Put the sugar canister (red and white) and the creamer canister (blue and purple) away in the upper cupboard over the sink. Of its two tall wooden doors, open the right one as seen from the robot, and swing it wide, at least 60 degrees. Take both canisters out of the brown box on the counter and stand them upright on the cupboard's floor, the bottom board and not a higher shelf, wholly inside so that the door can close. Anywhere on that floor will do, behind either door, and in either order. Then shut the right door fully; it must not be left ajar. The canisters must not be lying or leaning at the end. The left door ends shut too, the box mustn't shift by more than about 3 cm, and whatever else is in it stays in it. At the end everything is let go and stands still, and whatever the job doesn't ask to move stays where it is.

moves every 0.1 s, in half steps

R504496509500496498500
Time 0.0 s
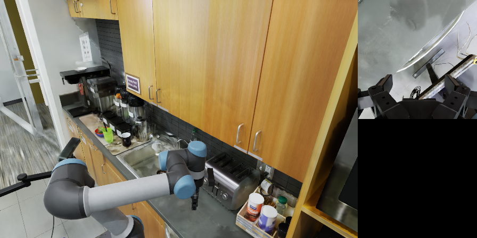C527 R517702436497600498495498400085

R520486534503488492500
R539468574509474483500
R558446627515458472500
R569420688524442460500
R568396752531424451500
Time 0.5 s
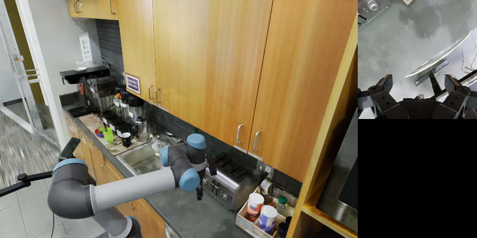C527 R523696449508600504510503401085

R549412712526438460500
R528396759531428455500
R511422695523446465500
R484400753532432459500
R479424695524448470500
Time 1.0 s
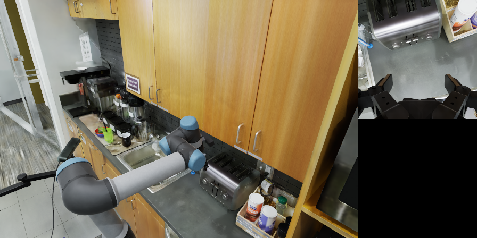C527 R528682484525594524545511411085

R443396758533432461500
R447420702526448470500
R402394761537432462500
R414418702530446471500
R361394751539432464500
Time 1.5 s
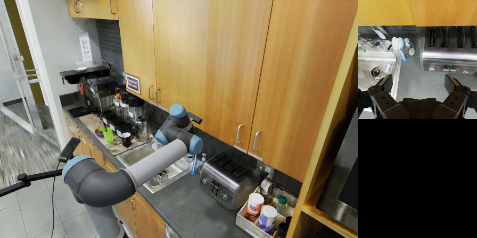C527 R519668518530583548572513432085

R382418690529446473500
R324396728539434466500
R357422671531450475500
R301404697538438470500
R343428646530454479500
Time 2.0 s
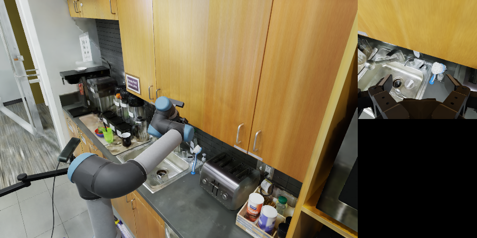C527 R500655546525569568589511456085

R294414662537444476500
R338438619528458483500
R300428626534452480500
R285426617534450480500
R325442590527460485500
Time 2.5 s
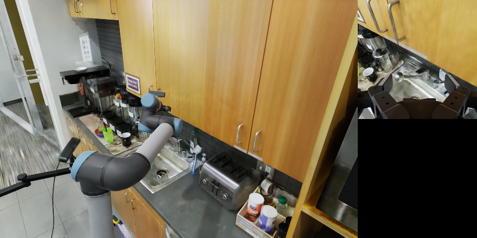C527 R469642569511552585599505484085

R331448577527464487500
R368462553520472489500
R408476536514480492500
R441486522509488496500
R467496512505494497500
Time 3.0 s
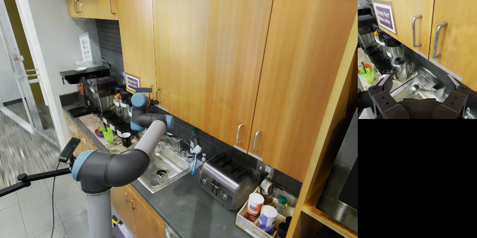C527 R451636577502543590600500498085

R482500507
R491502504
R495504503
R498504502
hold
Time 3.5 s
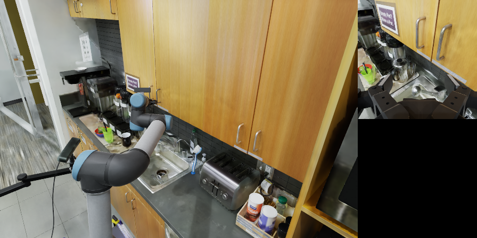C527 R449636577501542591600500499085

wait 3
R504502511506496501500
R508500522514494503500
R512500533520492502500
R514500535522492502500
R517500540524490502500
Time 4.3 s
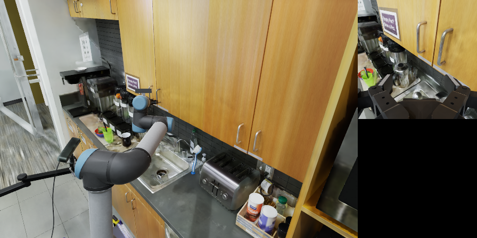C527 R450635581498535594600500502085

R517500542524490502500
R518502544526488503500
R517502538524490502500
R517500540526490503500
R519498540526490503500
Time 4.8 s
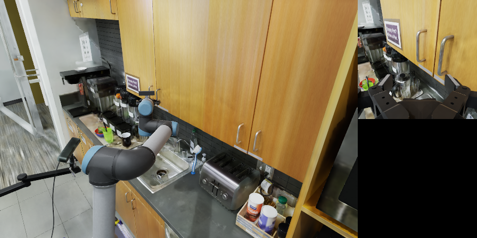C527 R452636587492523597600501508085

R519496542528490503500
R517496538526490503500
R519496540526490503500
R519496540526490503500
R519496542528490503500
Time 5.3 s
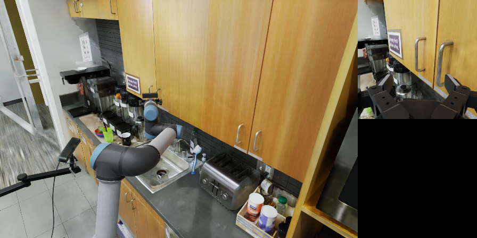C527 R454636593487509599599501513085

R517496538524490502500
R513496539518494501500
R507498542512496500500
R502498545506498501500
R500498547
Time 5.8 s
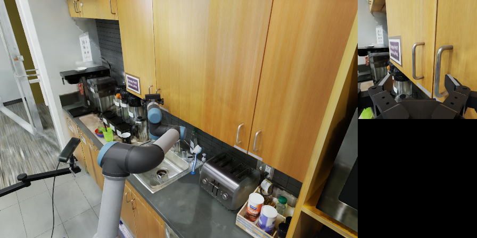C527 R455635599484501599599500516085

R497498536
R496498534
R494500533
R493500527
R494500523
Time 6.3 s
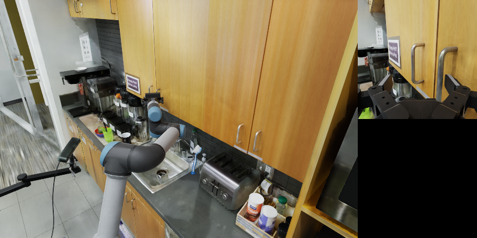C527 R454635605483500599599500517085

R490500512
R486500501500498500500
R477498490500494500500
R473498479500492500500
R469498470500490500500
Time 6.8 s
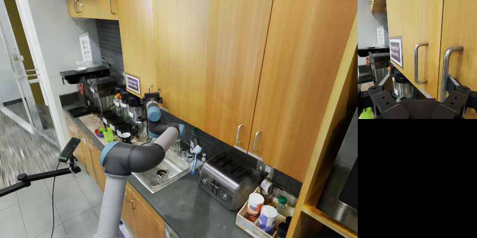C527 R452636605482500598598500518085

R466496463500488500500
R468494466500488500500
R468494462502488500500
R469494460502488500500
R469494458502488500500
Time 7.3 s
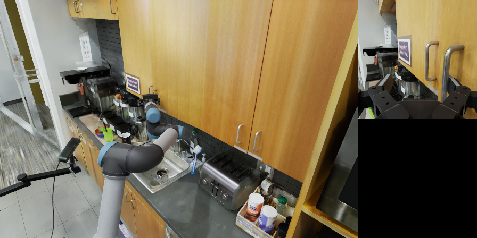C527 R447636600476500597597500524085

R471494456500486500500
R471492456500486500500
R471492456500486500500
R472492454500488500500
R472492454502488500500
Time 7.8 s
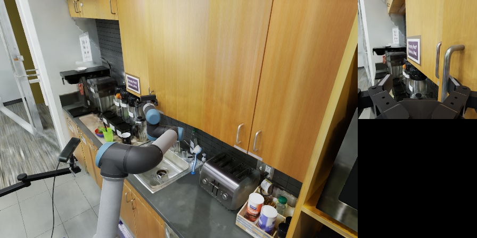C527 R443636594469501595595500531085

R478492463502490500500
R481492462502490500500
R481492462502490500500
R479494458500488500500
R478494455500488500500
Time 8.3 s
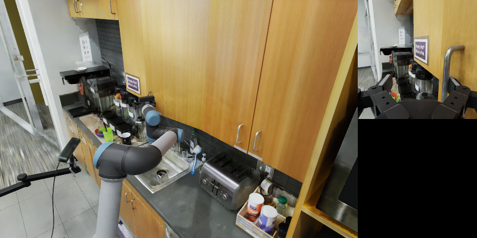C527 R439636589464500593593500536085

R478494453500488500500
R478494451500488500500
R478494451500488500500
R478494451502488500500
R483492460502490498500
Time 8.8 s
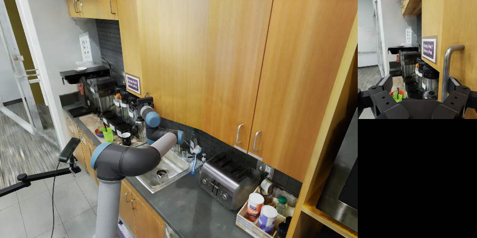C527 R435636582458500591591501542085

R483492460502490498500
R485492459500490500500
R484494456500488500500
R482494452500488500500
R483494450500488500500
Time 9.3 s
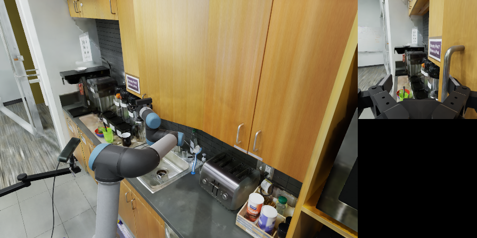C527 R432636577453500588588500547085

R483494450502488500500
R483494450502488500500
R483494450502486500500
R487494459500490500500
R487494459500490500500
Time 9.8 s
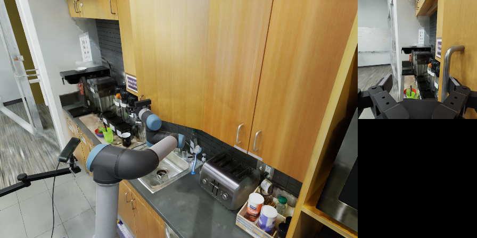C527 R430636570448500585585500552085

R488494457500490500500
R488494453500488500500
R487494451500488500500
R487494449500488500500
R487494447502488500500
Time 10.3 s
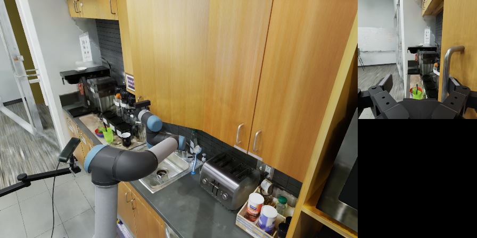C527 R427636564443500582582501557085

R487496447502488498500
R487496447502488498500
R489496457500490500500
R491496458500490500500
R492496456500490500500
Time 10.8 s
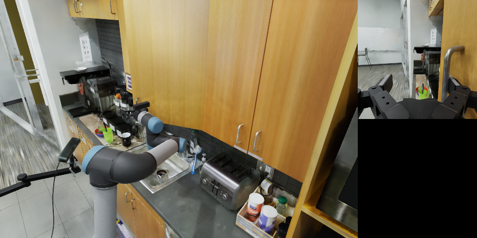C527 R425636557438500578578500562085

R492496454500488500500
R493496450500488500500
R491494448500488500500
R492494446500488500500
R492494446502488500500
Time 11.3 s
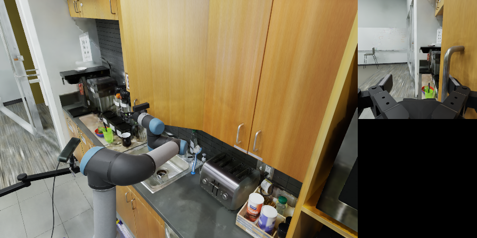C527 R424636550433500574574501567085

R492496446502486500500
R494496456502490500500
R496496457500490500500
R496496457500490500500
R496496453500488500500
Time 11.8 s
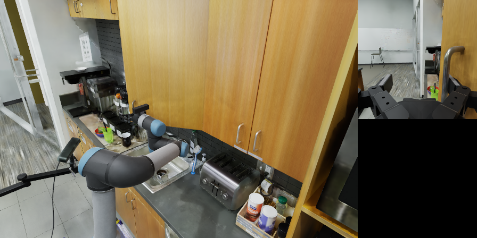C527 R423635544429500570570501571085

R497496449500488500500
R498496447500488500500
R498496447500488498500
R498496447500488498500
R498496447500488500500
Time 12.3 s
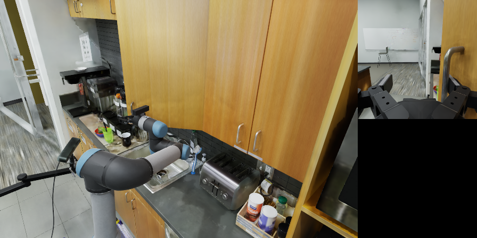C527 R422635537425500566566500575085

R498496457500490500500
R498498457500490500500
R500498455500490500500
R501498451500488500500
R501498447500488500500
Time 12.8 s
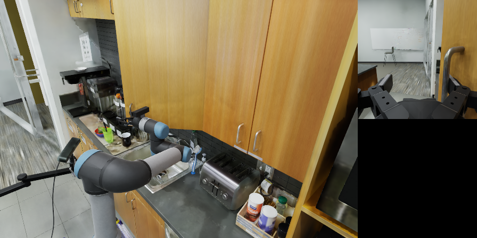C527 R422635530421500561561500579085

R501496447500488500500
R502496445500488500500
R502496445502486500500
R502498445502486500500
R502498458500490500500
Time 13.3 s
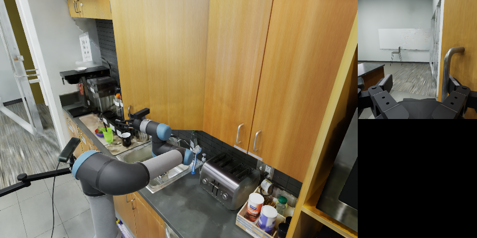C527 R422635523417500556556500583085

R504498456500490500500
R504498456500490500500
R507498452500490500500
R507498450500488500500
R507498448500488500500
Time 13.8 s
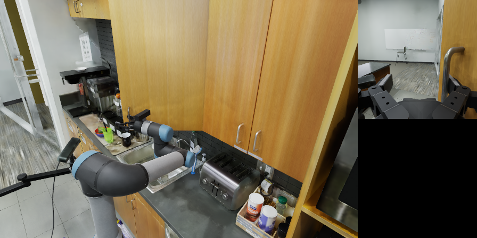C527 R422635516414500551551500586085

R508498447500488500500
R508498447500488500500
R508498445500488500500
R506498456500490500500
R506498456500490500500
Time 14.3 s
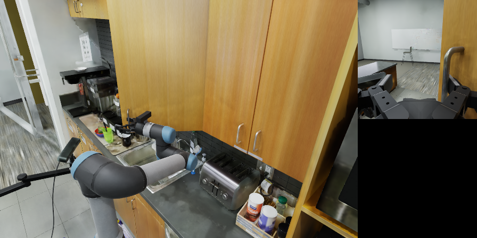C527 R423635509411500546546500589085

R508498457500490500500
R511498453500488500500
R511498451500488500500
R511498449500488500500
R512498447500488500500
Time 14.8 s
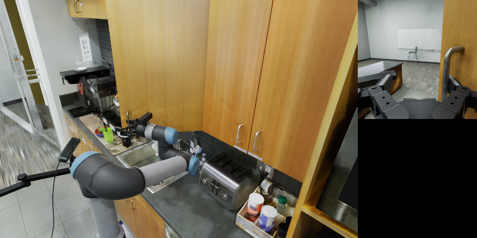C527 R425635503408500540540500592085

R512498447500486500500
R512498447500486500500
R510498457500490500500
R511498459500490500500
R514498458500490500500
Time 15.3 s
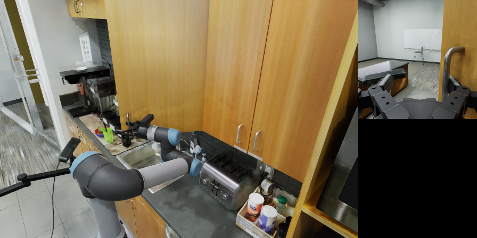C527 R426635496406500535535500594085

R514498456500488500500
R517498452500488500500
R517498450500488500500
R517498450500488500500
R518498448500488500500
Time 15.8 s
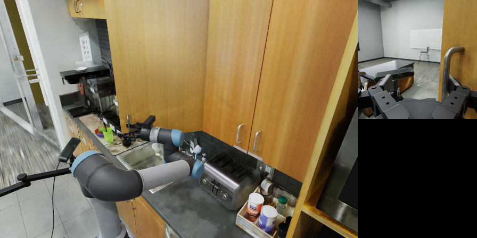C527 R429635489404500529529500596085

R518498448500488500500
R513498460500490500500
R515498460500490500500
R515498460500490500500
R518498457500488500500
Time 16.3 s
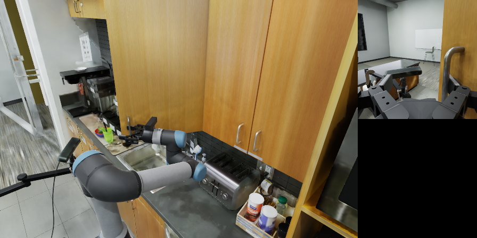C527 R431635484403500524524500597085

R520498455500488500500
R521498453500488500500
R523498451500488500500
R523498451500488500500
R523498451500488500500
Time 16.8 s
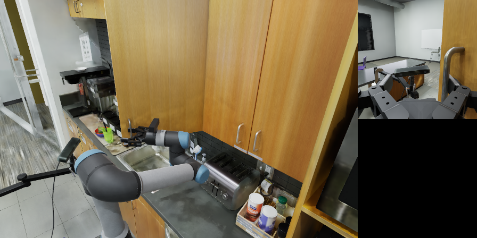C527 R434635477401500517517500599085

R517498460500490500500
R517498462500490500500
R519498463500490500500
R522498459500488500500
R524498458500488500500
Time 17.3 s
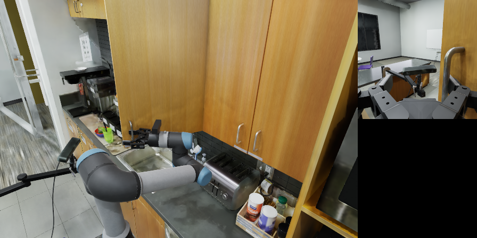C527 R437635471401500511511500599085

R526498456500488500500
R529498454500488500500
R529498454500486500500
R529498454500486500500
R523498465500490500500
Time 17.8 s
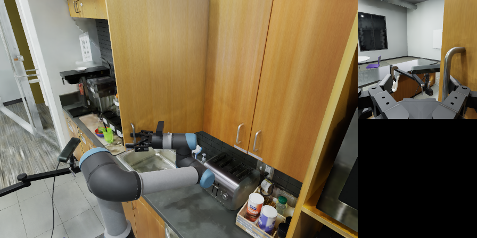C527 R441635464400500504504500600085

R525498466500490500500
R527498466500490500500
R529498465500490500500
R532498461500488500500
R532498459500488500500
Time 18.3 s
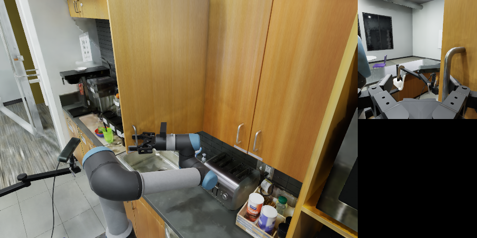C527 R445635459400500499499500600085

R534498459500488500500
R534498459500488500500
R534498459500486500500
R526498468500490500500
R528498469500490500500
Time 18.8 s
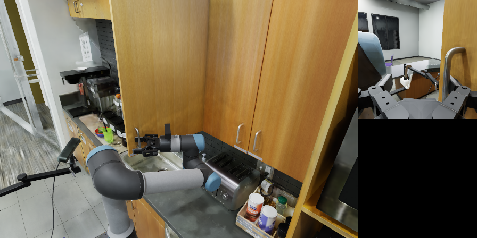C527 R449635454400500493493500600085

R528498469500490500500
R533498465500488500500
R535498464500488500500
R537498462500488500500
R537498462500488500500
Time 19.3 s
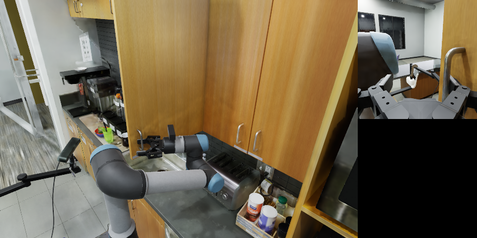C527 R453635449401500487487500599085

R537498462500488500500
R537498464500488500500
R530498471500490500500
R529498473500490498500
R529498475500490498500
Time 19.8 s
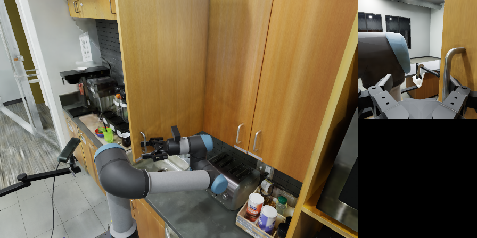C527 R459635444402500481481500598085

R529498477500492500500
R527498476500492500500
R526500478500492500500
R524498480500492500500
R522498482500494500500
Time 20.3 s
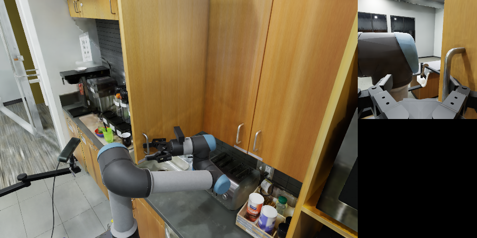C527 R462635441403500476476500597085

R521498484500494500500
R519498483
R517498485500496500500
R517498487
R514498488500496500500
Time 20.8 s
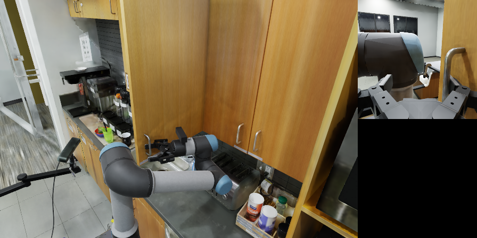C527 R465635439403500474474500597085

R514498488
R512498490
R512498490500496500500
R510498492
R510498492
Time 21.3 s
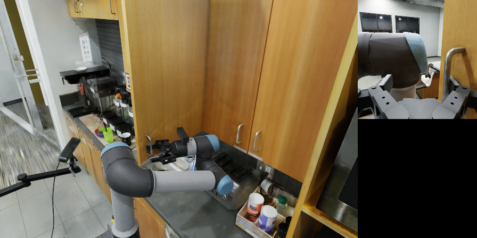C527 R466635438404500472472500596085

R509498494
R509498494
R509498494500498500500
R509498494
R510498492
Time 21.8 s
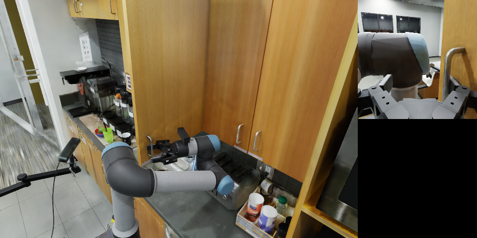C527 R468635437404500471471500596085

R510498492500496500500
R508498491
R508498491
R507498493
R505498495
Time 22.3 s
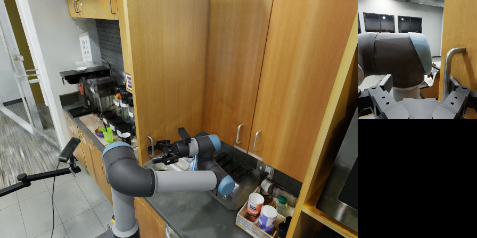C527 R468635436405500470470500595085

R505498497
R502498498
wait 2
R505498505500510500500
R516498521500538500500
R537498541500572500500
R563500558500602500500
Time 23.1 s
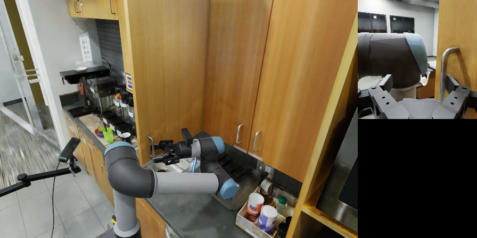C527 R471635438401500483483500599085

R584500564500614500500
R583500556500602500500
R564500538500574500500
R542502524500546500500
R522502512500524500500
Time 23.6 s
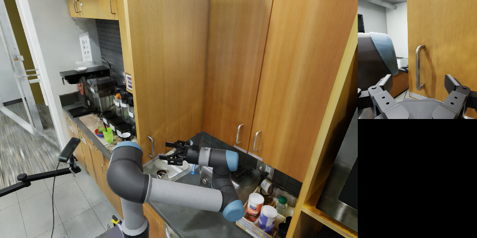C527 R481635445404500528528500596085

R509502506500512500500
R501500504
hold
hold
hold
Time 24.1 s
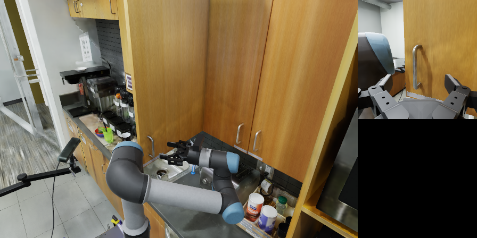C527 R482635446405500532532500595085

hold
R504506503500502500500
R520518514500508500500
R546536529500520500500
R579560547500534500500
R614586564500550500500
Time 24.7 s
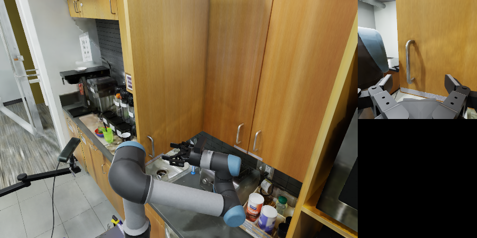C527 R486639449408500539539500592085

R651612576500566500500
R685636580500580500500
R717658578500592500500
R677628557500572500500
R697642546500578500500
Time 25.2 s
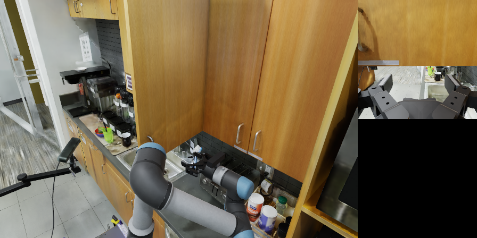C527 R510656460428500569569500572085

R718654530500586500500
R677626520500570500500
R702644504500580502500
R722660486500588502500
R680630482500572502500
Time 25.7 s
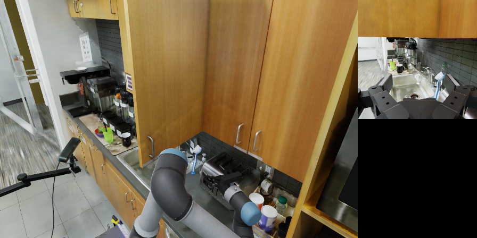C527 R542679464465500594594500535085

R698646461500580502500
R708656438500588500500
R665626445500570500500
R674636424502576500500
R672642405502580500500
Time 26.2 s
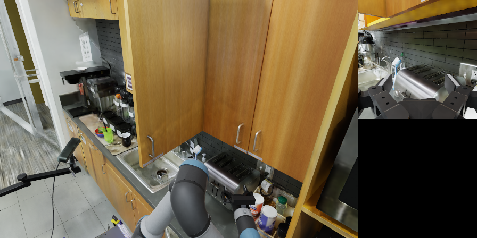C527 R570699456505500600600499495085

R673650385502586500500
R666652370500586502500
R644640366500582502500
R619622373500572502500
R591600391500558500500
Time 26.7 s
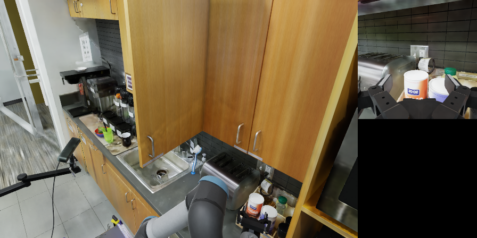C527 R593720438546500589589500454085

R562574416500542500500
R538548446502528500500
R522530467502516500500
R511518484502508502500
R505510493
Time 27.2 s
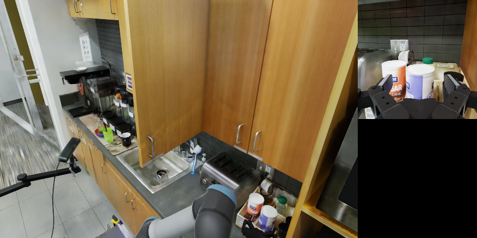C527 R599726430559500581581500441085

R503508496
R502506498
R500506498
R500504500
hold
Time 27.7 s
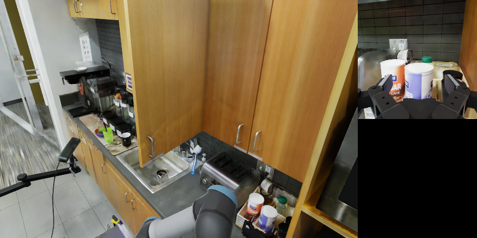C527 R600727430559500580580500441085

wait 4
R506504509
R513508517
R522514526
R527516531
R528518534
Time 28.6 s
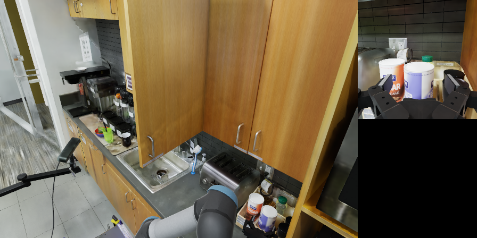C527 R602729432559500581581501441085

R530520536
R530520536
R528518536
R528514538
R530512538
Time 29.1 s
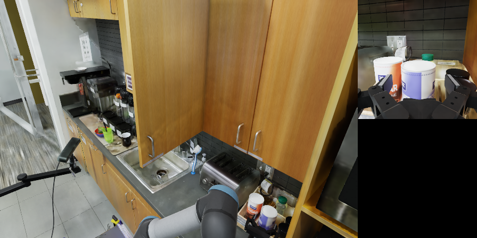C527 R606731436559500581581501441085

R529508540
R531506540
R531506542
R531506542
R523504533
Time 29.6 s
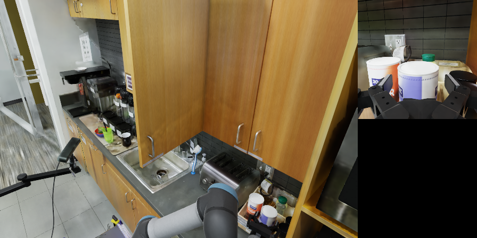C527 R610733443559500581581501441085

R523502533
R524500535
R523500533
R521500530
R520500526
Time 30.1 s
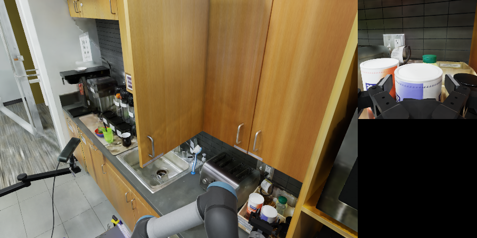C527 R614733447559500581581500441085

R514500521
R511500516
R508500512500500500460
R505500507500500500460
R503498505500500500460
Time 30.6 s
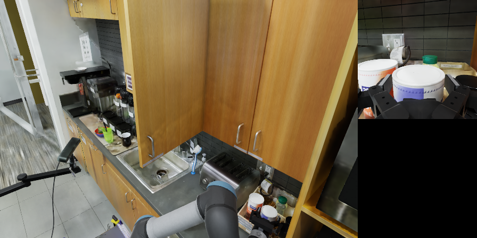C527 R615733449559500581581501441079

R501498504
R501498504500500498460
R501498504500500498460
R502498502500500498460
hold
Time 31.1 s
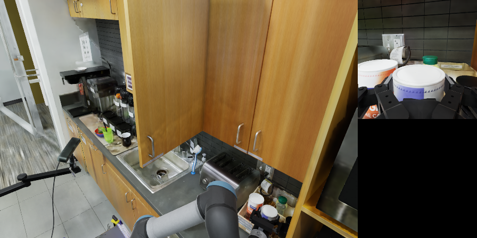C527 R615733450559500581581500441074

hold
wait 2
R498488500
R498478500
R498466500
R498456500
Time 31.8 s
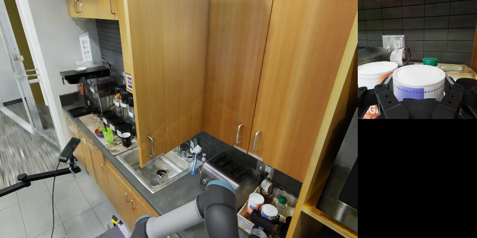C527 R615731450559500581581500441074

R500450500
R500448500
R500446500
R498446500
R498444500
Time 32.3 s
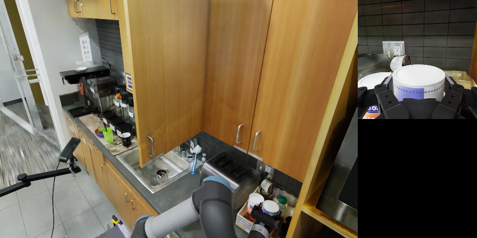C527 R615724450559500581581500441074

R498444500
R498444500
R498446500
R498446500
R498458500
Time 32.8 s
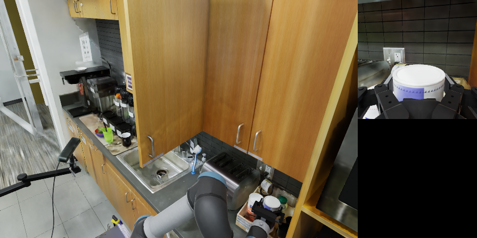C527 R615717450559500581581500441074

R491462494
R484466487
R477466482
R472466477
R470464474
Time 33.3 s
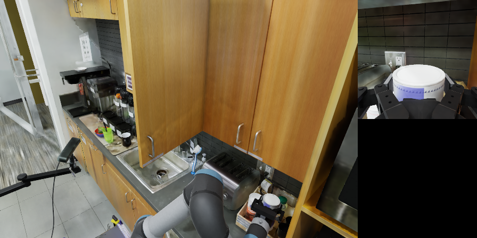C527 R613712448559500581581500441074

R469464472
R469464472
R469464472
R476472477
R477470480
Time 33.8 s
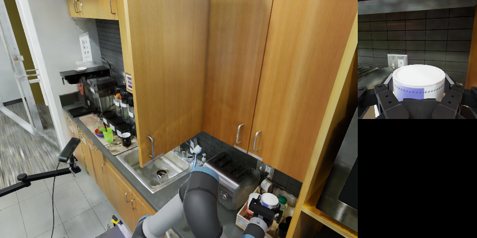C527 R609707445559500581581500441074

R479466480
R477462480
R477458480
R475456479
R475456479
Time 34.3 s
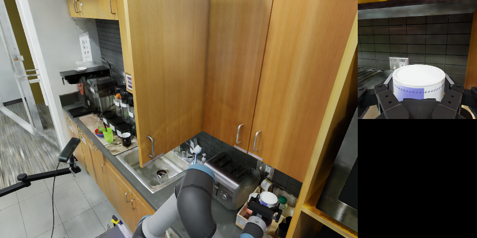C527 R606702442559500581581500441074

R475456479
R477460482
R484468485
R488478490
R493486493
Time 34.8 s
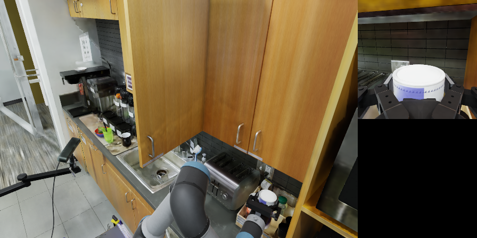C527 R603697440559500581581500441074

R495492495
R497494495
R496496497
R498496498
hold
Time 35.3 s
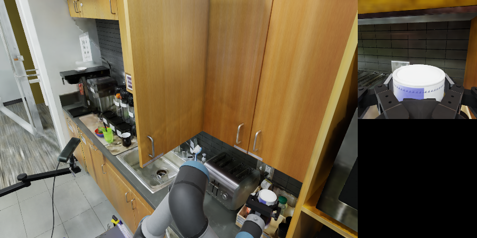C527 R603697439559500581581500441074

hold
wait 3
R489496504
R456482516500504500490
R407462532500510500490
R351448548500516500490
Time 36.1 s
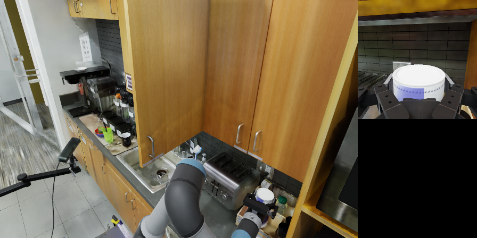C527 R598694441561500580580500439074

R297442563500520500490
R256450569500524500490
R299466555500518500490
R289482553498518500490
R292500545498518500490
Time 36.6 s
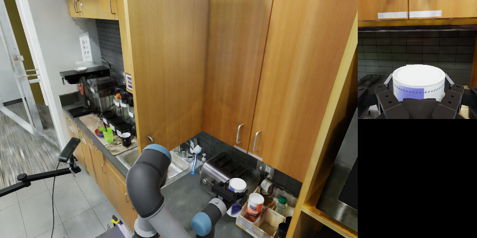C527 R567687449569500573573500431074

R299510541498518500490
R333516533500514500490
R384514522500510500490
R428510513500506500490
R462506507
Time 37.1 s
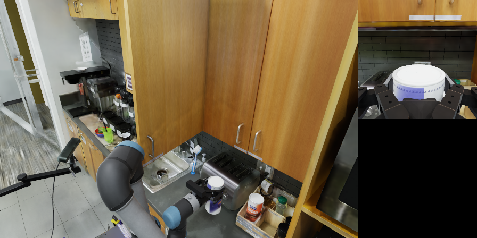C527 R545689454573500568568500427074

R481504505
R491502502
R496502501
hold
hold
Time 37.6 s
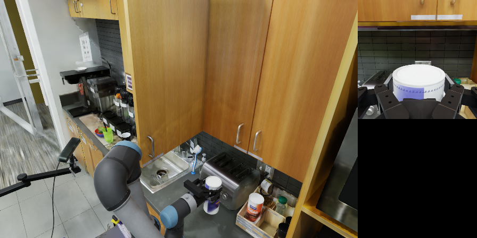C527 R543689454574500567567500426074

hold
R502500502
R498500510
R492502521500498500490
R486502534500494500490
R479504549500492500490
R470506564500490498490
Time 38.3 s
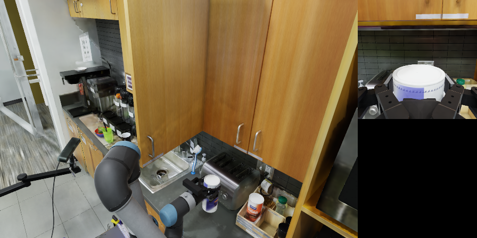C527 R542690457573500568568500427074

R459508578500488498490
R447510590500488498490
R435512602500486500490
R421514612500484500490
R405516617500482500490
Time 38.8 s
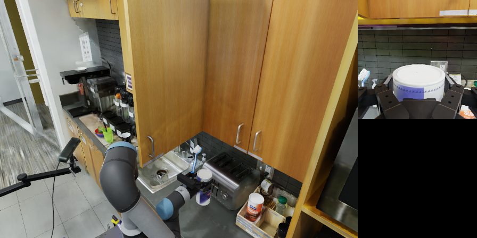C527 R534691470568500573573500432074

R390518622500480500490
R376520624500480500490
R359522625500478500490
R342524620500478500490
R327528615500478500490
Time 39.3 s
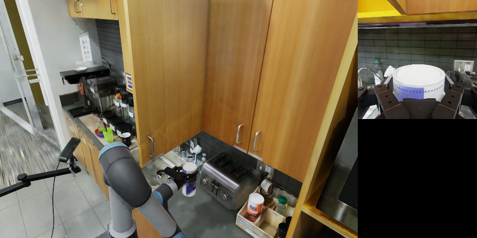C527 R514695490559500581581500441074

R312530604500478500490
R300532592500478500490
R291532578500478500490
R283534562500476500490
R278536545502478500490
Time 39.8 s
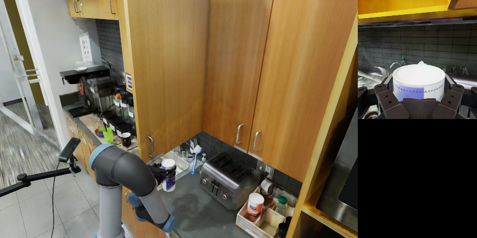C527 R484699504549500587587500451074

R279536529502478500490
R280536511502478500490
R287536496500480500490
R296536481500480500490
R310534469500482500490
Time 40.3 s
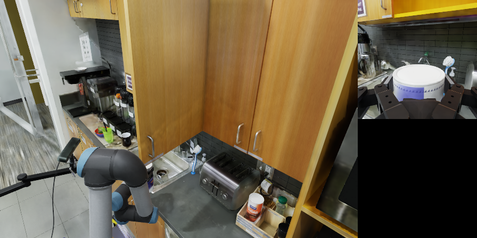C527 R451705505539500592592500461074

R324534460500482500490
R342532455500484500490
R360528452500486500490
R378526453500488500490
R400522457500490500490
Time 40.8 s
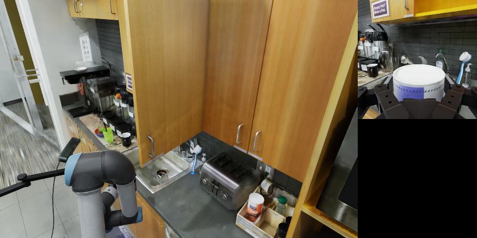C527 R429709500532500595595500468074

R421518463500492500490
R446512474500494500490
R466508484
R481504491
R491502496
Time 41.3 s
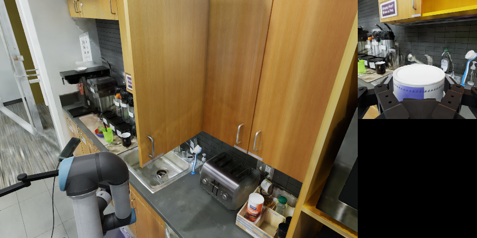C527 R420711495529500596596500471074

R496502499
hold
hold
R499500506
R499498516
R500498535500504500490
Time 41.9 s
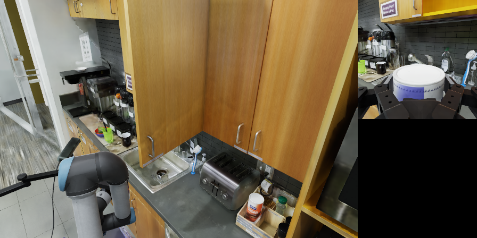C527 R419711495529500596596500471074

R498496557500506500490
R499494581500510500490
R501490606500512500490
R503486629500516500490
R505478649500518500490
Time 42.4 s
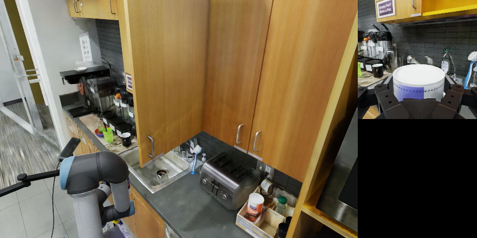C527 R418710508533500594594500467074

R510470669500520500490
R513460683500524500490
R519448695500526500490
R526436704500528500490
R535422708500528500490
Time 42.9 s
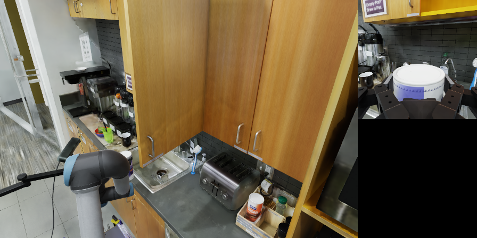C527 R420704535544500590590500456074

R543406709498530500490
R552392707498530500490
R561376702498532500490
R568364693500532500490
R577350681500532500490
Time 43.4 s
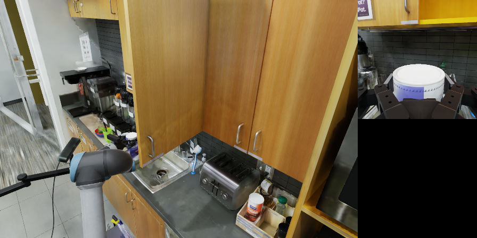C527 R426688566557500582582500443074

R586340666500534500490
R593332649500534500490
R598324630500534500490
R604320609498534500490
R606318586498532500490
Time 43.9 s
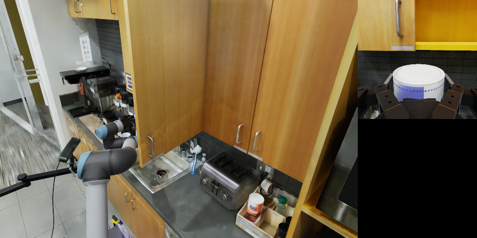C527 R439662589571500571571500429074

R608318564498532500490
R610322544500532500490
R609328526500530500490
R606336509500530500490
R601346494500528500490
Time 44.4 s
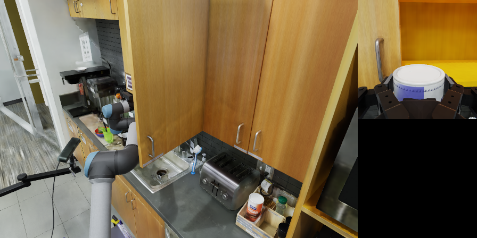C527 R454636596581500559559500419074

R595356483498526500490
R589368471498524500490
R581382466498522500490
R572396462500520500490
R564412461500518500490
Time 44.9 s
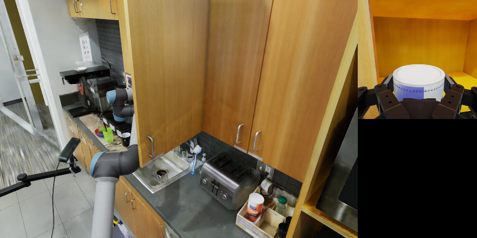C527 R466616592587500549549500413074

R554428463500514500490
R544444469500512500490
R535462478498508500490
R525476486
R518486491
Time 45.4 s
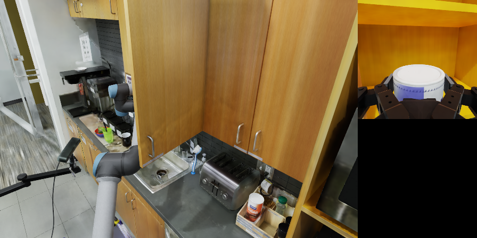C527 R471608588590500544544500410074

R513494496
R509498498
R509498498
R507498497
R507496497
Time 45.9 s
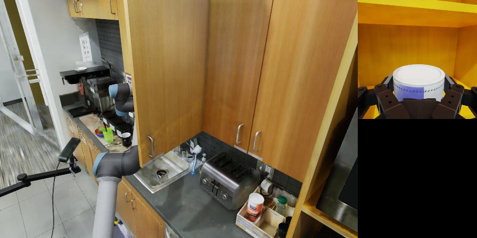C527 R472608588590500544544499410074

R505496497
R503494496
R502494498
R500496498
hold
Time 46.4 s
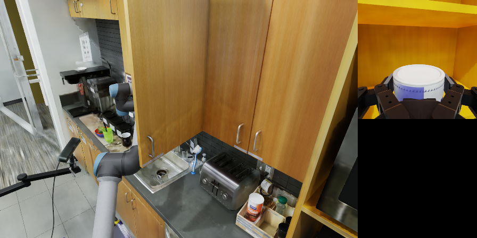C527 R473608587590500543543499410074

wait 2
R548506505502504500490
R659514509502512500490
R770524505502520500490
R747526505500518500490
R742528498500518500490
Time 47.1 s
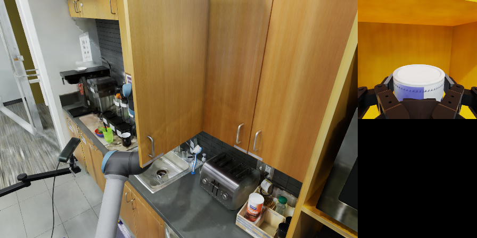C527 R492608588592500538538500408074

R665524498498512500490
R606520501498508500490
R558518503
R530514505
R515514507
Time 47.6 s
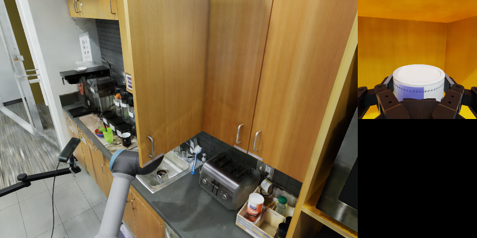C527 R512610586594499533533500406074

R507512507
R503510507
R501508506
R499504504
hold
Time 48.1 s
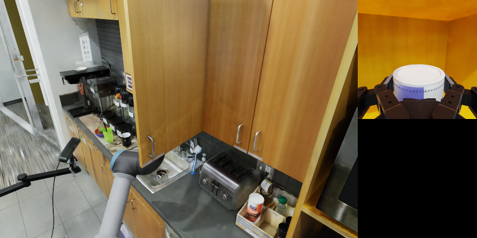C527 R513611587594500533533500406074

hold
hold
hold
hold
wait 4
R498498498500500500514
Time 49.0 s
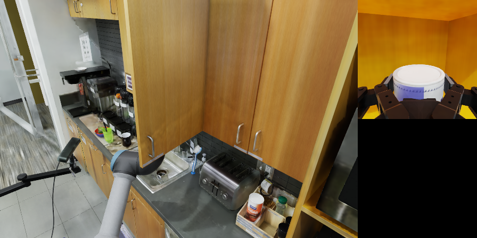C527 R513611587594500533533499406074

R498498498500500500512
R498498498500500500512
R498498498502500500512
R498496498502500500509
hold
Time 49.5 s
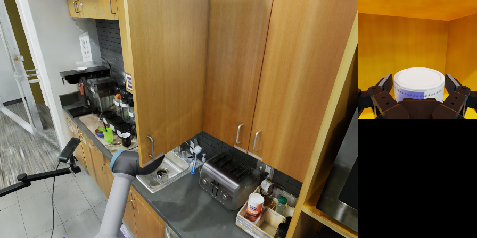C527 R513611587594500533533500406085

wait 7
R500504502
R500504502
R500504502
R500504502
R502504502
R502504502
hold
hold
hold
R483502495500502500500
R438502481500508500500
R384500458500516500500
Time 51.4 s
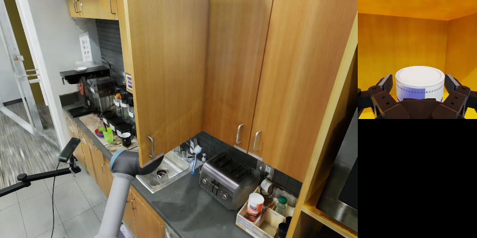C527 R512612587594500533533500406085

R333496435500522500500
R311494421500526500500
R331494424500522500500
R376494443500516500500
R424496462500510500500
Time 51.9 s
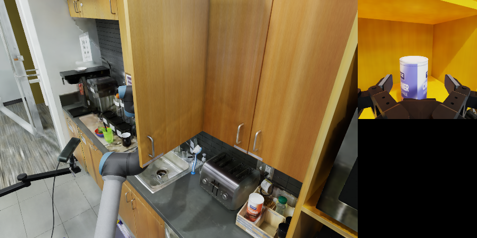C527 R487612578598500522522500402085

R457494478
R480494486
R489494492
R495494495
R497496495
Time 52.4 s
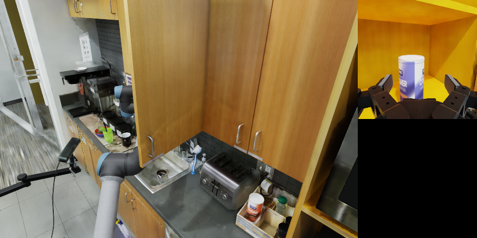C527 R483612576598500520520500402085

R498496498
hold
R502496498
R502496498
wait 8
R500504502
R495510507
R487520516500496500500
R479536527500492500500
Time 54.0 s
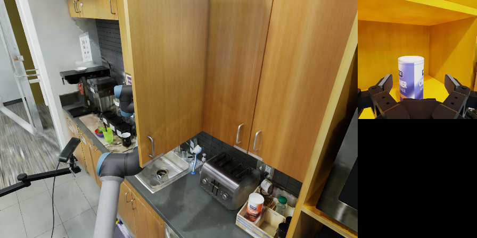C527 R483611576598500520520500402085

R469552537500488500500
R457568545500484500500
R447582547500480500500
R434596549500476500500
R424610549500474500500
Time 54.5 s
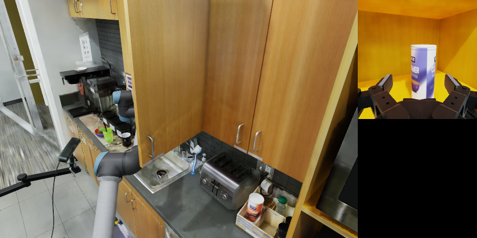C527 R477622582596500528528500404085

R415622543500470500500
R408634536500468500500
R400646526500466500500
R394656513500464500500
R389664498500462500500
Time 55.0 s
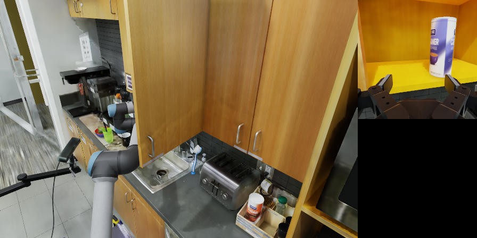C527 R464642588590500544544500410085

R384672479500460500500
R382676458500458500500
R381676438500458500500
R383676416500458500500
R385672394500456500500
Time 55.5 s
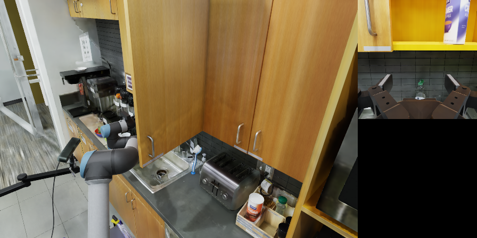C527 R449665583580500560560499420085

R389666374500456500500
R394658355502456500500
R402646338502456500500
R408636323500458500500
R417622310500458500500
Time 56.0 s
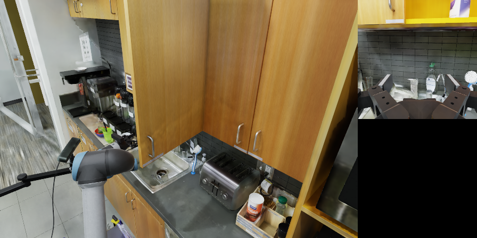C527 R433692560563500578578500437085

R426610302500460500500
R435596297500462502500
R444582295500462502500
R452568298500464502500
R461554304500466500500
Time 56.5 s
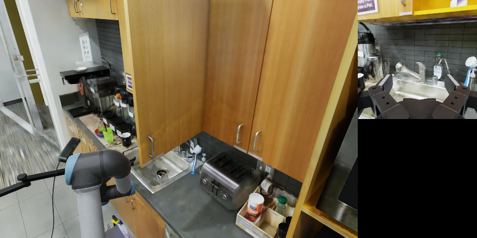C527 R424706530547500588588500453085

R467542313500470500500
R475532325500472500500
R480524342500474500500
R485518359500478500500
R487512382500482500500
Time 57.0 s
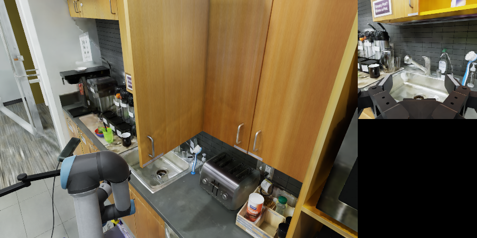C527 R420711505534500594594500466085

R491508405500486500500
R492506431500490500500
R494504456500492500500
R494502475
R496502487
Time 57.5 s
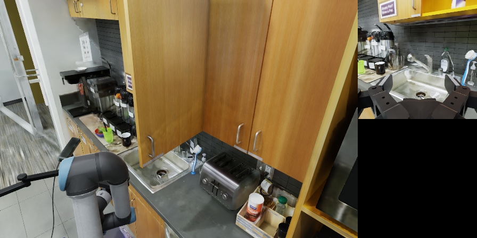C527 R420711496529500596596500471085

R497500493
R497500495
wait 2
R502500500
R511498506500502500500
R526494515
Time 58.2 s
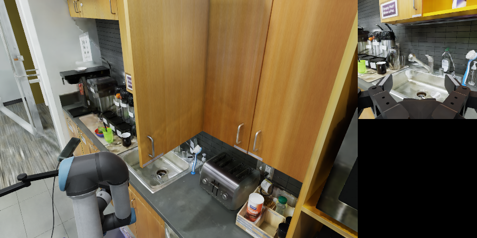C527 R419711495528500596596500472085

R546490525500506500500
R567486535500508500500
R590482543500510500500
R611478549500512500500
R633476551500514500500
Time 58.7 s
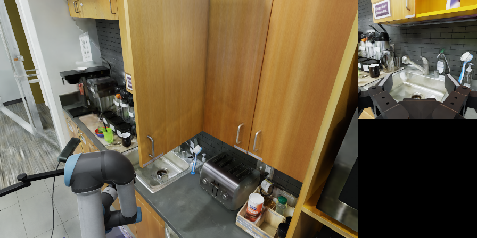C527 R430709500532500595595500468085

R652472548500516500500
R671470543500518500500
R687468534500518500500
R701466523500520500500
R712464508498522500500
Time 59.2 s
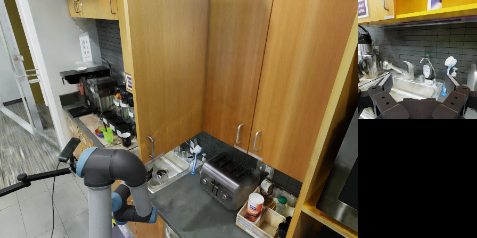C527 R455704506540500592592500460085

R719464493498522500500
R724464476498522500500
R725466460500524500500
R722466443500524500500
R717468426500524500500
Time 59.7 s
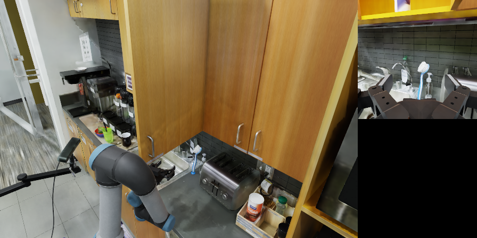C527 R488698503550500586586500450085

R708470410500524500500
R696470398500524502500
R683472387500524502500
R669474378500524502500
R653476373500522500500
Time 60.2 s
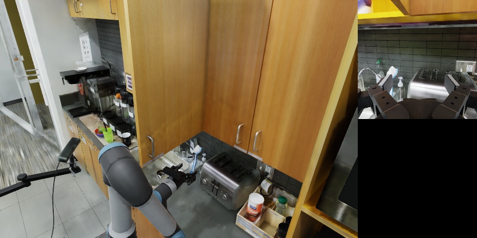C527 R517694488560500580580500440085

R638480371500522500500
R621482372500520500500
R606484375500520502500
R591486380500518502500
R577488388500516502500
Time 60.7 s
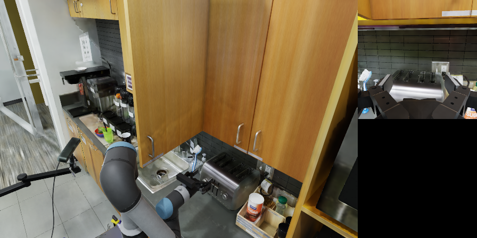C527 R535691469568500573573500432085

R563490400500514502500
R553492412500514500500
R542494424500512500500
R532496439500510500500
R522498455500506500500
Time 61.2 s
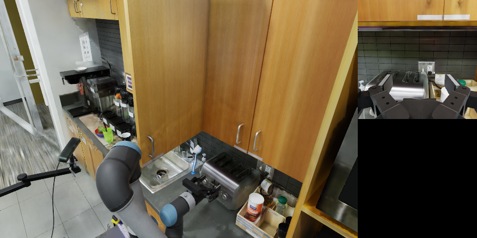C527 R542689457573500569569500427085

R516498470
R509500483
R508500491
R505500495
R505502495
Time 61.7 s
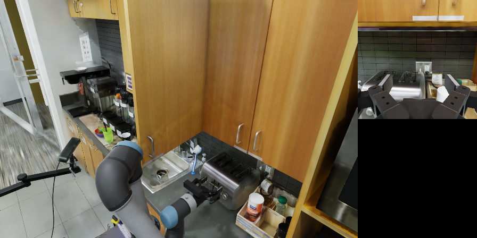C527 R543689454573499568568499427085

R505500497
R503500496
hold
R508500499
R529502499500498500500
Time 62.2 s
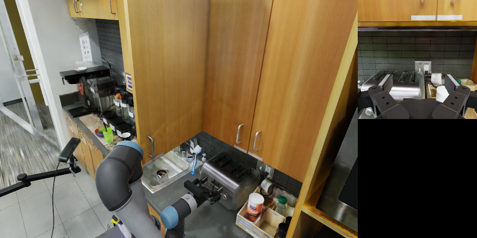C527 R544689454574500568568500426085

R560508497500494500500
R597520493500490500500
R630538489500486500500
R657564488500484500500
R671594487500482500500
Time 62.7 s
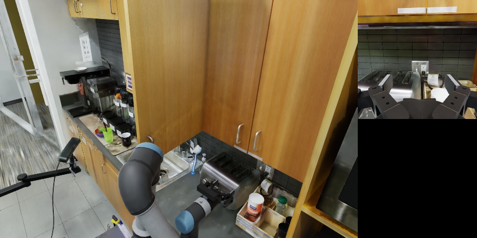C527 R559693452570500571571500430085

R677624488500480500500
R669650488500480500500
R652668491500480500500
R627672495500480500500
R598658500500484500500
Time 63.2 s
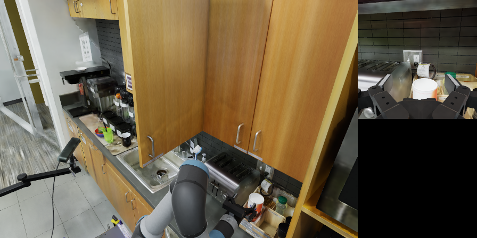C527 R584714450563500578578501437085

R567626502500488498500
R540586503500492498500
R520552504
R507528505
R501514504
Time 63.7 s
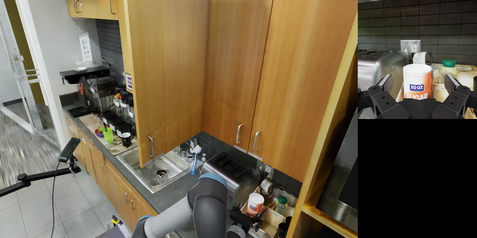C527 R591726449560500580580500440085

R499508504
R499504506
R499502504
R499502504
hold
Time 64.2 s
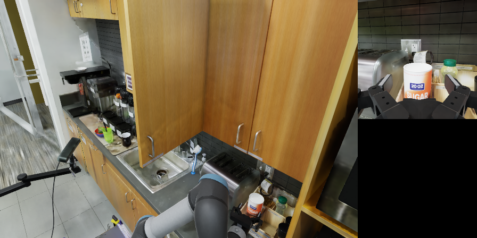C527 R591727450559499580580500441085

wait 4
R507504507
R513508517
R520512526
R523516531
R526518535
R526520535
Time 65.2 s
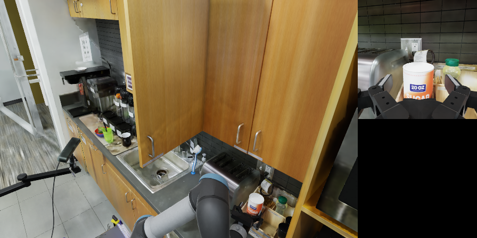C527 R593729454559499581581500441085

R528520538
R528520538
R523516531
R523514531
R523510531
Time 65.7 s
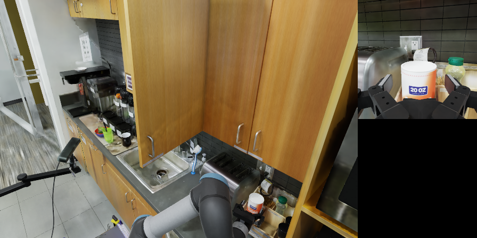C527 R597732459559499581581500441085

R526508533
R528508536
R530508538
R529506540
R523506531
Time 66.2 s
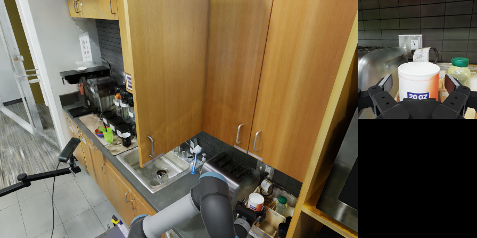C527 R601733464559499581581500441085

R523504531
R525502531
R523502529
R522502526
R518502524
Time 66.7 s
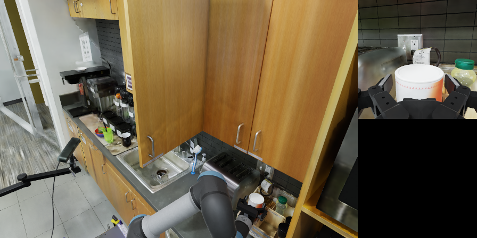C527 R604733469559499581581500441085

R513502517
R510502512
R507502507500500502460
R505502505500500502460
R504502503500500502460
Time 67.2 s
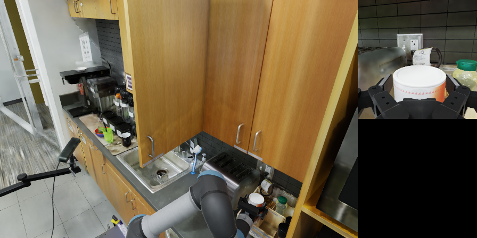C527 R606733471559500581581500441079

hold
R502500500498500500460
R500500500498500500460
R500500500498500500460
hold
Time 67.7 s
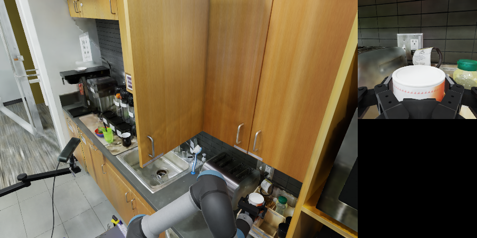C527 R606733471559500581581500441074

hold
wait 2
R500488498
R500476498
R500464498
R500454498
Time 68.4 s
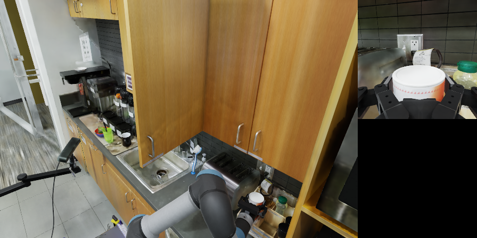C527 R606731471559501581581500441074

R500448498
R500446498
R500444498
R500444498
R500444498
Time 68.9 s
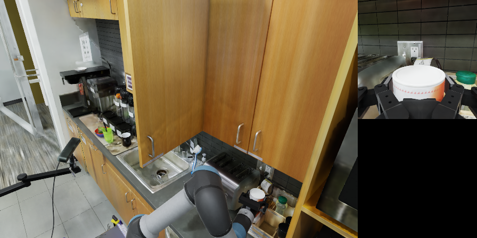C527 R606725471559501581581500441074

R500444498
R500444498
R500444498
R498444498
R491448492
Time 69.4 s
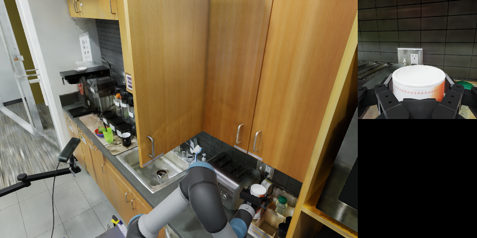C527 R606717471559501581581500441074

R484452487
R477458480
R474460475
R472462473
R471462472
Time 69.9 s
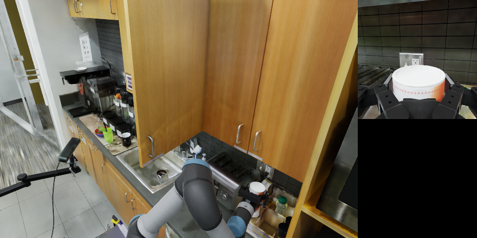C527 R603711469559501581581500441074

R471462472
R469464472
R476470477
R478468478
R479466480
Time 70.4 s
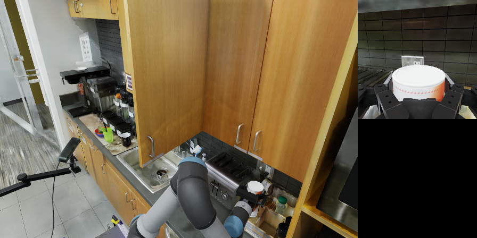C527 R599707466559501581581500441074

R479460480
R479458480
R477456480
R478454478
R478454478
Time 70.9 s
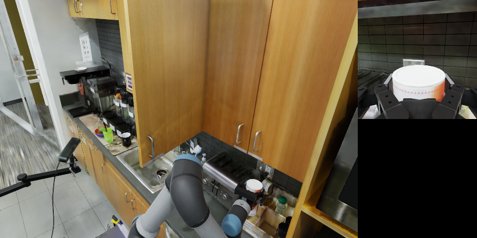C527 R596701463559501581581500441074

R479456480
R484466485
R490476488
R493486493
R497490493
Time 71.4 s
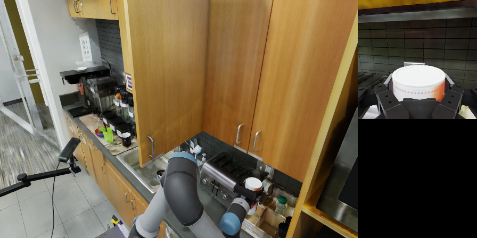C527 R594697461559501581581500441074

R497494495
R499494496
R499496496
R498496498
hold
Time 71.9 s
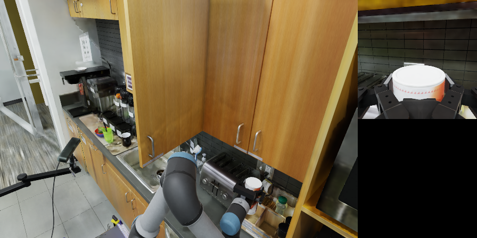C527 R594696461559500581581500441074

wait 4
R490496498
R463484491502504500490
R420466479502510500490
R371452470500516500490
R326446464500520500490
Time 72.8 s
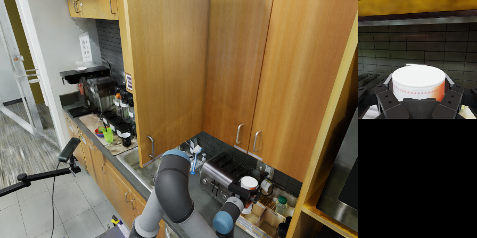C527 R585693459562500579579500438074

R293452466500524500490
R276466469500526500490
R278486478500524500490
R302502484500522498490
R345510490500518498490
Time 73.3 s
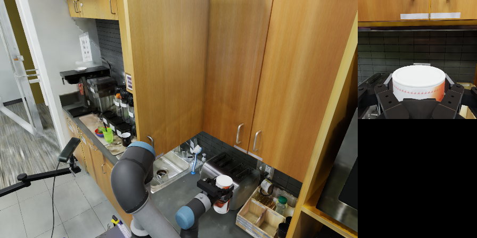C527 R554688454571500571571500429074

R397510495500512498490
R440508497500508500490
R470504499
R486502497
R496502499
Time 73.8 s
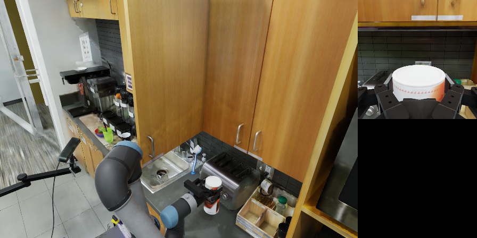C527 R544689454574500568568500426074

hold
hold
R500502502
R496502509
R490502521500496500490
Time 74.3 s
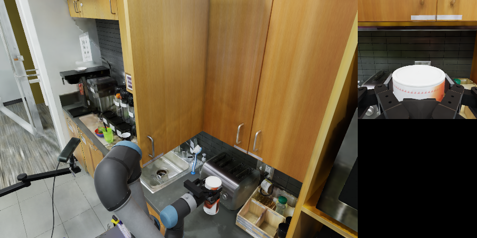C527 R543689454574500567567500426074

R483504536500494500490
R477504551500492500490
R468506565500490500490
R457506580500488498490
R446508594500486498490
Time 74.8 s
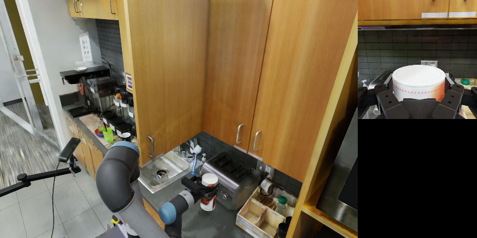C527 R539690462571500570570500429074

R432510604500484498490
R418512613500482500490
R405516621500480500490
R390518624500480500490
R373520627500478498490
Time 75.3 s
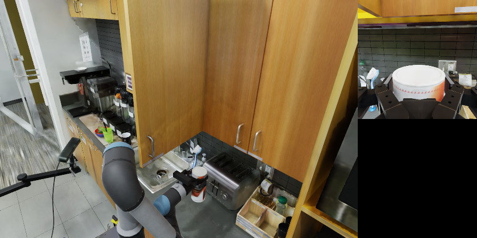C527 R527693479565501576576500435074

R357522626500478498490
R340524621500478498490
R324526616500478498490
R310528606500476500490
R298528593500476500490
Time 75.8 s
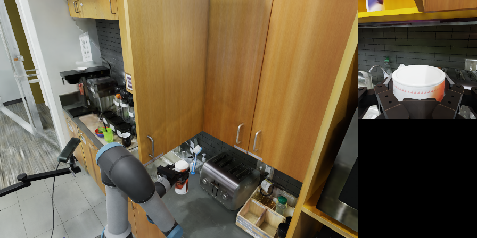C527 R503697497556501583583500444074

R288530579502476500490
R281532564502476500490
R276534546502476500490
R275534530502478500490
R278534512500478500490
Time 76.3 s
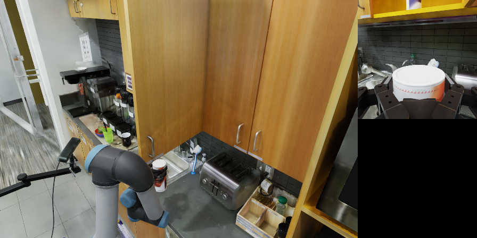C527 R471702506545501589589500455074

R285534497500478500490
R294534483500480500490
R306534471502480498490
R320532461502482500490
R338530454502484500490
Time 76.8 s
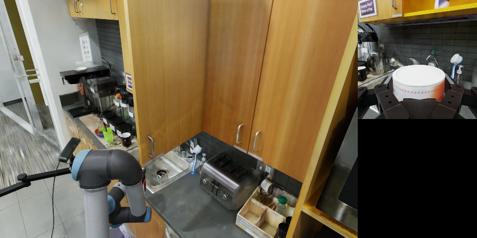C527 R440707503536501593593500464074

R356528451502484500490
R377524451502486500490
R398520455502488500490
R419516463500492500490
R442510473500494500490
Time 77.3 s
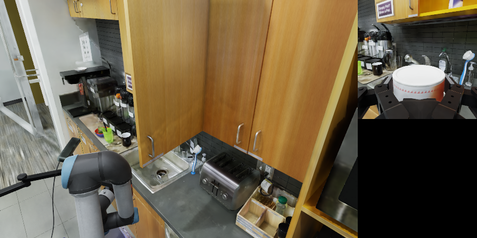C527 R423711496530500595595500470074

R462506483
R479504492
R488502498
R494502501
R496500501
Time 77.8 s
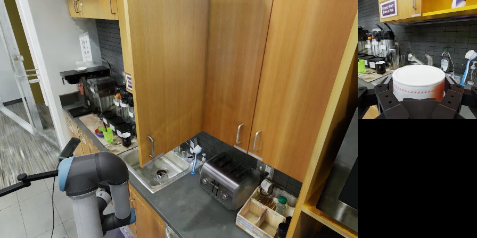C527 R419711495529501596596500471074

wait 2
R501498504
R499498516
R498498534500502500490
R498498557500506500490
R495496582500508500490
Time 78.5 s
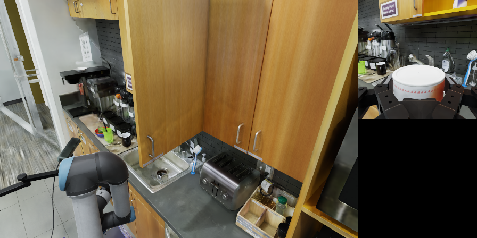C527 R418711498529500596596500471074

R497492607500510500490
R497486630500512500490
R499478652500514500490
R501470671500516500490
R505460686500518500490
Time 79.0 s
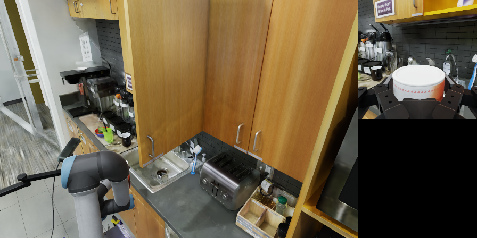C527 R417709515534500594594500466074

R508448699498520500490
R515434708498522500490
R522420715498524500490
R529406717500524500490
R540392717500526500490
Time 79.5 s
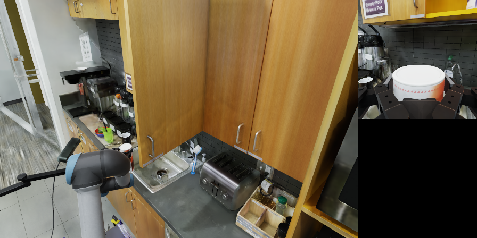C527 R418699549545500589589500455074

R549378712500526500490
R556364703500526500490
R564352693498526500490
R573340678498528500490
R582332661498528500490
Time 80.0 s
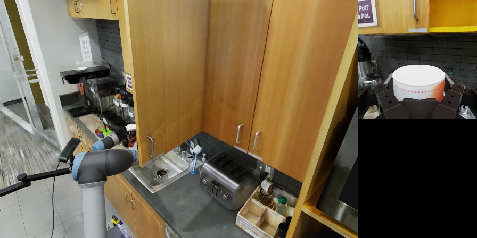C527 R426678580556500583583500444074

R588324642500528500490
R593320623500526500490
R597318601500526500490
R601320581500526500490
R603322561498526500490
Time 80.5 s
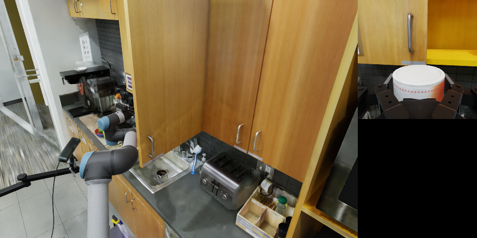C527 R438651598567500574574500433074

R602328541498524500490
R601336525498524500490
R598344508498522500490
R592356495500522500490
R586368483500520500490
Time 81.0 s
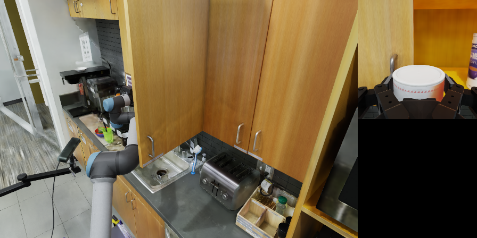C527 R451629602574500567567500426074

R580382476500518500490
R572398473500516500490
R564412471498514500490
R554428471498512500490
R545444476498510500490
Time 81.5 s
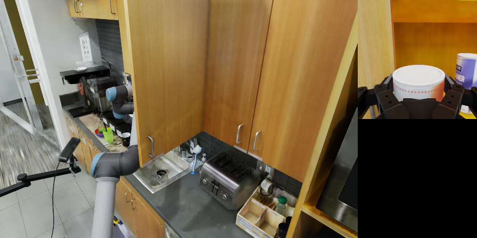C527 R461612599580500560560500420074

R534462482498508500490
R525476488
R518488493
R513494496
R511498498
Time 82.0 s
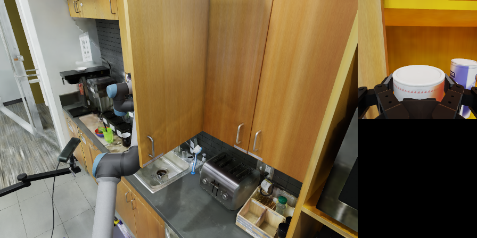C527 R464608597581500558558500419074

R508500499
R508500499
R506500499
hold
hold
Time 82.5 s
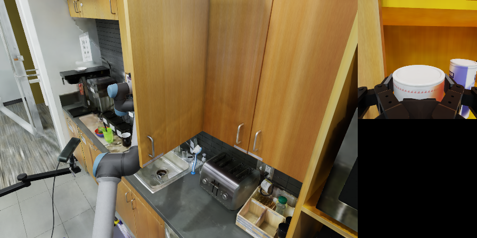C527 R465608597582500558558499418074

hold
hold
R498496498
R498494498
R498494498
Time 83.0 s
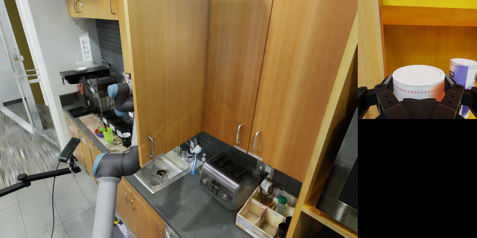C527 R465608597582500558558499418074

R498496498
R498496500
hold
hold
R498504502
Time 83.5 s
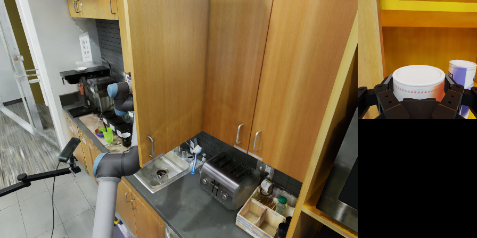C527 R465607596582500558558500418074

R497508504
R497510506
R497506504
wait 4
R516502511500496500490
R558508539500488500490
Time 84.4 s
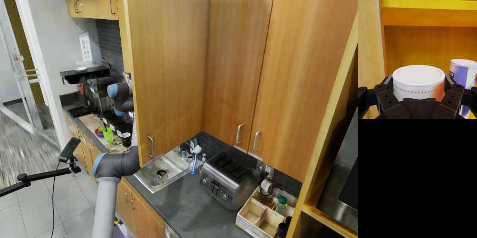C527 R465608597582500558558500418074

R611514569500480500490
R661516588502472500490
R680516592502468500490
R663516577502472500490
R621512553500480500490
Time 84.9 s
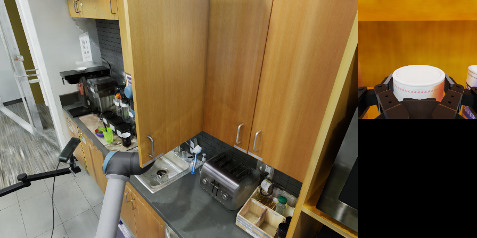C527 R483610608574500568568500426074

R578508530500488500490
R544506516500494500490
R525502507
R514502503
R510500500
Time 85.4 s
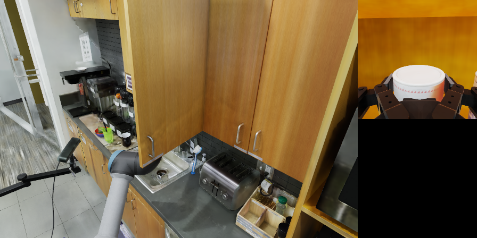C527 R492611612570500572572500430074

R506500499
R504500499
hold
hold
hold
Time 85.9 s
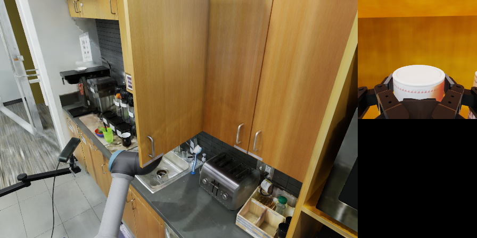C527 R493612612570500572572500430074

hold
R498496498
R498496498
R498494498
R498496498
R498496498500500500514
R498496500500500500512
R498498500500500500512
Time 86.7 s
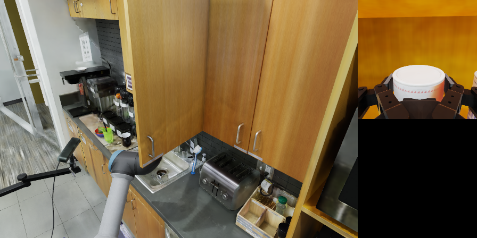C527 R493611612570500571571500430075

R498498500500500500512
R498504502500500500509
R499506504
R499508504
R499508504
R499508504
R501508504
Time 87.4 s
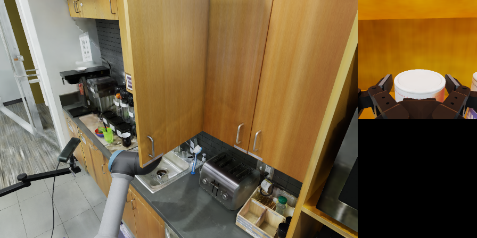C527 R493610612570500571571500430085

R501506504
R502504502
hold
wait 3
R495498495500502500500
R481498480500510500500
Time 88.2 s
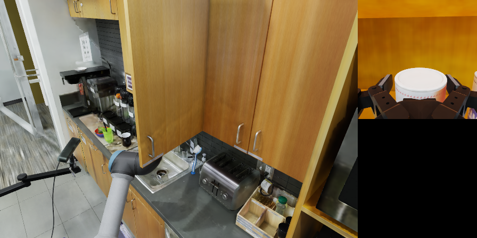C527 R493611612570500571571500430085

R461498458500522500500
R437498432500534500500
R416496405500544500500
R401496384500550500500
R395494375500552500500
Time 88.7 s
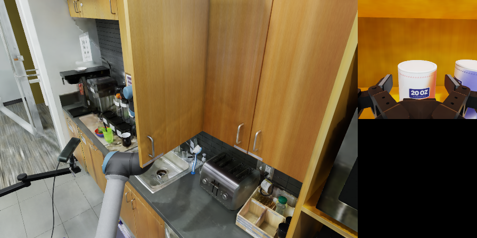C527 R484612602582501558558499418085

R399492376502548500500
R417490397502538500500
R442492426502526500500
R466492455502514500500
R480492474502508500500
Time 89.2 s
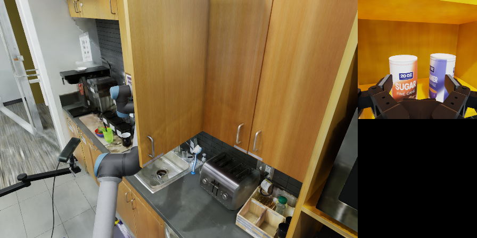C527 R473612589591500542542499409085

R490492486
R496492489
R497494493
R499496496
R498496498
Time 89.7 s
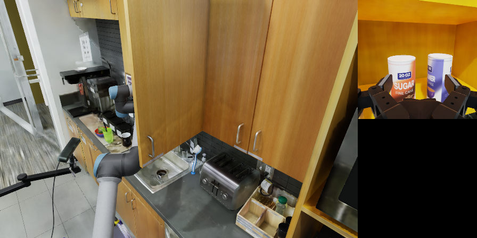C527 R472612588591500541541500409085

R498496498
R500496498
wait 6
R500502502
R495510507500498500500
R488520512500496500500
R480534521500492500500
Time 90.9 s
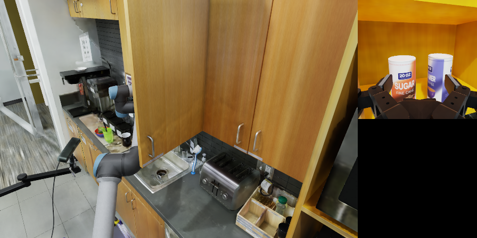C527 R471612588591500541541500409085

R469548527500490500500
R458562531500488500500
R447576533500484500500
R439592534500482500500
R429606532500480500500
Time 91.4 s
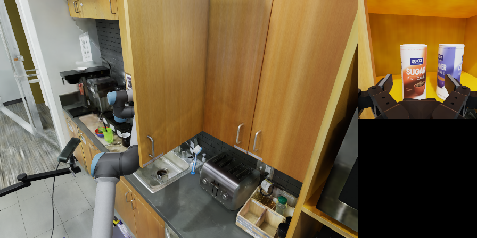C527 R466620592588500547547500412085

R422620526500478500500
R416634517500474500500
R409646506500472500500
R404656493500472500500
R401664476500470500500
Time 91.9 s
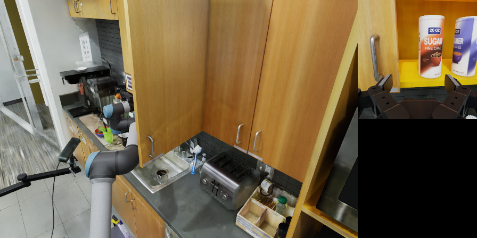C527 R454640596582500557557500418085

R400668457500470500500
R400672437500468500500
R399674417500466498500
R403674395500466498500
R407670375500466498500
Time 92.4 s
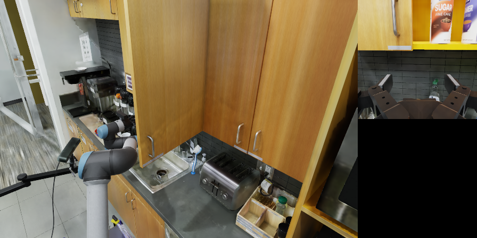C527 R439666588571500570570500429085

R412664356500466500500
R418656339500466500500
R425646322500466500500
R433636309500466500500
R441622298500468500500
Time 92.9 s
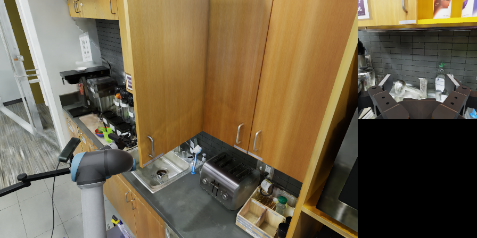C527 R426692562557500582582500443085

R451608292500468500500
R460594287500470500500
R467580289500470500500
R475568292500472500500
R480554299500474500500
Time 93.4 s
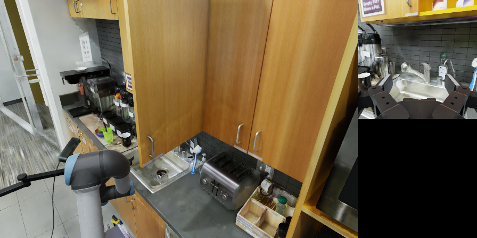C527 R420706531543500590590500457085

R486544308500476500500
R490532323500478500500
R495524338500480500500
R497518359500482500500
R499512382498486500500
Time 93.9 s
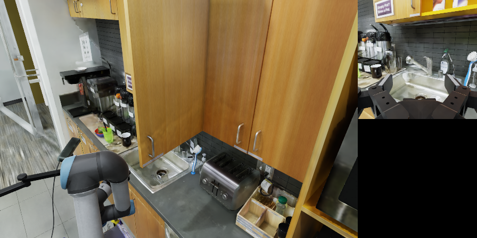C527 R419711505533500595595500467085

R501508407498488500500
R500504433500492500500
R500502457
R498502475
R498502487
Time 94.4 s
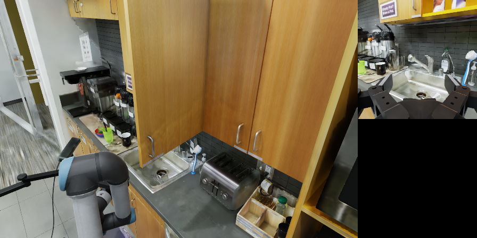C527 R419711495529500596596500471085

R499502494
hold
hold
R500502502
R505500507
R511498516
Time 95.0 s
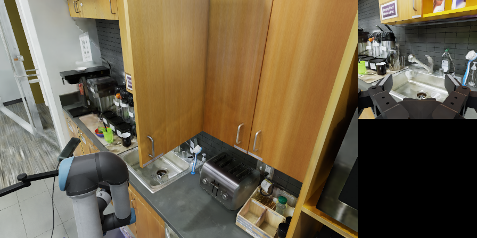C527 R419711495528499596596500472085

R522494526498498500500
R534490537
R547484545498496500500
R559480554500494500500
R573478558500494500500
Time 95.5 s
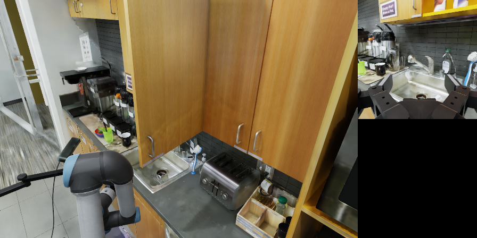C527 R424710500526500596596500474085

R584474562500492500500
R594472562500492500500
R605470560500492500500
R616468554500492500500
R626468547500490500500
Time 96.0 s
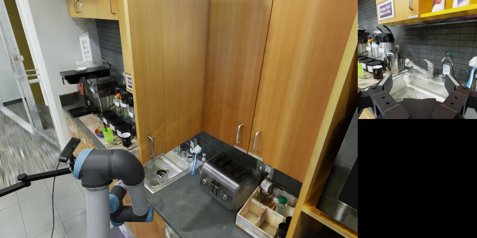C527 R438706510522500598598500478085

R632466536500490500500
R638466525500490500500
R640466513500490500500
R642466500500490500500
R643466487500488500500
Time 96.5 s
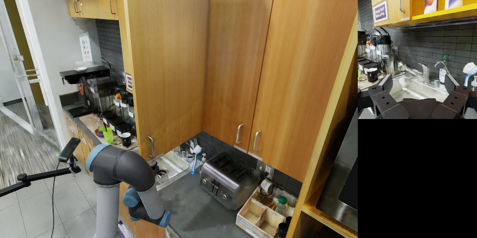C527 R458701513516500599599500484085

R639466473500488500500
R635468460500488500500
R628468446500488500500
R620470434500488500500
R609470424500488500500
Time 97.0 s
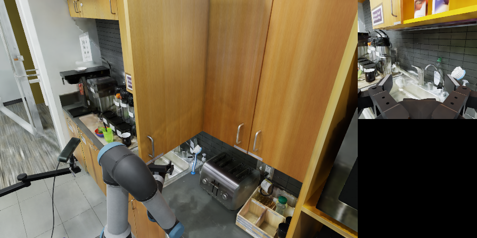C527 R478696508509500600600500491085

R601472417500488500500
R590474411500490500500
R578476407500490500500
R566478404500490500500
R556480405500490500500
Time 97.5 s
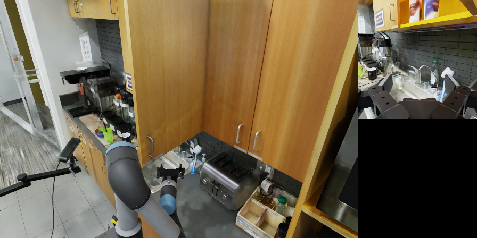C527 R490692496504500600600500496085

R546480407500490502500
R537482409500492502500
R530484414500492502500
R523486421500494500500
R517488430500494500500
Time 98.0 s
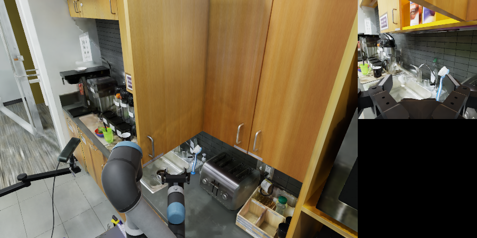C527 R496690483499500600600500501085

R513490437
R509492449
R508494459500496500500
R505494470
R504496480
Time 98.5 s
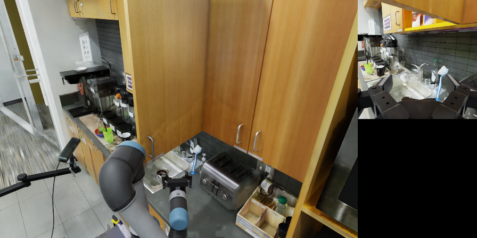C527 R497689474496500600600500504085

R502498488
R503498492
R503498496
R503498496
hold
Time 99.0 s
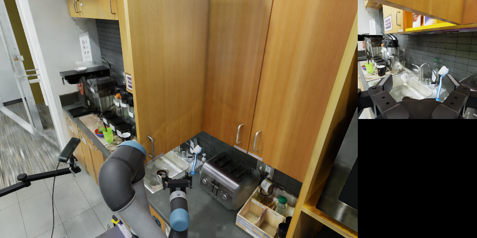C527 R497688473495500600600500505085

R504488501
R506476503500498500500
R508466503500496500500
R509458506500494500500
R509454506500492500500
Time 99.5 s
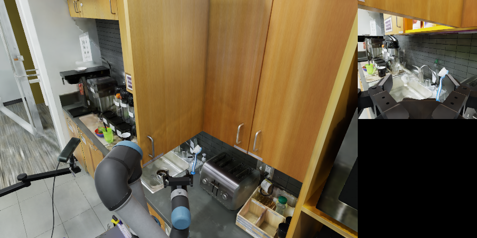C527 R498685473494500600600500506085

R509452506500492500500
R509452506500492500500
R507452507500492500500
R507452507500492500500
R507452507500492498500
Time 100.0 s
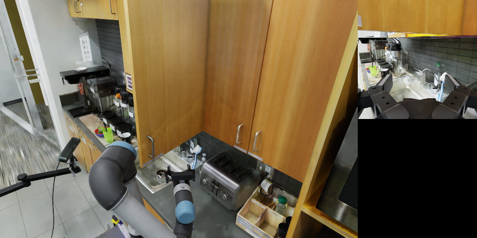C527 R500678474490500600600501510085

R507450507500492498500
R507450507500492498500
R507450507500492500500
R507450507500492500500
R507450507500492500500
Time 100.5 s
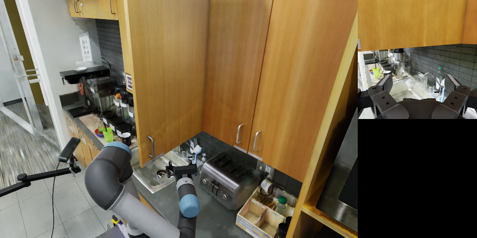C527 R501670475487500599599500513085

R505450507500492500500
R505450507500492498500
R505452507500492498500
R507452507498492498500
R507452507498492498500
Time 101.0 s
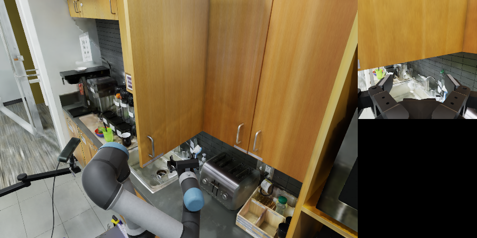C527 R502663475483500599599500517085

R507450507500492500500
R507450507500492500500
R507450507500492500500
R507450507500492500500
R496458511500494498500
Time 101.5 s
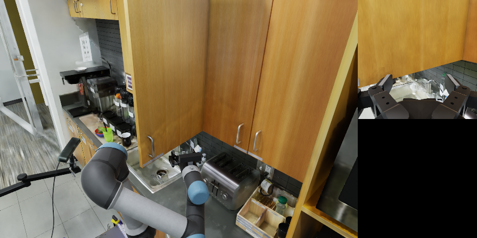C527 R504656476480500598598501520085

R487464518
R477468524
R470472529
R475478524
R471484525500504500500
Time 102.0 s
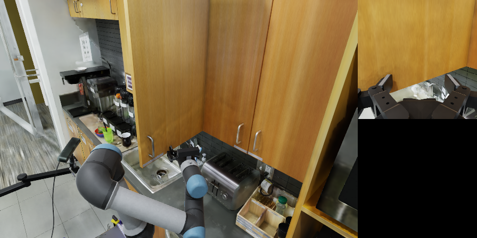C527 R501651479478500598598500522085

R469490527500508500500
R464496528500512500500
R462498530500514500500
R460500531500514500500
R460500531500514500500
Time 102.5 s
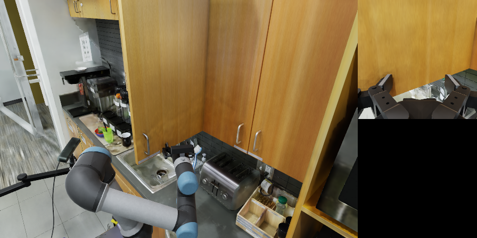C527 R496650483484500599599500516085

R460502529500514500500
R462502530500514500500
R464502532500514500500
R464502532500516500500
R463502534500516498500
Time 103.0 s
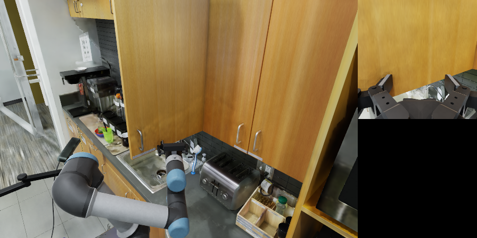C527 R491650487492500600600501508085

R463500536500516498500
R463500536500516498500
R465500534500514500500
R467502535500514500500
R467502537500514500500
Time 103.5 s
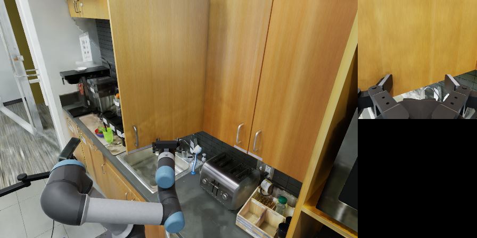C527 R486650492500500600600500500085

R468502539500516500500
R468502539500516500500
R468502541500516500500
R468502541500516500500
R470500539500514500500
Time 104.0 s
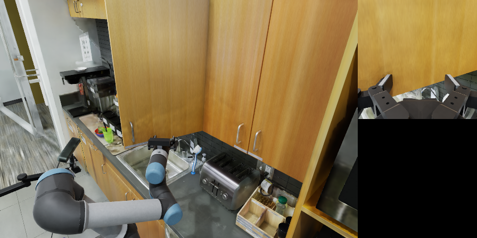C527 R481650498509500600600500491085

R472500542500514500500
R474498542500514500500
R474498544500514498500
R476498544500516498500
R476498544500516498500
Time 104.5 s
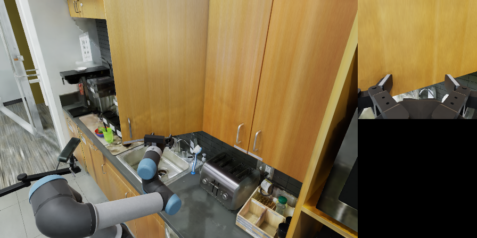C527 R478650504517500599599500483085

R475498546500516498500
R476498544500516500500
R477498547500514500500
R479498547500514500500
R479498547500514500500
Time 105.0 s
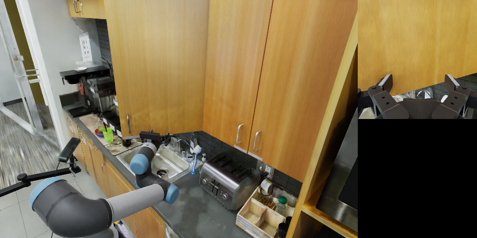C527 R475650511525500597597500475085

R481498549500514498500
R481498549500516498500
R481498549500516498500
R481498549500516500500
R485498538500512500500
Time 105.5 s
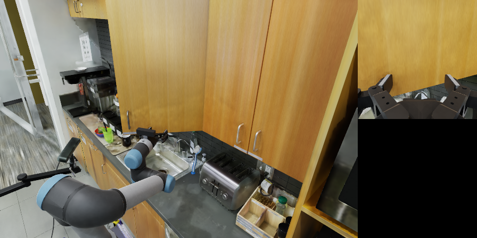C527 R473650518533500594594500467085

R487498538500512500500
R489498541502512500500
R490498543502512500500
R489498547502514498500
R489500549500514498500
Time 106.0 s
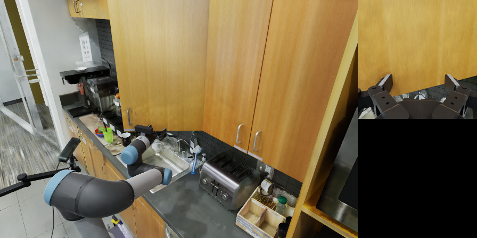C527 R472650524539500592592500461085

R489500551500514498500
R489500551500514500500
R490500541500512500500
R492500541500512500500
R494500542500512500500
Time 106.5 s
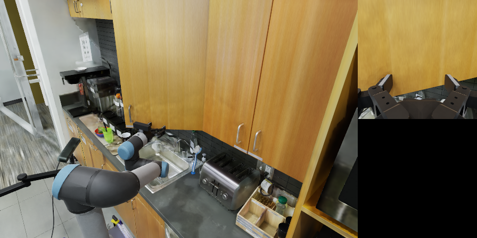C527 R471650530546500589589500454085

R496498546500512500500
R495498548500514500500
R495500550500514500500
R497500550500514500500
R497502552500514500500
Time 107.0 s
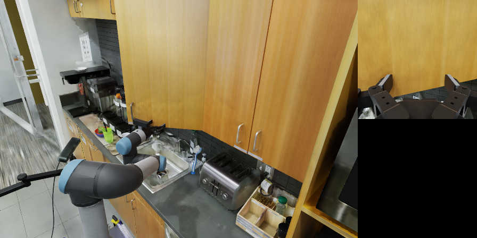C527 R471650537552500585585500448085

R496502542500512500500
R498502542500512500500
R498502542500512500500
R502502545500512500500
R501502549500514500500
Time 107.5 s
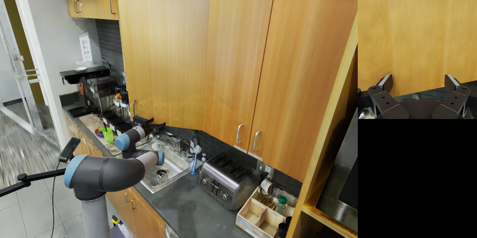C527 R472650543558500582582500442085

R503502549500514500500
R503502551500514500500
R503502551500514500500
R502502543500512500500
R504502543500512500500
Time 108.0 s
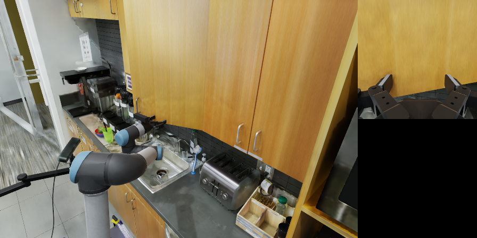C527 R474650550564500577577500436085

R506502544500512500500
R508502544500514500500
R508502546500514500500
R509504548500514500500
R509504548500514500500
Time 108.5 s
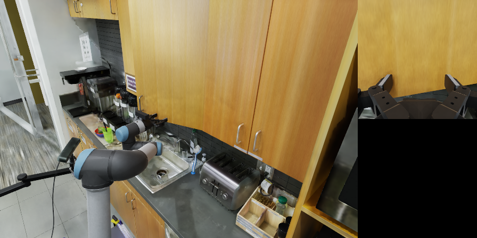C527 R476650557569500572572500431085

R509504548500514500500
R509504542500512500500
R509504542500512500500
R511504541500512500500
R514504543500514500500
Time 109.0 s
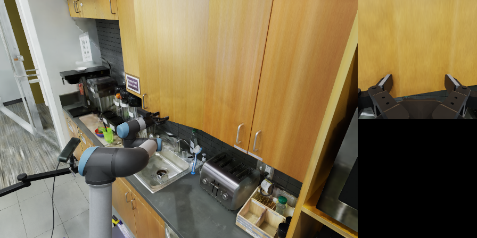C527 R478650563574500567567500426085

R516504544500514500500
R516504546500514500500
R516504546500514500500
R516504546500514500500
R515504541500512500500
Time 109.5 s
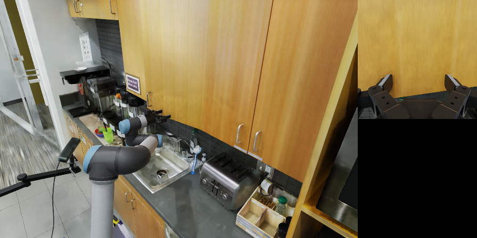C527 R482650569579500562562500421085

R516504537500512500500
R514504535500510500500
R514504533500510500500
R513504531500510500500
R513506529500510500500
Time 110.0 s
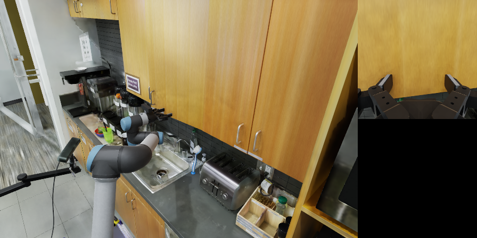C527 R485650574582500557557500418085

R514506525498508500500
R512506523498508500500
R513506521498508500500
R511506518500506500500
R507504516
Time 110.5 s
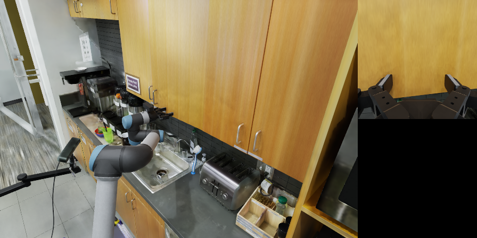C527 R487650577584500554554500416085

R508504514500504500500
R506504513
R506506511
R506506511500504500500
R506506511
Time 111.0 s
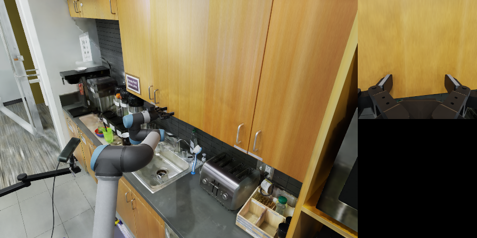C527 R488650579585500553553500415085

R506506511
R504506509
R504506509500504500500
R502506509
R502506509
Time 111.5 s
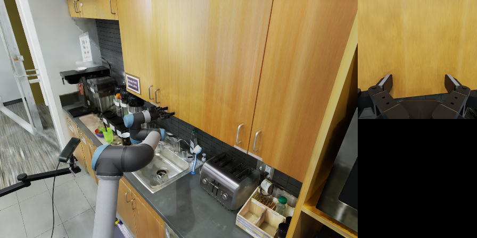C527 R489650580586500551551500414085

R502506509
R502506509
R504506509498502500500
R504506509
R504506509498504500500
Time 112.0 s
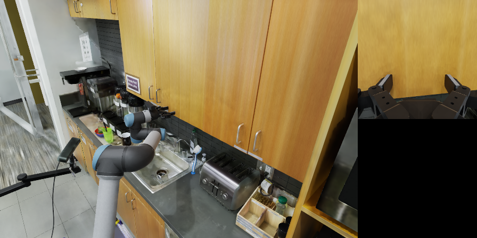C527 R490650581586500551551500414085

R502506509
R503506507
R501506504
R499506504
R500506502
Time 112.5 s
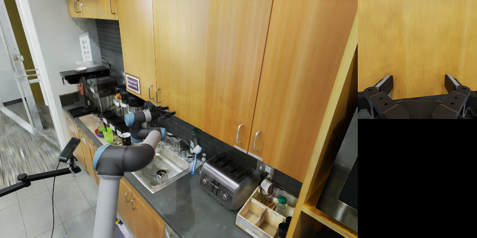C527 R490650581587500550550500413085

R500506502
R498506502
R498504502
R498504502
hold
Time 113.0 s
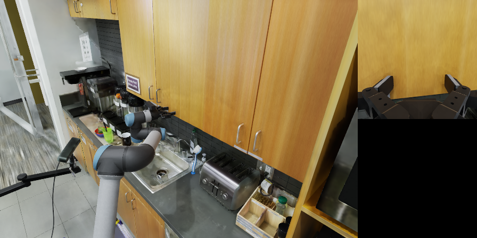C527 R491650581587500549549500413085

hold
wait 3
R445498476
R354498422
R312498392
R335494401
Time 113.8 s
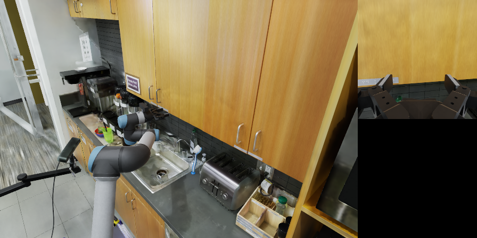C527 R478651576587501549549499413085

R384492424
R436492452
R469492472
R487492483
R496492491
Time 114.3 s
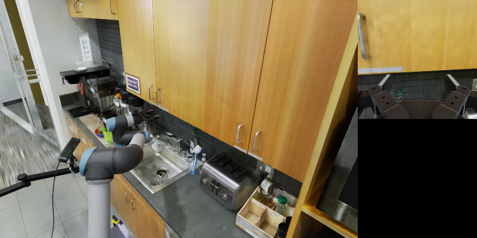C527 R466651568587500549549499413085

R503494496
R506496501
R506498503
R506500503
R506500503
R506500503
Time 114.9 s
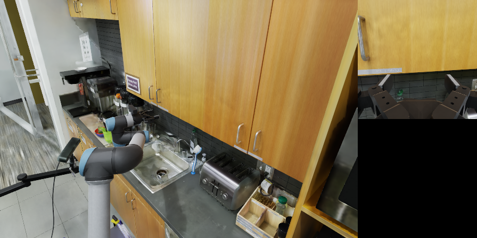C527 R466650568587500549549500413085

R504500503
hold
hold
hold
hold
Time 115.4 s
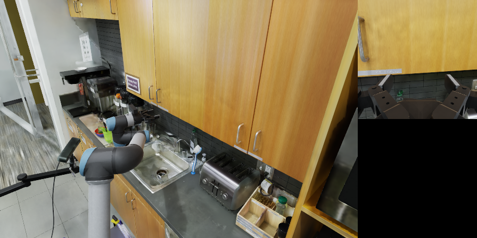C527 R467650568587500549549500413085

hold
hold
hold
hold
hold
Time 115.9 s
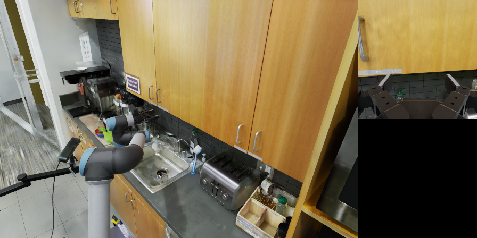C527 R467650568587500549549500413085

hold
hold
hold
hold
hold
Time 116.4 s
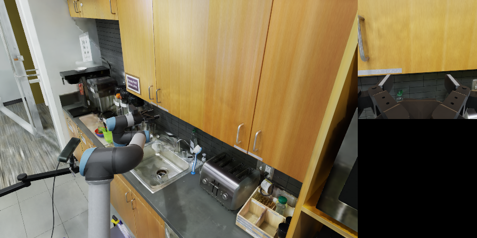C527 R467650568587500549549500413085

done
